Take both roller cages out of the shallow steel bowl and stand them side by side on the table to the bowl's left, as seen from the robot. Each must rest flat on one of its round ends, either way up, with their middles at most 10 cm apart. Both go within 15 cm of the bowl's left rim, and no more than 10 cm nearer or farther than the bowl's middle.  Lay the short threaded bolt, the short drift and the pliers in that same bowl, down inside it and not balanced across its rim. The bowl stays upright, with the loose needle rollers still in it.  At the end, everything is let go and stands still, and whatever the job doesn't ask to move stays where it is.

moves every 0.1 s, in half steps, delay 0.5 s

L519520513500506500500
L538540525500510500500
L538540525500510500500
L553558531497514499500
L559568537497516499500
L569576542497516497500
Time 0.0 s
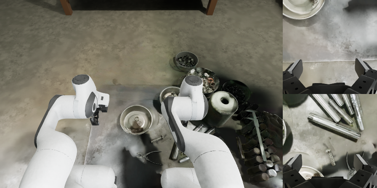C557 R552725352502600498500498400085e549638236 L437724353500600498499498400085e434639237

L558566533497514497500
L558568533497514497475
L559568537497516497475
L567572541499518496476
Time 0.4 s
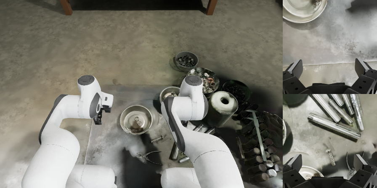C557 R552725352502600498500498400085e549638236 L440727356499600500495500400085e434638239

L558560533497514497491
L560562534497514497500
L562564540497514497500
L569568546497516497500
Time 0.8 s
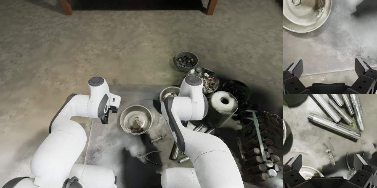C557 R552725352502600498500498400085e549638236 L448736361499600500487500401077e434634250

L559558537497514497500
L562562540496514495500
L563566542497516497500
L569572546497518497500
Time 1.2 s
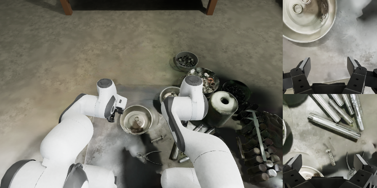C557 R552725352502600498500498400085e549638236 L454744365498600500480500402060e435632258

L557560538497514497500
L560564539497516497500
L561568543497516499500
L565574548497518499500
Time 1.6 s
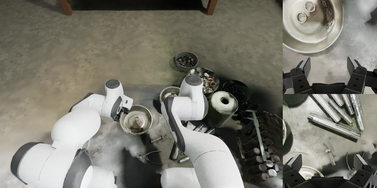C557 R552725352502600498500498400085e549638236 L462751370498600501474500403060e437630269

L553562539498516501500
L551570540498516501500
L547572539500516500500
L547570539501516502500
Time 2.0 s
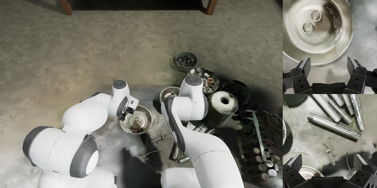C557 R552725352502600498500498400085e549638236 L471759375500600501467501406060e440631282

L544568536501516502500
L534552526499512503500
L527548523500508500500
L519542519500506500500
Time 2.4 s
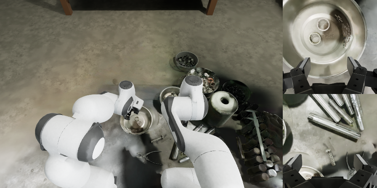C557 R552725352502600498500498400085e549638236 L478767380501600500460500408060e443633294

L516540516
L513538513501506502500
L512536511
L514534510
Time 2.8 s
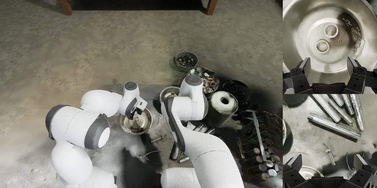C557 R552725352502600498500498400085e549638236 L483775383500600500455500411060e446636303

L514532510
L513532513
L510528511
L508524510
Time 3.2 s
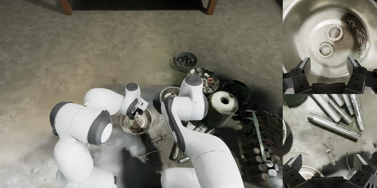C557 R552725352502600498500498400085e549638236 L485778384501600500454500411060e447638307

L505520509
L505516509
L504514507
L504512507
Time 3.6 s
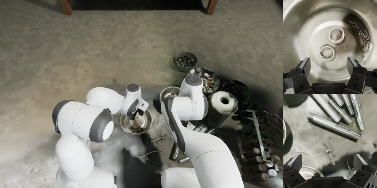C557 R552725352502600498500498400085e549638236 L486781385501600500452500412060e447639310

L504510505
L501506504
hold
hold
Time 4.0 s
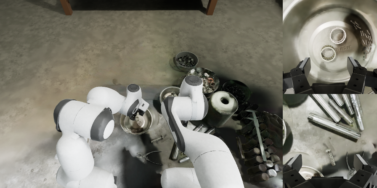C557 R552725352502600498500498400085e549638236 L486782385501600500452500412060e448640311

hold
L499496498
L499498496
L499498496
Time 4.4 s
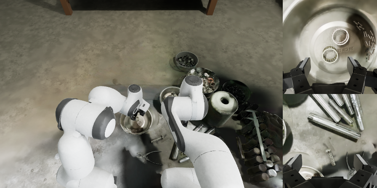C557 R552725352502600498500498400085e549638236 L487784386500600500452500412060e448641312

L499498496
L499498496
L499498496
L499498496
L499514496500504500500
L498528494500508500500
L497538492500508500500
L498538494500508500500
L497538497
L498534501
L499530503
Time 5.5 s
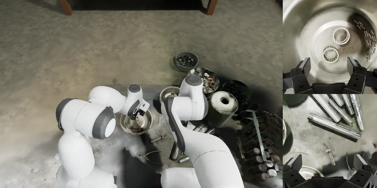C557 R552725352502600498500498400085e549638236 L487785386500600500451500413060e449642313

L499530503
L499528503
L499530504
L501524504
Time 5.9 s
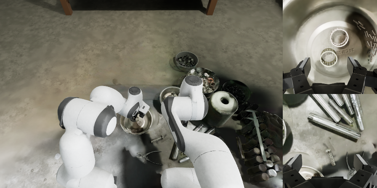C557 R552725352502600498500498400085e549638236 L487789385500600501449500414060e449643315

L501520504
L502514506
L502510506
L500508506
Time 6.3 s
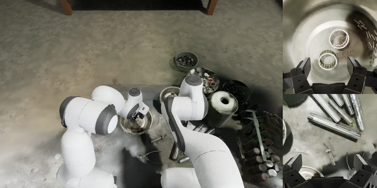C557 R552725352502600498500498400085e549638236 L486792385500600501448500414060e450644317

L500508506
L502508506
L502506506
L504504505
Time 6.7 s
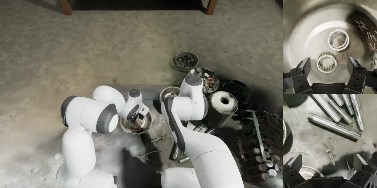C557 R552725352502600498500498400085e549638236 L486793385500600501448500414060e450645318

L501502504
hold
hold
hold
hold
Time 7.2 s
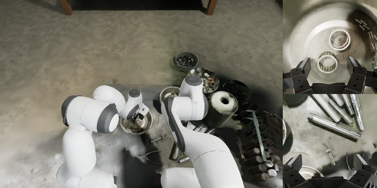C557 R552725352502600498500498400085e549638236 L486794385500600501448500414060e450646319

L499498498500500500460
L499498498500500500460
L499498498500500500460
L499498498500500500460
L499498498500500500469
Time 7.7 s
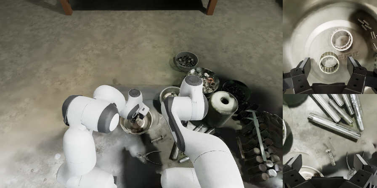C557 R552725352502600498500498400085e549638236 L486795386500600501448500414060e451646320

L499498498500500500469
L499498498500500500469
hold
hold
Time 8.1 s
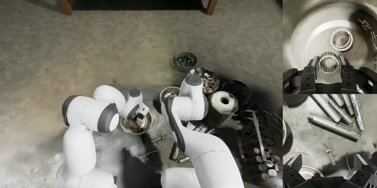C557 R552725352502600498500498400085e549638236 L486795386500600501448500414032e451646320

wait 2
L499474498
L499450498
L499410498
L498374494
L497388491
L496418489
L495458485
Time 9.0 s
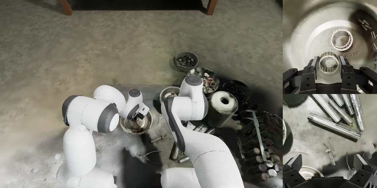C557 R552725352502600498500498400085e549638236 L486795386500600501448500414032e451646320

L494488481494500496490
L495502480492500496490
L496502482492500496490
L498500488
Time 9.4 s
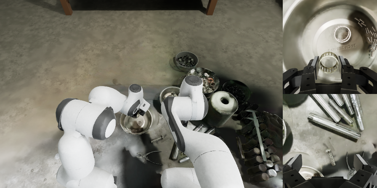C557 R552725352502600498500498400085e549638236 L487781388499600503448501415032e449641312

L500496494
L501494497
L502494499
L501494502
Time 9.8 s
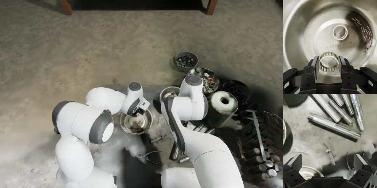C557 R552725352502600498500498400085e549638236 L487778387499600503448502415032e448639308

L501494502
L499496503
L499496503
hold
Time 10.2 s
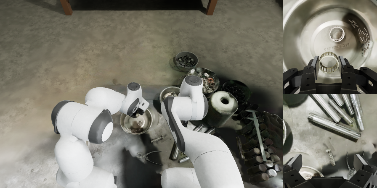C557 R552725352502600498500498400085e549638236 L486779386500600500448500415032e447639308

hold
hold
hold
L472502499500492500490
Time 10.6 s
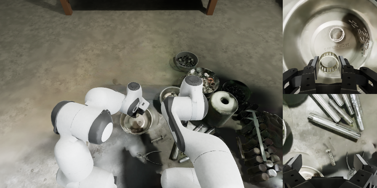C557 R552725352502600498500498400085e549638236 L486778386500600500448500415032e447639308

L444502498500484500490
L416502495500476500490
L398500492500474500490
L397498489503472501490
L401498487504472501490
L405498488504472501490
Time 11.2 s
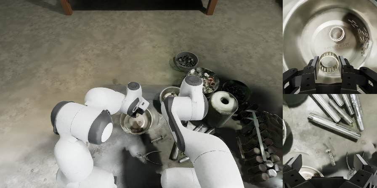C557 R552725352502600498500498400085e549638236 L485778386500600500449500414032e446638307

L409498489506472498490
L408498489506472498490
L406500492506472500490
L406500492506472500490
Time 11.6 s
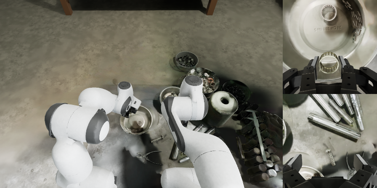C557 R552725352502600498500498400085e549638236 L471778386500600498461498408032e443637306

L407502494506472500490
L407502494504472501490
L409502493504472501490
L416520495504476501490
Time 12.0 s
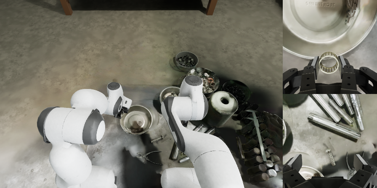C557 R552725352502600498500498400085e549638236 L459778384500600498472498404032e440636303

L427538495506480500490
L453538497506486500490
L474554498504492501490
L489564504
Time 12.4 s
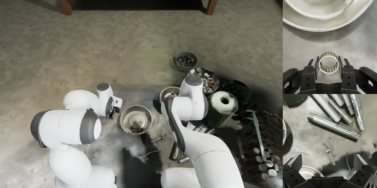C557 R552725352502600498500498400085e549638236 L444778383500600498485498401032e437635301

L496570508
L497564510
L498558511
L498550513
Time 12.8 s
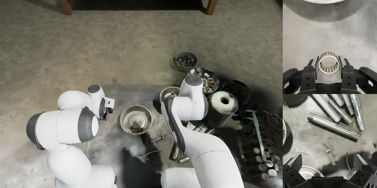C557 R552725352502600498500498400085e549638236 L431780382500600499497499400032e434635302

L499544515
L499542515
L499540517
L499540517
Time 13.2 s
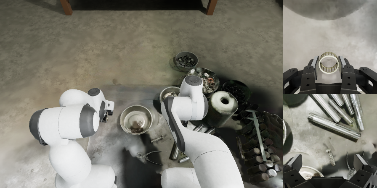C557 R552725352502600498500498400085e549638236 L431786381500600499498499400032e434637306

L499542517
L499536517
L499532517
L499526517
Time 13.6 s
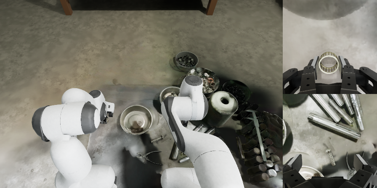C557 R552725352502600498500498400085e549638236 L431790380500600499498499400032e434638309

L499522517
L499520517
L499520517
L500520513
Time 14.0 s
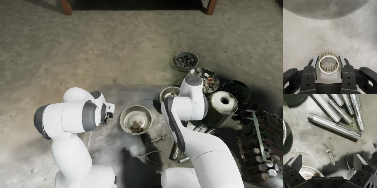C557 R552725352502600498500498400085e549638236 L431793380500600499498499400032e434640312

L501516508
L500510506
L501502504
L501496502
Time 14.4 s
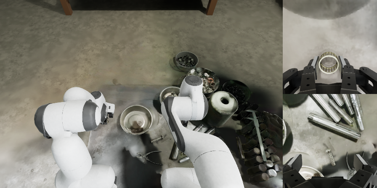C557 R552725352502600498500498400085e549638236 L430793381500600500498500400032e434640313

L502496499
L501496497
L501496496
L501496496
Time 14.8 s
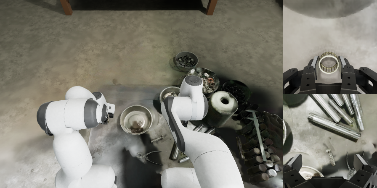C557 R552725352502600498500498400085e549638236 L430796382500600500498500400032e434642316

L501496496
L501496496
L501496496
L501496496
L501496496500500500527
L501496496500500500527
L501496496500500500527
L501496496500500500519
L501496497500500500507
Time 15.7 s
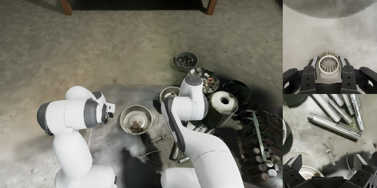C557 R552725352502600498500498400085e549638236 L430796383500600500498500400032e434642316

L501496497
L501496497
L501496497
L502496499
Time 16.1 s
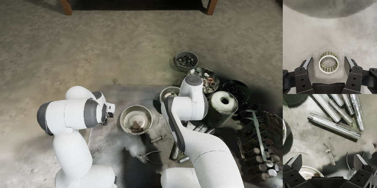C557 R552725352502600498500498400085e549638236 L430796383500600500498500400052e434642316

hold
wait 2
L502472499
L502444499
L508404497
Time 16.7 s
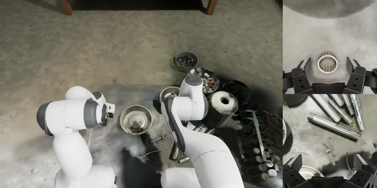C557 R552725352502600498500498400085e549638236 L430796382500600500498500400058e434642316

L513372495
L539390491
L565420486
L585456482
L597488480
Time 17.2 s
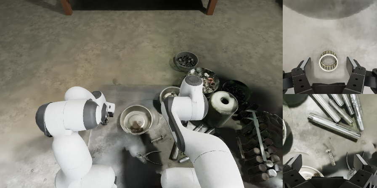C557 R552725352502600498500498400085e549638236 L431793383500600500498500400058e434640313

L596504484
L593508487
L561508494
L560508496
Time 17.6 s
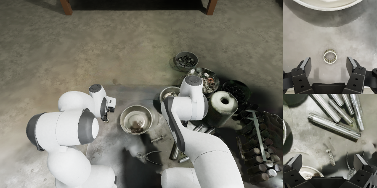C557 R552725352502600498500498400085e549638236 L437777383501600501497501400058e435634299

L565508499
L580508498
L564508502
L569508504
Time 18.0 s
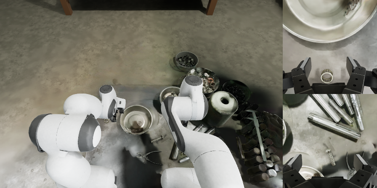C557 R552725352502600498500498400085e549638236 L452775380501600501496501400058e438633296

L572510507
L583510508
L565512512
L570520512
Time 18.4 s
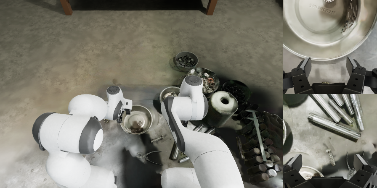C557 R552725352502600498500498400085e549638236 L462775378501600501497501400058e440633296

L566528514498498505500
L566532514498498505500
L562532515498498505500
L548530517
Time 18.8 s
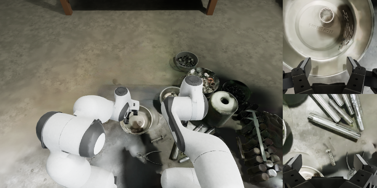C557 R552725352502600498500498400085e549638236 L474774376502600502497502400058e443633295

L534534520
L524538521
L520540521
L520540521
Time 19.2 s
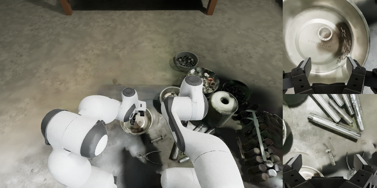C557 R552725352502600498500498400085e549638236 L483775374502600501497501400058e445634297

L520540523
L520538523
L521538525
L520536523
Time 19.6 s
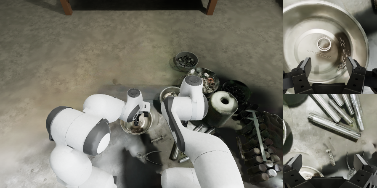C557 R552725352502600498500498400085e549638236 L488777374501600500497500400058e447635299

L517532524
L512526523
L510524524
L508520525
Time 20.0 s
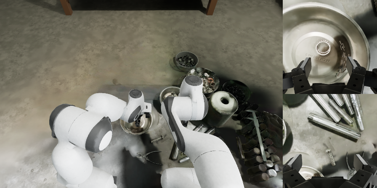C557 R552725352502600498500498400085e549638236 L490779373501600500497500400058e448636302

L508520523
L508520523
L506520519
L503518516
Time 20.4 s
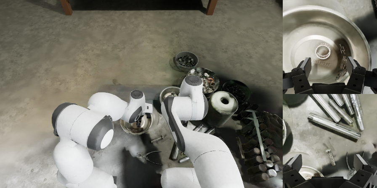C557 R552725352502600498500498400085e549638236 L492781373501600499497499400058e449637304

L501512510
L498504505
L496498501
L496492499
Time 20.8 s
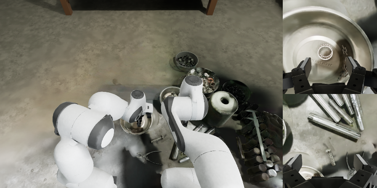C557 R552725352502600498500498400085e549638236 L492782375500600500497501400058e449638305

L497492497
L497492497
L497492497
L497492497
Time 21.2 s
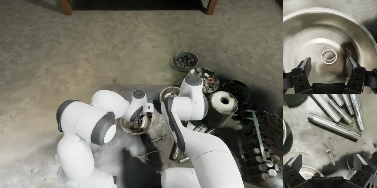C557 R552725352502600498500498400085e549638236 L493785377500600500498500400058e450639308

L497492497
L496492495
L496492495
L496494493
L496498493
L496500493
L498502494
hold
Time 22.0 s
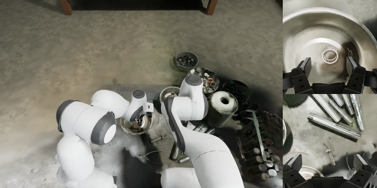C557 R552725352502600498500498400085e549638236 L493784377500600501498501400058e450639308

hold
hold
hold
L501518502
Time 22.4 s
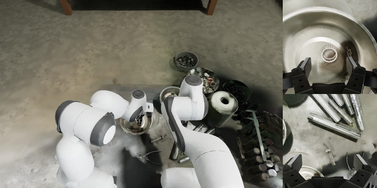C557 R552725352502600498500498400085e549638236 L493784376500600501498501400058e450639307

L501530502
L501542502
L504542505
L506548506
L509548508
L510546509
L510544509
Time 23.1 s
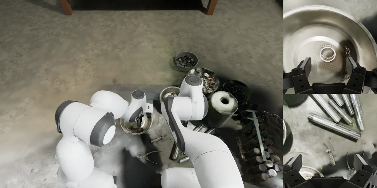C557 R552725352502600498500498400085e549638236 L492784376499600501498501400058e450639308

L510542509
L510540511
L510538511
L511532513
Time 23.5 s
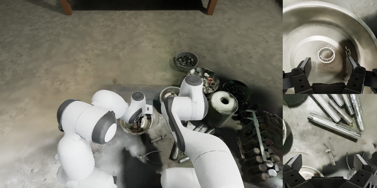C557 R552725352502600498500498400085e549638236 L491787375499600501497501400058e450640309

L511526513
L511522515
L511520515
L511520515
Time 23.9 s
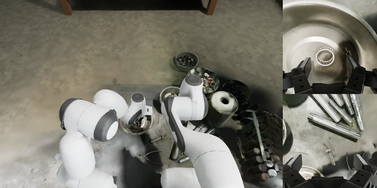C557 R552725352502600498500498400085e549638236 L491791375499600500497500400058e451641312

L511520513
L510518509
L506512504
L501504502
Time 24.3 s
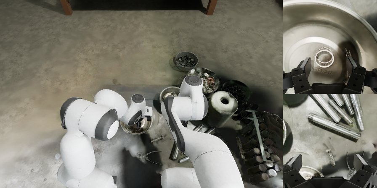C557 R552725352502600498500498400085e549638236 L491792375499600500497500400058e452642313

hold
L497492499
L497492499
L497492499
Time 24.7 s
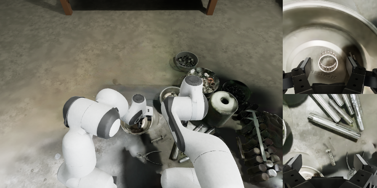C557 R552725352502600498500498400085e549638236 L493794376500600501498501400058e453644315

L497492497
L497492497
L497492497
L497492497
L497492497
L496494495
L496496495
L496498493
L496500495
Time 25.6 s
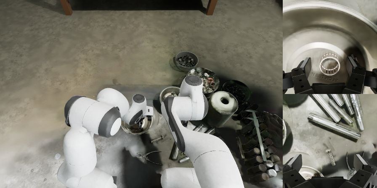C557 R552725352502600498500498400085e549638236 L493795377500600500498500400058e453645317

L499500496
hold
hold
hold
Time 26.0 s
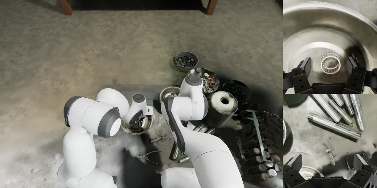C557 R552725352502600498500498400085e549638236 L493794377500600501498501400058e453644316

L500500500498500501460
L500500500498500501460
L500500500498500501460
L501500502500500500460
L501500502500500500469
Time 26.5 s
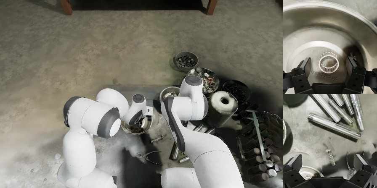C557 R552725352502600498500498400085e549638236 L492794376500600501498501400058e453644315

L501500502500500500469
L501500502500500500469
hold
hold
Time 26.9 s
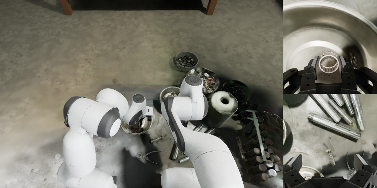C557 R552725352502600498500498400085e549638236 L492795376500600501498501400032e453644315

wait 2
L501476502
L501450502
L503410501
L502376499
L501398496
L500432494
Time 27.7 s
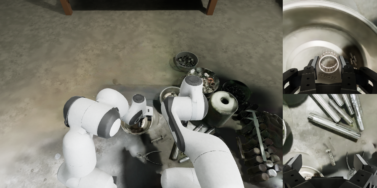C557 R552725352502600498500498400085e549638236 L492794376499600501498500400032e453643315

L499472490
L497504486496500495490
L499516485494500496490
L501516489496500495490
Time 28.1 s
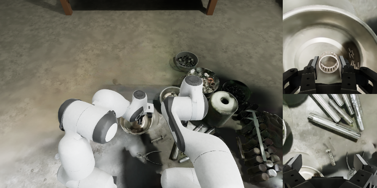C557 R552725352502600498500498400085e549638236 L493784377498600501498501400032e451640309

L502512495
L504508501
L506506504
L506504506
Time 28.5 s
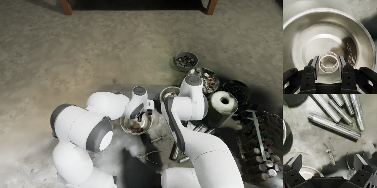C557 R552725352502600498500498400085e549638236 L492776378498600502498502400032e448636302

L506504504
L503504503
hold
hold
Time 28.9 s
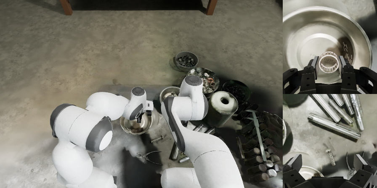C557 R552725352502600498500498400085e549638236 L492777376499600500498500400032e448636302

hold
hold
hold
L470498506
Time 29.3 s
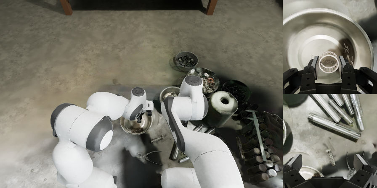C557 R552725352502600498500498400085e549638236 L492778376500600501498501400032e448637303

L441498507
L413498511
L395498508
L390494506
L421488497
L425482496
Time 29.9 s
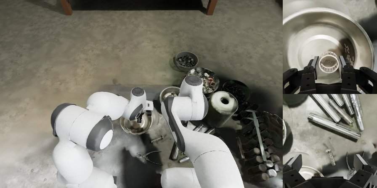C557 R552725352502600498500498400085e549638236 L491778377500600500498500400032e448637303

L424480494
L412480496
L428480493
L422480493
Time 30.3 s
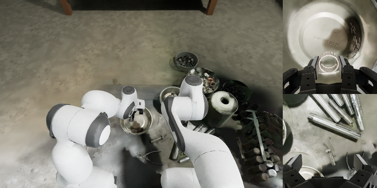C557 R552725352502600498500498400085e549638236 L478780380500600499499499400032e445637304

L420482494
L410482497
L429482495
L430498494
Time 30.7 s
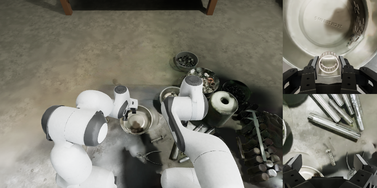C557 R552725352502600498500498400085e549638236 L467780381500600499498499400032e442636303

L436514492
L451516491
L463534491
L481546494
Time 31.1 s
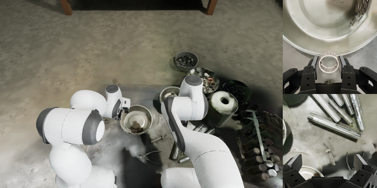C557 R552725352502600498500498400085e549638236 L455780383500600500498500400032e440636303

L492554496
L497548497
L497544499
L496534501
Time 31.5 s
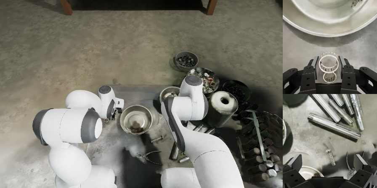C557 R552725352502600498500498400085e549638236 L446781383500600501499501400032e438636304

L497528503
L496524506
L496522506
L496522508
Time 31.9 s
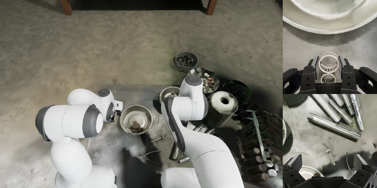C557 R552725352502600498500498400085e549638236 L444788382500600501499501400032e437638308

L496522508
L496518508
L496512508
L496508508
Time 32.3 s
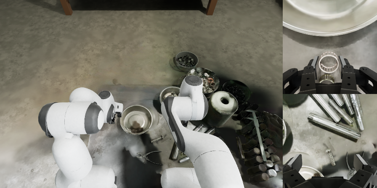C557 R552725352502600498500498400085e549638236 L444792381500600501499501400032e437640312

L496504508
L496502508
L498502505
hold
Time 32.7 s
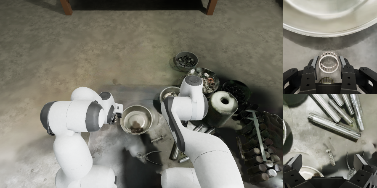C557 R552725352502600498500498400085e549638236 L444795381500600501499501400032e437641314

hold
hold
hold
hold
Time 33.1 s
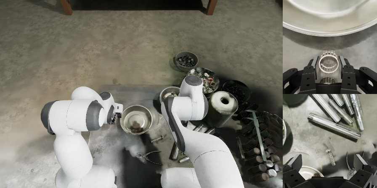C557 R552725352502600498500498400085e549638236 L444795382500600501499501400032e437641315

hold
hold
L500498500500500500527
L500498500500500500527
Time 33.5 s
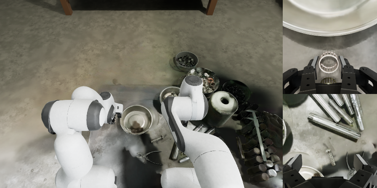C557 R552725352502600498500498400085e549638236 L444795382500600501499501400032e438642315

L500498500500500500527
L500498500500498500519
L499498498500498500507
hold
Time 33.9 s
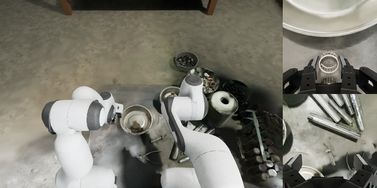C557 R552725352502600498500498400085e549638236 L444795382500600501498501400032e438642316

hold
hold
hold
hold
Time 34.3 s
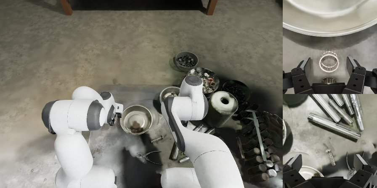C557 R552725352502600498500498400085e549638236 L444795382500600501498501400058e438642316

hold
hold
L499472498
L499444498
L504404492500502500500
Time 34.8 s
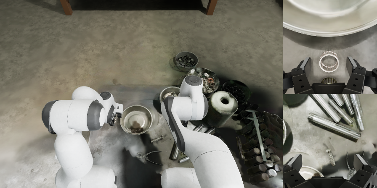C557 R552725352502600498500498400085e549638236 L444795382500600501498501400058e438642316

L508368487498504501500
L528378463
L546404438499506498500
L558438417
L568472401
L571488398497504499500
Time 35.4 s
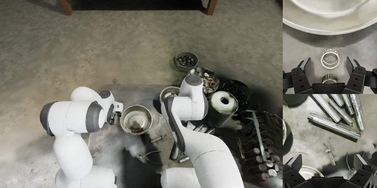C557 R552725352502600498500498400085e549638236 L444791383499600500498500400058e438640311

L572492402
L572492408
L571490410501502496500
L570488413
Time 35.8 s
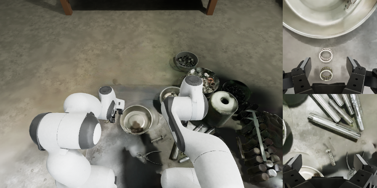C557 R552725352502600498500498400085e549638236 L449777378499600501496501400058e438634297

L570488413504502494500
L567488412505502496500
L567488412
L565488412
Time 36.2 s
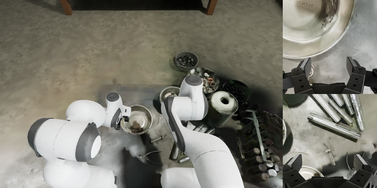C557 R552725352502600498500498400085e549638236 L458778367498600499494499400058e440632290

L566488414503502497500
L564488415
L564490415
L564490415502502495500
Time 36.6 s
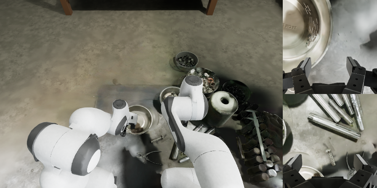C557 R552725352502600498500498400085e549638236 L469778354498600499491499400058e441631282

L562492416
L560496416
L554500423503502497500
L546502431
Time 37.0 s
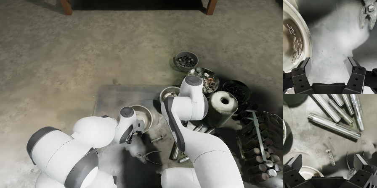C557 R552725352502600498500498400085e549638236 L479778343498600499490499401058e442630276

L538502443
L526500459
L517506469
L512512475
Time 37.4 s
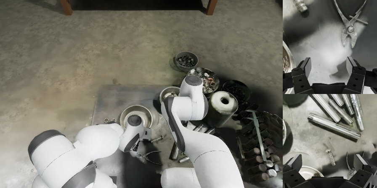C557 R552725352502600498500498400085e549638236 L489778332499600499488499401058e442630271

L511518477
L511520477
L513524477
L513526477
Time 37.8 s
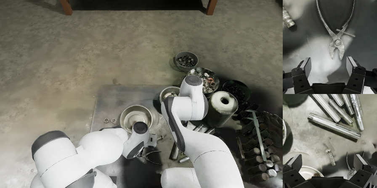C557 R552725352502600498500498400085e549638236 L494779325498600500487499401058e443631269

L515528476
L513526477
L511520482
L507516485
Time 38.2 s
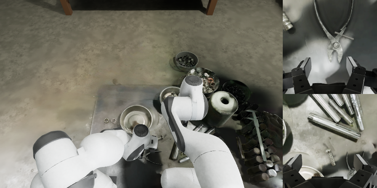C557 R552725352502600498500498400085e549638236 L496779323499600501487501401058e443631269

L505512490
L506508492
L506508492
L506508492
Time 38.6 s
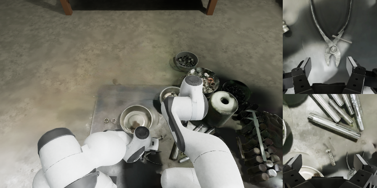C557 R552725352502600498500498400085e549638236 L497781321499600501487501401058e445631271

L505508490
L504508492
L502504493
hold
hold
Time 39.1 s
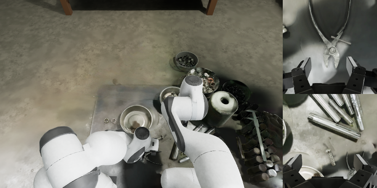C557 R552725352502600498500498400085e549638236 L497782320499600501487501401058e446631272

hold
hold
hold
L499498503
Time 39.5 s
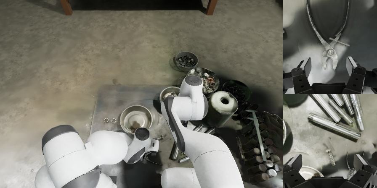C557 R552725352502600498500498400085e549638236 L498784319500600500488500401058e447631274

L499498503
L499498503
L499498503
L499498503
L499516503
L496532501
L496534499
L495546498
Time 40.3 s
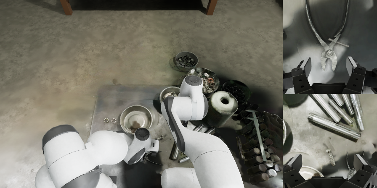C557 R552725352502600498500498400085e549638236 L498784319500600500488500401058e447631274

L497548497
L499548498
L501540497
L503534497
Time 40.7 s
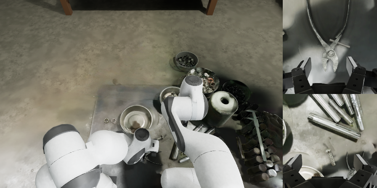C557 R552725352502600498500498400085e549638236 L498784319501600501487501401058e447631275

L504530501
L506528504
L504528507
L506530504
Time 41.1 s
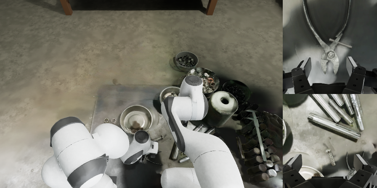C557 R552725352502600498500498400085e549638236 L497789319500600502486502401058e450632282

L508526499
L509520497
L510516499
L508510499
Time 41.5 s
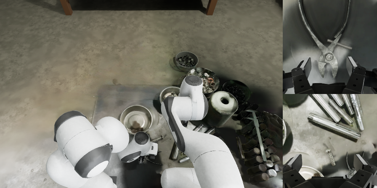C557 R552725352502600498500498400085e549638236 L497793319500600502486502401058e452633289

L507508502
L505508502
L505508502
L503508501
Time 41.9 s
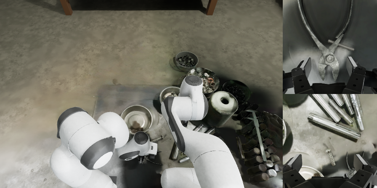C557 R552725352502600498500498400085e549638236 L497795319500600501487501401058e453635293

L502506499
hold
hold
hold
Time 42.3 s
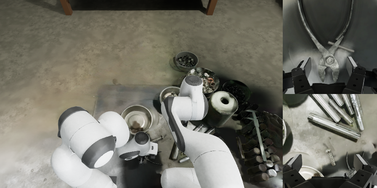C557 R552725352502600498500498400085e549638236 L497795319500600501488501401058e454635294

L498496501
L498496501
L499496503
L498496501
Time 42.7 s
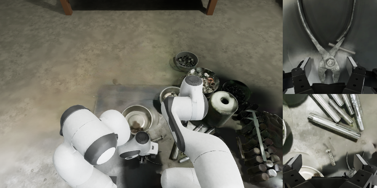C557 R552725352502600498500498400085e549638236 L498797319500600500488500401058e455636296

L498496501
L498496501
L498496501502502499460
L498496501502502499460
L499496503502500499460
L498496501502500499460
L499498498500500500471
L499498498500500500470
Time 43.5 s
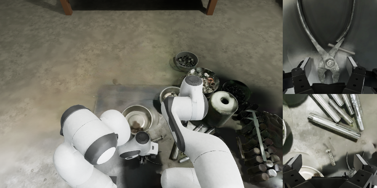C557 R552725352502600498500498400085e549638236 L498797319500600500488500401058e455636296

L500498500500500500470
hold
hold
hold
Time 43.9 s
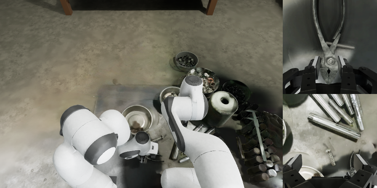C557 R552725352502600498500498400085e549638236 L498796319500600500488500401030e455636296

hold
L498470501
L497444503
L493400504e441462313
L484362508505504502490e407466257
L482376508505504502490e413474280
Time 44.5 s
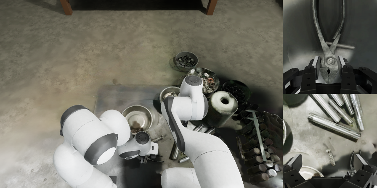C557 R552725352502600498500498400085e549638236 L498796319500600500487500401030e455636296

L489398504508506499490e426484325
L494434500508506499490
L494472494504504501490
L497496491
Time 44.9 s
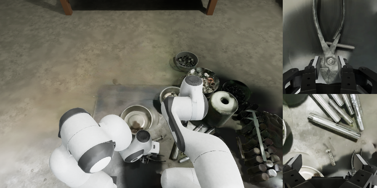C557 R552725352502600498500498400085e549638236 L500792318501600497490497401030e453634288

L501504489
L506504492
L508502493
L509502495
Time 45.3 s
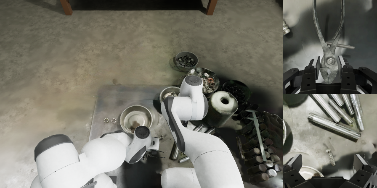C557 R552725352502600498500498400085e549638236 L498778320500600502489502401030e444631265

L509502495
L508502497
L506502500
L505502502
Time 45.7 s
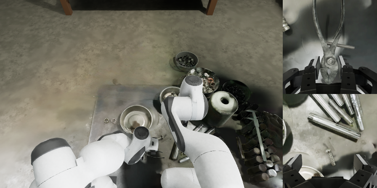C557 R552725352502600498500498400085e549638236 L497778320499600502489502401030e443631263

L505502502
hold
hold
hold
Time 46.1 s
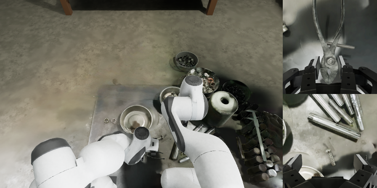C557 R552725352502600498500498400085e549638236 L497778319499600501488501401030e443631263

hold
hold
hold
hold
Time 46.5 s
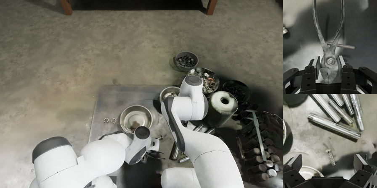C557 R552725352502600498500498400085e549638236 L498778319500600500488500401030e443631264

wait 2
L487498530502494499490
L475496557502488499490
L464496582502482499490
L459496598503480501490
L460500600501478502490
L474504572498484501490
L476506567498484501490
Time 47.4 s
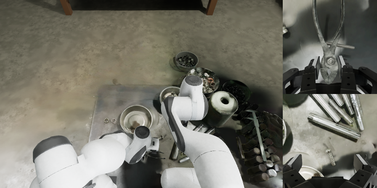C557 R552725352502600498500498400085e549638236 L498778320500600500489500401030e443631265

L477506569498484501490
L473504581499482503490
L478504565499484503490
L477504569499482503490
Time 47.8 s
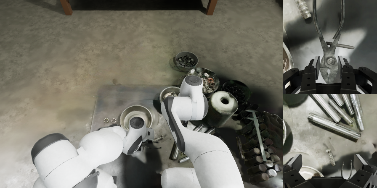C557 R552725352502600498500498400085e549638236 L491777333500600501500501400030e444631269

L478504571499480503490
L473502581499478503490
L480502564499482503490
L476502567499480503490
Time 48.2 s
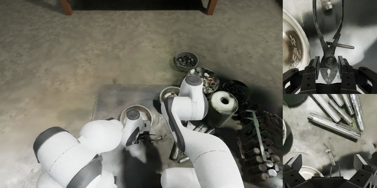C557 R552725352502600498500498400085e549638236 L488777342501600501506501400030e445631275

L476504572499480503490
L473502581499476503490
L480502564499482503490
L480516566499482503490
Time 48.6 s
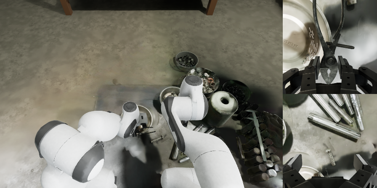C557 R552725352502600498500498400085e549638236 L483776354501600501516501401030e445631283

L480530566499482503490
L483532556499484503490
L491546543499488503490
L500554530501494502490
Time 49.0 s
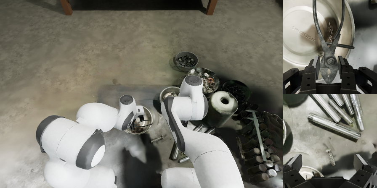C557 R552725352502600498500498400085e549638236 L478776365501600501525501403030e444632290

L506556519
L511546513
L511538509
L511530509
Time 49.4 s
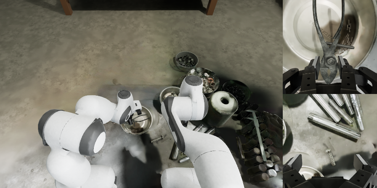C557 R552725352502600498500498400085e549638236 L474779373500600500532500405030e442634298

L513524508
L513522508
L515520506
L516520505
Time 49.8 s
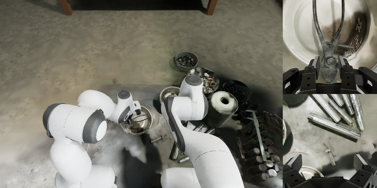C557 R552725352502600498500498400085e549638236 L473786375500600499533499406030e442637307

L516520505
L516516505
L516510505
L515504506
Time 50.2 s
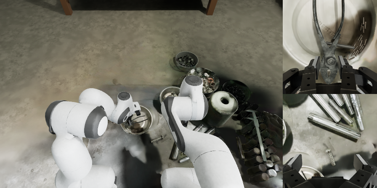C557 R552725352502600498500498400085e549638236 L473790376500600498533499406030e442639311

L515500506
L515498506
L513500502
L509500501
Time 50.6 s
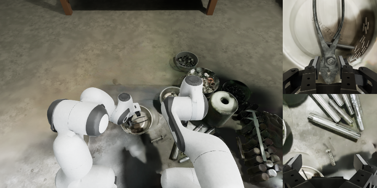C557 R552725352502600498500498400085e549638236 L473793376500600498533499406030e442641313

L504502499
hold
hold
hold
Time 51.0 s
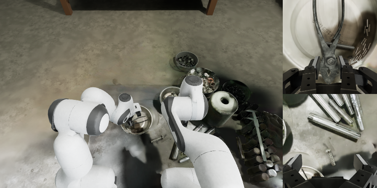C557 R552725352502600498500498400085e549638236 L473793376500600499534500406030e442641314

hold
hold
hold
R487526498500496500500 L500498500500500500514
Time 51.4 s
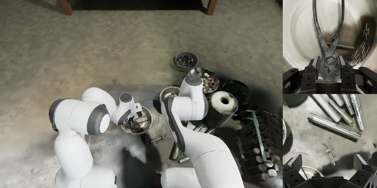C557 R552725352502600498500498400085e549638236 L475793377500600501534501406030e443641314

R472552497500490500500 L500498500500500500512
R470556498501490502500 L500498500500500500512
R459570497503486501500 L500480500498500501507
R453578499501484504500 L499464498
R446588502501482504500 L499448496
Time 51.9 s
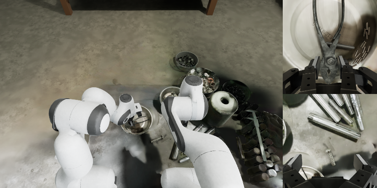C557 R552726352502600498500498400085e549638236 L475793377500600501534501406030e443641314

R454574503501484504500 L496446493
R452576502501484504461 L485430488496504501500
R450578502501484504461 L478418484496510501500
R446586502501482504462 L471408478496514499500
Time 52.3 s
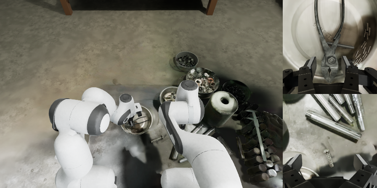C557 R549733351503600498504498400085e549638236 L475793377500600501534501406042e443641314

R454572501499486504478 L473420475496512501500
R451576500499486504494 L454430465496512501500
R450580502499484504500 L438440454496514501500
R446588502499482504500 L425446447496516499500
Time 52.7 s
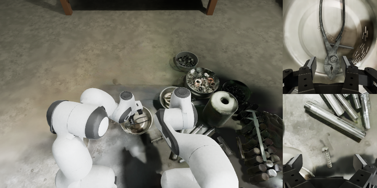C557 R544742350503600499511498401084e550637239 L476788378500600502534502406042e442639311

R454576501499486504500 L433458451496512499500
R453580499499486504500 L428458450496512499540
R454584501499484504500 L426458449497514499540
R449592500499482504500 L419456447497516499540
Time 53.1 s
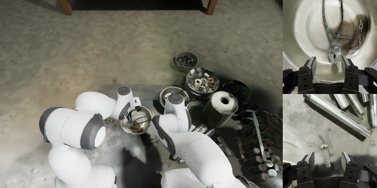C557 R538754349502600500518499402046e550634246 L472777379500600502528502404042e442635300

R458578500499486504500 L431462452497512499530
R462578500497488503500 L428458449497514499517
R469574502499492503500 L427456447497516497500
R472576503499492504500 L420454445497518497500
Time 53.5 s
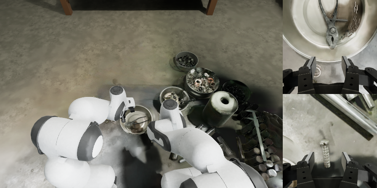C557 R533763348502600500524500403046e550632255 L464772376499600502523502403043e441632291

R476558504499494503500 L415450442497516497500
R482540504 L419452443497516497500
R487522506 L429456446497514497500
R487508513 L443462452499514496500
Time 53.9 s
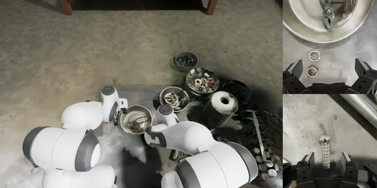C557 R528774348501600500531500405046e548630267 L454767373499600502516502401085e440631283

R488502515 L463474460499510496500
R489502512 L470480462497510497500
R494504506 L475484464497510499500
R496506501 L476484466497510499500
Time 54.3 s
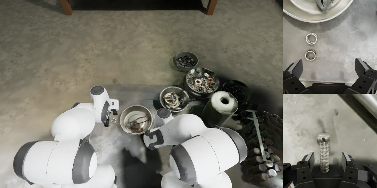C557 R526782347501600500533499406046e545631279 L441762368498600501509501400085e439630273

R499506498 L476486466497508499500
R499504498 L476486466497508499500
L476486466497508499500
L476486468497508499500
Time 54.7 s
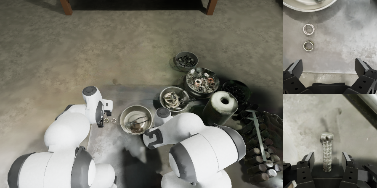C557 R525783348500600500533500406046e545631280 L434758365499600502504502400085e438631266

L476486468496508499500
L481488470496508499500
L488490472498506501500
L494492475498506501500
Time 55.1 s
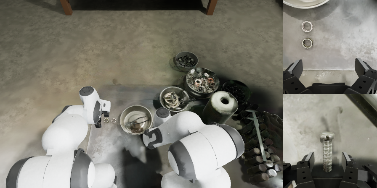C557 R524784348500600500534500406046e545631282 L431756364500600502502502400085e438631263

L495492474
L495494474
L495494474
L497494478
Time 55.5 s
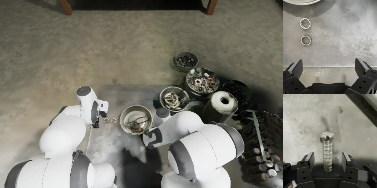C557 R524784348500600500534500406046e545631282 L428755363500600501500501400085e438631262

L497494484
L499496492
hold
L503502501
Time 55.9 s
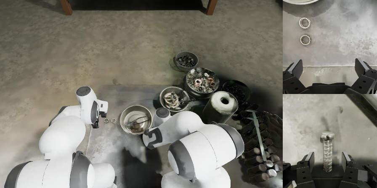C557 R524784348500600500534500406046e545631282 L428755362500600501499501400085e438631261

L503504503
L504504505
L504504505
L501504504
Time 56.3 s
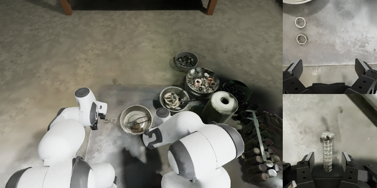C557 R524784348500600500534500406046e545631282 L427754360499600501498501400085e439632258

L501504504
L501504504
L501504504
L502504506
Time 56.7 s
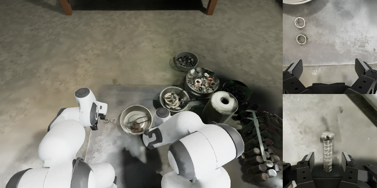C557 R524784348500600500534500406046e545631282 L427754359499600501497501400085e439632257

R497516499 L502504506
R490532497 L502504506
R490534497 L502502506
R491548492 L502502506
R491554492 L502500506
R491558492 L502498506
R494550494496506501500 L501498504
R497546497496506501500
R500542500496506501500
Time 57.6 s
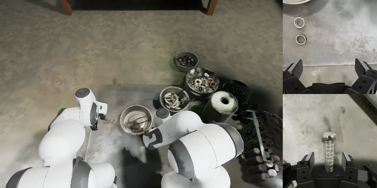C557 R524784349500600501535501406046e544631284 L427754359499600500498500400085e439632258

R501540502
R499540504
R499542504
R498538505
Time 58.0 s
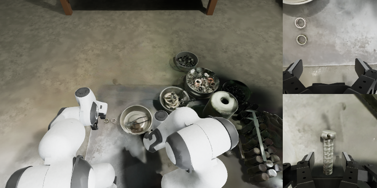C557 R523789348500600501536501407046e543632289 L428754360500600500498500400085e439632258

R495534504
R493528504
R492524503
R492522503
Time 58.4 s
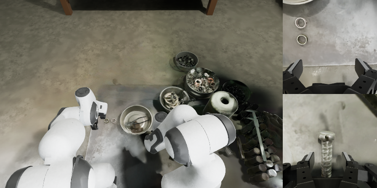C557 R523792347500600501535501406046e543633293 L428754360500600500498500400085e439632258

R492520503
R494520502
R496516501
R499510503
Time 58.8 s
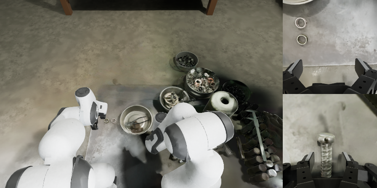C557 R524793347500600501535501406046e543634296 L428754360500600500498500400085e439632258

R501504502
hold
R500494500
R502494499
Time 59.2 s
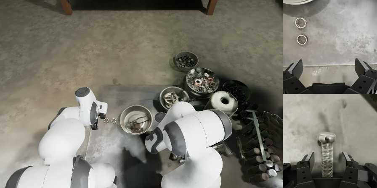C557 R523795348500600501534501406046e542635298 L428754360500600500498500400085e439632258

R502494499
R502494499
R502494499
R501494497
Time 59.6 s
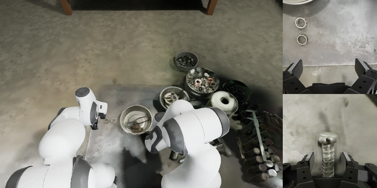C557 R523797348500600499533499406046e542636301 L428754360500600500498500400085e439632258

R501494497
R501494497
R501494497502500499460
R501494497502500499460
R501494497502500499460
R501496496500500500471
R501496496500500500481
R501496497500500500481
R500496500500500500481
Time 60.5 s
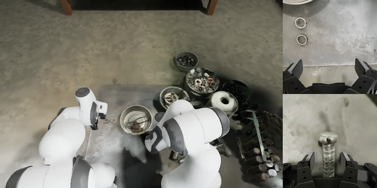C557 R523797348500600500533500406045e542636301 L428754360500600500498500400085e439632258

hold
hold
hold
hold
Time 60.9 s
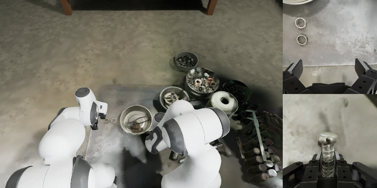C557 R523797348500600500533500406019e542636301 L428754360500600500498500400085e439632258

R499476498
R499450498
R502406499
R507372502
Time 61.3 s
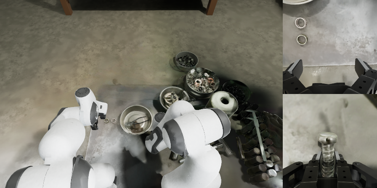C557 R523796348500600500533500406019e542636300 L428754360500600500498500400085e439632258

R511390502
R513424500506496500490
R511464496
R508494493
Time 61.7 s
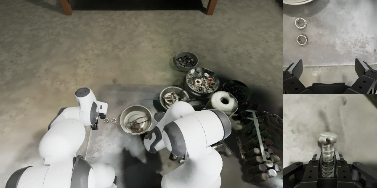C557 R522795347500600499532499405019e542635298 L428754360500600500498500400085e439632258

R502508495
R500510500
R498508505
R498506507
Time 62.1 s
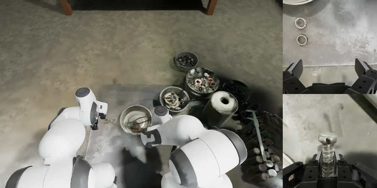C557 R522779349500600500532500405019e545630277 L428754360500600500498500400085e439632258

R498506507
R498506507
R498506507
R497504510
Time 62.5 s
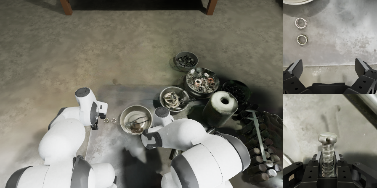C557 R523778347500600501533501406019e545630273 L428754360500600500498500400085e439632258

R497502510
R498500507
hold
hold
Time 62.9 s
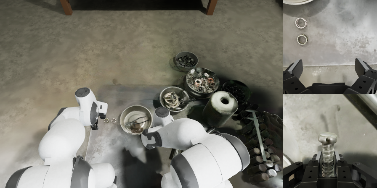C557 R523778347500600500534500406019e545630273 L428754360500600501498501400085e439632258

hold
hold
hold
hold
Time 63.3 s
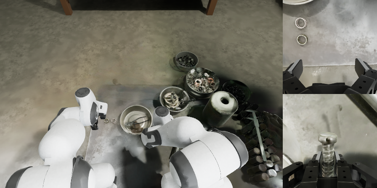C557 R523779348500600500534500406019e545630275 L428754360500600501498501400085e439632258

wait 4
R478496516
R457494534
R433494552
R420496563
R416504564
R416508564493502498490
R417512566492502496490
R419512566492502496490
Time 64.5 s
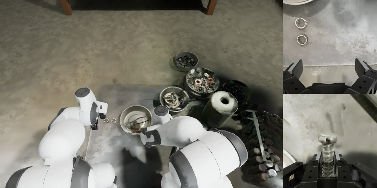C557 R520778350499600502535502406019e544631276 L428754360500600501498501400085e439632258

R424530562494504496490
R428546556495504498490
R450546538495502498490
R465558522495502498490
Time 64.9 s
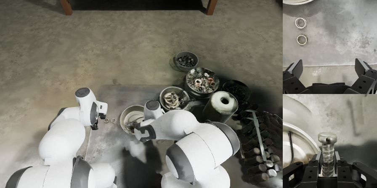C557 R509776359498600503535503407019e542632283 L428754360500600501498501400085e439632258

R480560515
R489560510
R494548508
R496542508
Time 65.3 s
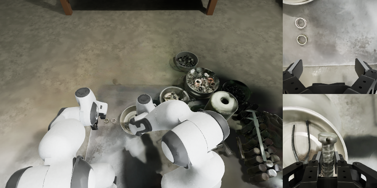C557 R499778367498600502535502406019e540634294 L428754360500600501498501400085e439632258

R497534510
R497530510
R497528510
R496528508
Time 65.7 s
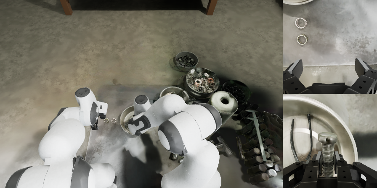C557 R495785369498600500535501406019e538638303 L428754360500600501498501400085e439632258

R498528507
R498530507
R498524507
R498518507
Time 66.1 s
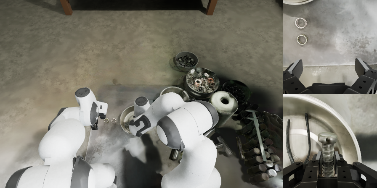C557 R495790369498600500535500406019e537640308 L428754360500600501498501400085e439632258

R496512508
R497510510
R498508507
R499506504
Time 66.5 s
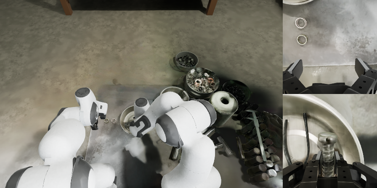C557 R495793369498600500535500406019e536641310 L428754360500600501498501400085e439632258

hold
hold
hold
hold
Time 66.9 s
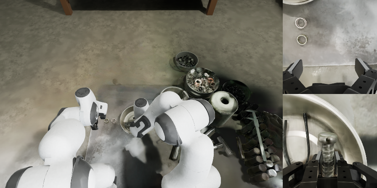C557 R495794369499600500535500406019e536642311 L428754360500600501498501400085e439632258

hold
R499498498500500500514
R499498498500500500512
R499498498500500500512
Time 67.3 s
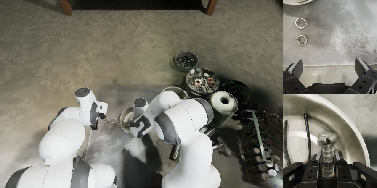C557 R495795370500600500534500406019e535643312 L428754360500600501498501400085e439632258

R499498498500500500505
hold
R501498496
R501498496
R501498496
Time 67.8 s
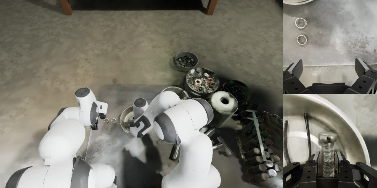C557 R495795370500600500534500406026e535643312 L428754360500600501498501400085e439632258

R501498496
R501498496
R501498496
R501472496
R501444497
R512404492497494503500
R523372488494490506500
R552388472492484509500
R580418456495482510500
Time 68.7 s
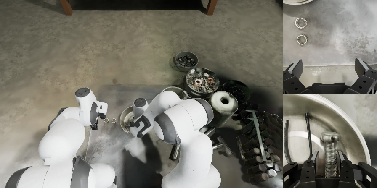C557 R495795370500600500534500406031e535643312 L428754360500600501498501400085e439632258

R596454442495482510500
R601482432494484508500
R600494432492484509500
R596496434492484509500
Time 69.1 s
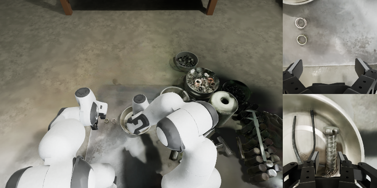C557 R493787370498600499536499407031e537639307 L428754360500600501498501400085e439632258

R595494438493484511494
R594492441496484512494
R594490441496484512494
R591490439496484512500
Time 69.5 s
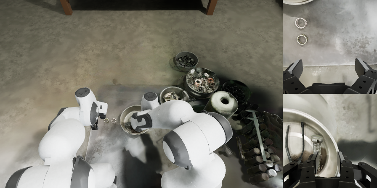C557 R505777364494600495544498410031e541633291 L428754360500600501498501400085e439632258

R591488439496484512500
R588488441496484514500
R588488441496484514500
R586490441496484514500
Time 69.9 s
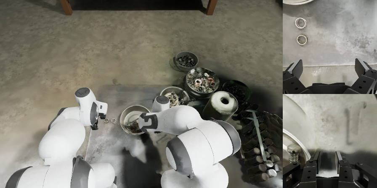C557 R517778357491599491550497413025e543632285 L428754360500600501498501400085e439632258

R584490442496484514500
R586490441496484514500
R588490441498484513500
R588492441498482511500
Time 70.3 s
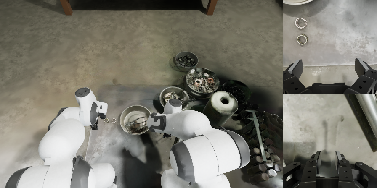C557 R532778348487598486558496418025e546630278 L428754360500600501498501400085e439632258

R588494441498482511500
R579496446498484511500
R569498453498486511500
R556498460499486511500
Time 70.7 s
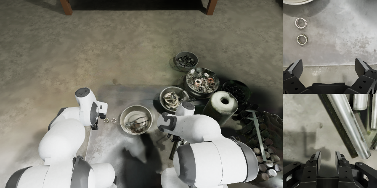C557 R545778341483597482563496422025e549630273 L428754360500600501498501400085e439632258

R540498469501490508500
R530504475500490506500
R525508479500492506500
R521512480500492506500
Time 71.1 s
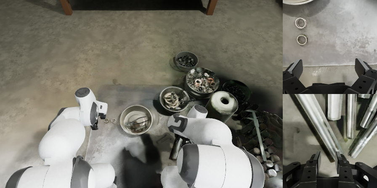C557 R557778333480595478568497427025e551630270 L428754360500600501498501400085e439632258

R521514482500494506500
R522516484499494504500
R523518486499494504500
R521520487499494504500
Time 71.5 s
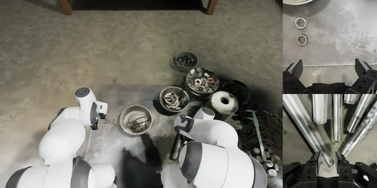C557 R564778329478595476571498430025e552630269 L428754360500600501498501400085e439632258

R521522488499494504500
R518520490499494503500
R515518493
R513514495
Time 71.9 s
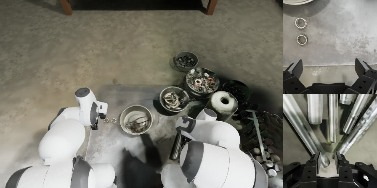C557 R565779327478594476572499431025e552630269 L428754360500600501498501400085e439632258

R512512498
R512512498
R513512500
R510510499
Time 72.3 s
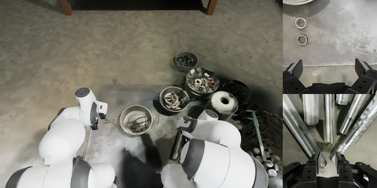C557 R567780326477594475573499431025e553630270 L428754360500600501498501400085e439632258

R508508499
R504504501
R501500504
R500498506
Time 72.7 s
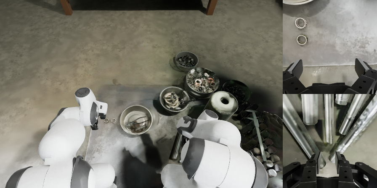C557 R567781326477594475573499432025e553630271 L428754360500600501498501400085e439632258

R500496506
R499496504
hold
hold
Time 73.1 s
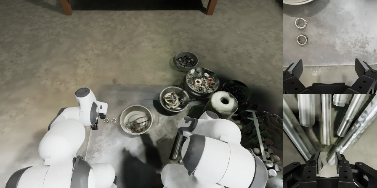C557 R568782325477594474574500433025e554630273 L428754360500600501498501400085e439632258

R496498499
R496498499
R496498499
R493508498
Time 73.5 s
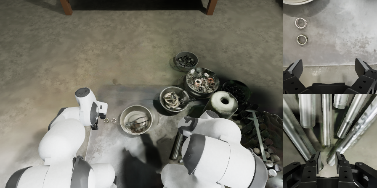C557 R569782326477594475574500433025e554630274 L428754360500600501498501400085e439632258

R490520497501498502500
R490526495
R490532497
R491532499
R490532501
R490530501
R491530503
R491528505
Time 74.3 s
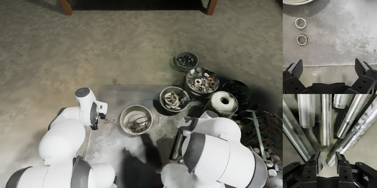C557 R569783325477594474575500434025e554630275 L428754360500600501498501400085e439632258

R493528504
R493528504
R494528506
R496528506
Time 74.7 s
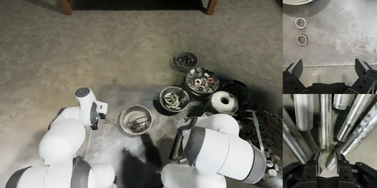C557 R568787325477594474575500434025e556631280 L428754360500600501498501400085e439632258

R496526508
R496522508
R496522508
R494522508
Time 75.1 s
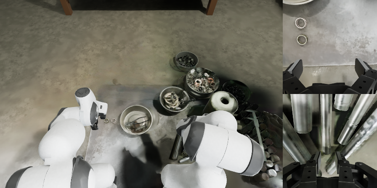C557 R568790324477594474575500434025e557632285 L428754360500600501498501400085e439632258

R494518508
R494514508
R494510508
R495506510
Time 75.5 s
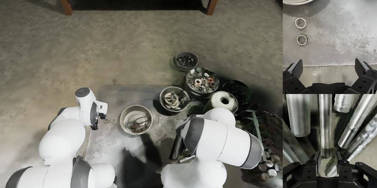C557 R568793324476594474575500434025e557632289 L428754360500600501498501400085e439632258

R496504508
R498502505
hold
hold
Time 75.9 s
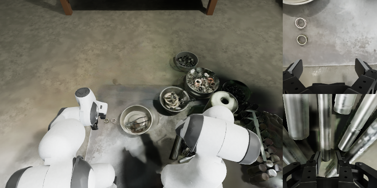C557 R568795324476593474575500434025e558633292 L428754360500600501498501400085e439632258

hold
R500500500500500500475
R500500500500500500475
R500500500500500500476
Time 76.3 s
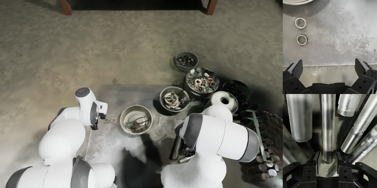C557 R568796325477594475575501434025e558634293 L428754360500600501498501400085e439632258

R499500498500500500484
R499500498500500500484
R499500498500500500484
hold
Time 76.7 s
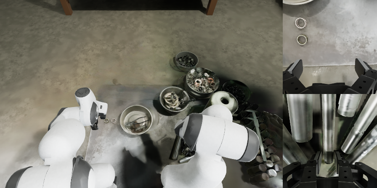C557 R568796325477594475575501434020e558634293 L428754360500600501498501400085e439632258

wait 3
R499484498
R499466498
R499434498
R499402498
R503372503
R508354504506504498490
R508382499507504496490
R511418494506504494490
R511454488504504494490
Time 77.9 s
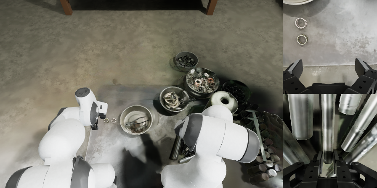C557 R567795325477594473575500434017e558633293 L428754360500600501498501400085e439632258

R508478480500504494490
R509488478498502494490
R510488480498502494490
R508486487
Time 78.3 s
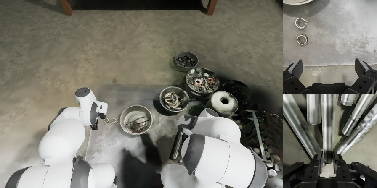C557 R566781327475593473576501435017e554630274 L428754360500600501498501400085e439632258

R506484492
R501486497
R500490500
R498496501
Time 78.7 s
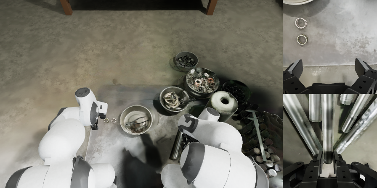C557 R567777327476594474576501434017e552630267 L428754360500600501498501400085e439632258

hold
hold
R503504501
R503504501
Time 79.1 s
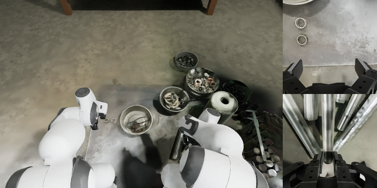C557 R568775325477594474575500434017e551630264 L428754360500600501498501400085e439632258

R503504501
R501504502
R501504502
R501504502
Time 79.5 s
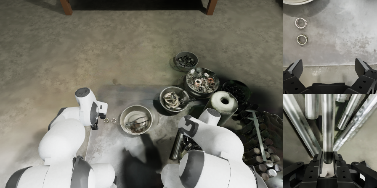C557 R567774325477594475575501434017e551631262 L428754360500600501498501400085e439632258

R501504502
R475502519498504501490
R450502534498508501490
R424500551498510501490
R407500563498512501490
R403500569500512500490
R426502557500510500490
R428504556501512502490
R424504557501514502490
R414502563501514502490
R429502552501512502490
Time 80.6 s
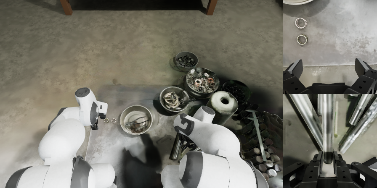C557 R559774329476594476572500430017e551631263 L428754360500600501498501400085e439632258

R424504555501512502490
R420504557501512502490
R411504562501514502490
R425504553499512503490
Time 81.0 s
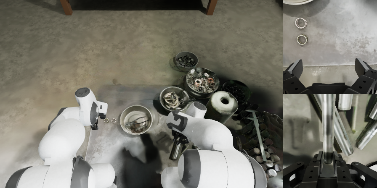C557 R549773336475594477568500427017e551630267 L428754360500600501498501400085e439632258

R421504554499512503490
R418504557501514502490
R407502563501516502490
R423502552501512502490
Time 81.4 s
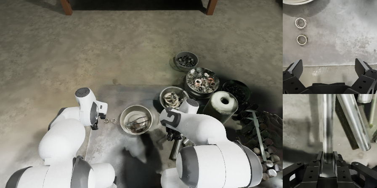C557 R539773342474594478565500424017e550630272 L428754360500600501498501400085e439632258

R419504553501512502490
R416504556501514504490
R407502561501516504490
R420504550501512504490
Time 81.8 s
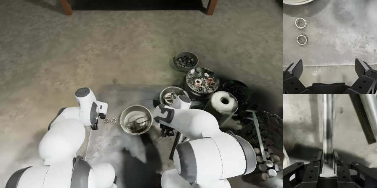C557 R530773348474594479561499420017e549630277 L428754360500600501498501400085e439632258

R416504552501512504490
R413504555499514504490
R404502560499516504490
R418502551501512504490
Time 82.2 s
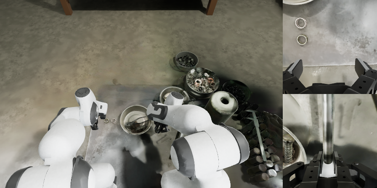C557 R520772355473594481557499418017e547631282 L428754360500600501498501400085e439632258

R414502552501512504490
R411502554501514504490
R402500561501516504490
R417502549502514506490
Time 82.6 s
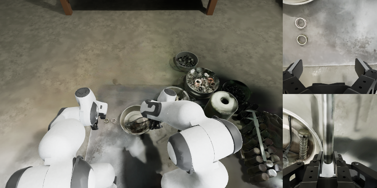C557 R511772361472594482553499415017e545632288 L428754360500600501498501400085e439632258

R414502552500514506490
R412502553499514504490
R404500560499516504490
R417500549501512504490
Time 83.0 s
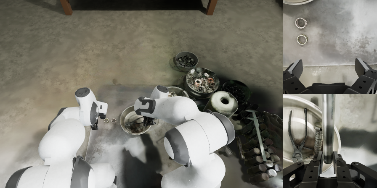C557 R501772367472595483548499412017e542634294 L428754360500600501498501400085e439632258

R416506550501512504490
R414510552501512502490
R410510558501514502490
R415534554501510502490
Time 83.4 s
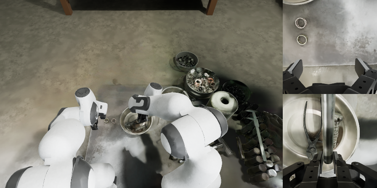C557 R491772373470594485543499410017e540636299 L428754360500600501498501400085e439632258

R425556547501508502490
R448554533
R465562522
R476556517
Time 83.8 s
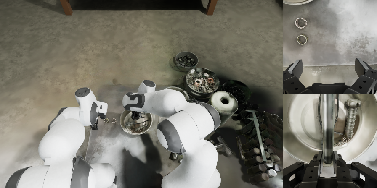C557 R481772379469594486538499407017e537639305 L428754360500600501498501400085e439632258

R482550515
R481536513
R480530511
R480524511
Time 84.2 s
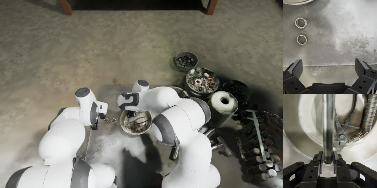C557 R473778384468594487535499406017e533644313 L428754360500600501498501400085e439632258

R480520509506498504490
R482520508506498504490
R482518508504498505490
R482518508
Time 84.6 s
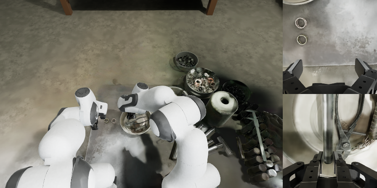C557 R472786385469594487533498406017e531648318 L428754360500600501498501400085e439632258

R482518508
R482514510
R482508510
R482502510504500505490
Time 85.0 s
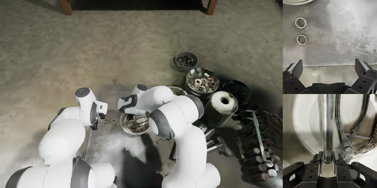C557 R472789385469594487533498406017e530649320 L428754360500600501498501400085e439632258

R482498510504500505490
R482496510504500505490
R484498508
R489500504
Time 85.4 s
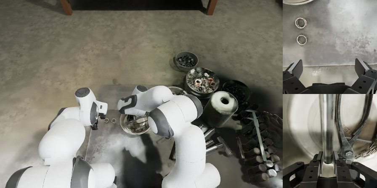C557 R472792385470594487534498406017e530651321 L428754360500600501498501400085e439632258

R494502502
hold
hold
hold
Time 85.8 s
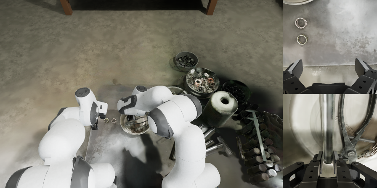C557 R471792386469594488534500406017e530651322 L428754360500600501498501400085e439632258

hold
hold
hold
hold
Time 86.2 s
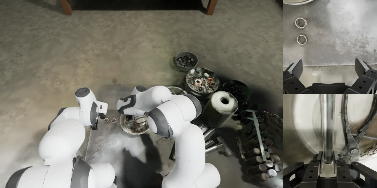C557 R470793386468594489534500406017e529652322 L428754360500600501498501400085e439632258

R500498500500500500514
R500498500500500500510
R502498499500500500510
hold
R503500497
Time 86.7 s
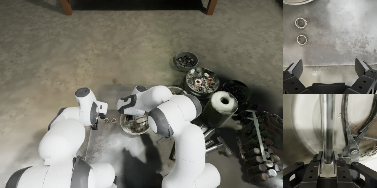C557 R470793386468594489534500406017e530652323 L428754360500600501498501400085e439632258

R502502495
R502502495
R502502495
R502502495
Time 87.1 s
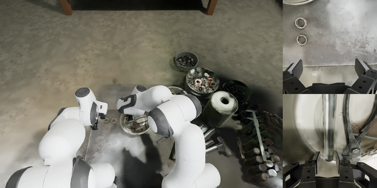C557 R470792387467594489534501406027e530652323 L428754360500600501498501400085e439632258

R502502495
R502502495
R502472495
R502442495
R516404492500500494500
R532372489502500489500
R562380479505500484500
R588404468506502481500
R604432458506502479500
R585462463504502482500
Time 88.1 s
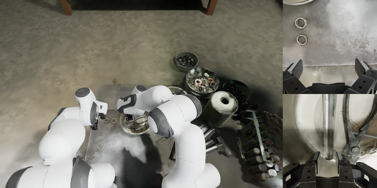C557 R469790387467594489534501406027e530650321 L428754360500600501498501400085e439632258

R585470465502502482540
R586470467502502482540
R596466465504502482540
R578468474504502486540
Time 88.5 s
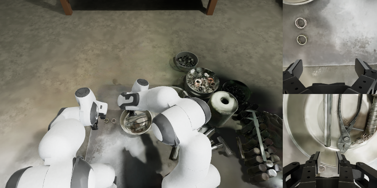C557 R475775386470595490535502406027e534643311 L428754360500600501498501400085e439632258

R581462470504502486531
R586460468505502484519
R596458465504502482506
R579464471504504486500
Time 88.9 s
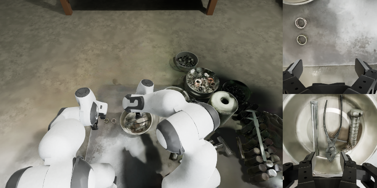C557 R486772382476597492535501406047e537638303 L428754360500600501498501400085e439632258

R580462469504504486500
R584460467506502485500
R596458465505502484500
R579464471506502485500
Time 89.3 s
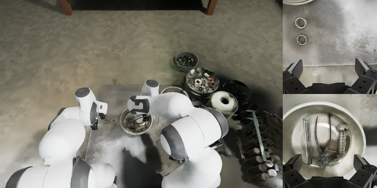C557 R495769380480598493535501406085e540635297 L428754360500600501498501400085e439632258

R580462469506504485500
R578464469506502485500
R578464469506502485500
R574466470504504486500
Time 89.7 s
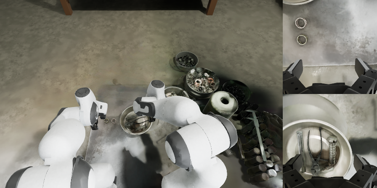C557 R508764376486599495535500406085e543632289 L428754360500600501498501400085e439632258

R556472477504504488500
R548474479503502490500
R540478482503502490500
R541480484503502490500
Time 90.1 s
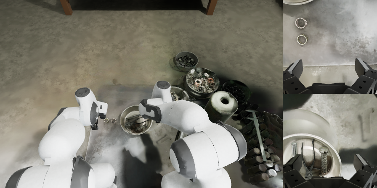C557 R518761373491600497536500407085e546631281 L428754360500600501498501400085e439632258

R539480485503502490500
R537480485503502490500
R533480487503502490500
R533480487504502492500
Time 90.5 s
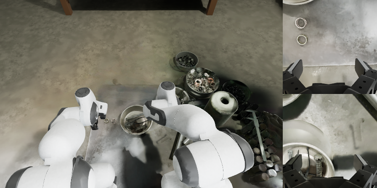C557 R525758371494600498535500406085e548630275 L428754360500600501498501400085e439632258

R532482487504502492500
R528484488502502493500
R524486490502502493500
R518486492502502493500
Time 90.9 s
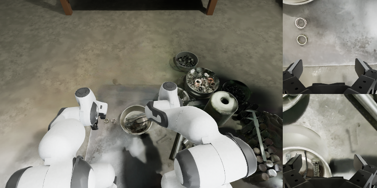C557 R529757370496600499535500406085e549630273 L428754360500600501498501400085e439632258

R516488492502502493500
R515488493502502493500
R515488493502502495500
R513488494
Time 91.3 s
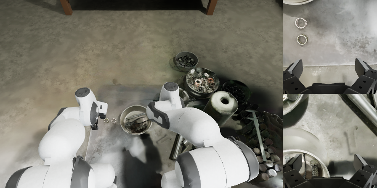C557 R531756369497600499535500406085e549630271 L428754360500600501498501400085e439632258

R509490495
R502494495
hold
R496502499
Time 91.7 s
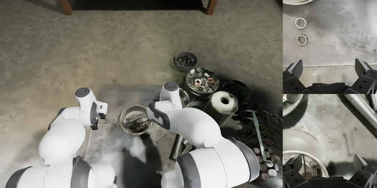C557 R532756369498600499535500406085e549630270 L428754360500600501498501400085e439632258

R494504502
R494504502
R495504504
R495504504
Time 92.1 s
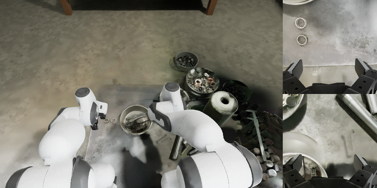C557 R534754368500600500534501406085e550630267 L428754360500600501498501400085e439632258

R497504503
R499504504
R499504504
R499504504
R499504504
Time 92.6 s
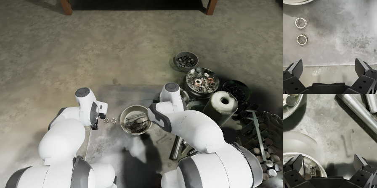C557 R534754367500600501534501406085e550630267 L428754360500600501498501400085e439632258

R499504504
R499504504
R499504504
R499502504
R498500505
R498498505
R498498505
R499498504
hold
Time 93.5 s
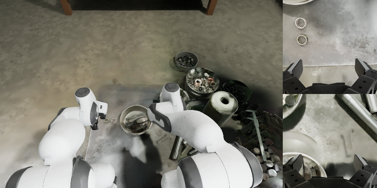C557 R533754367500600500534500406085e550630267 L428754360500600501498501400085e439632258

hold
hold
hold
hold
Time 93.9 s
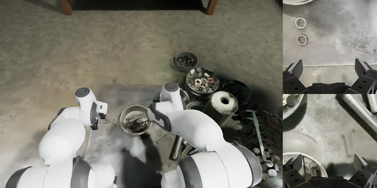C557 R533754368500600501534501406085e550630268 L428754360500600501498501400085e439632258

done
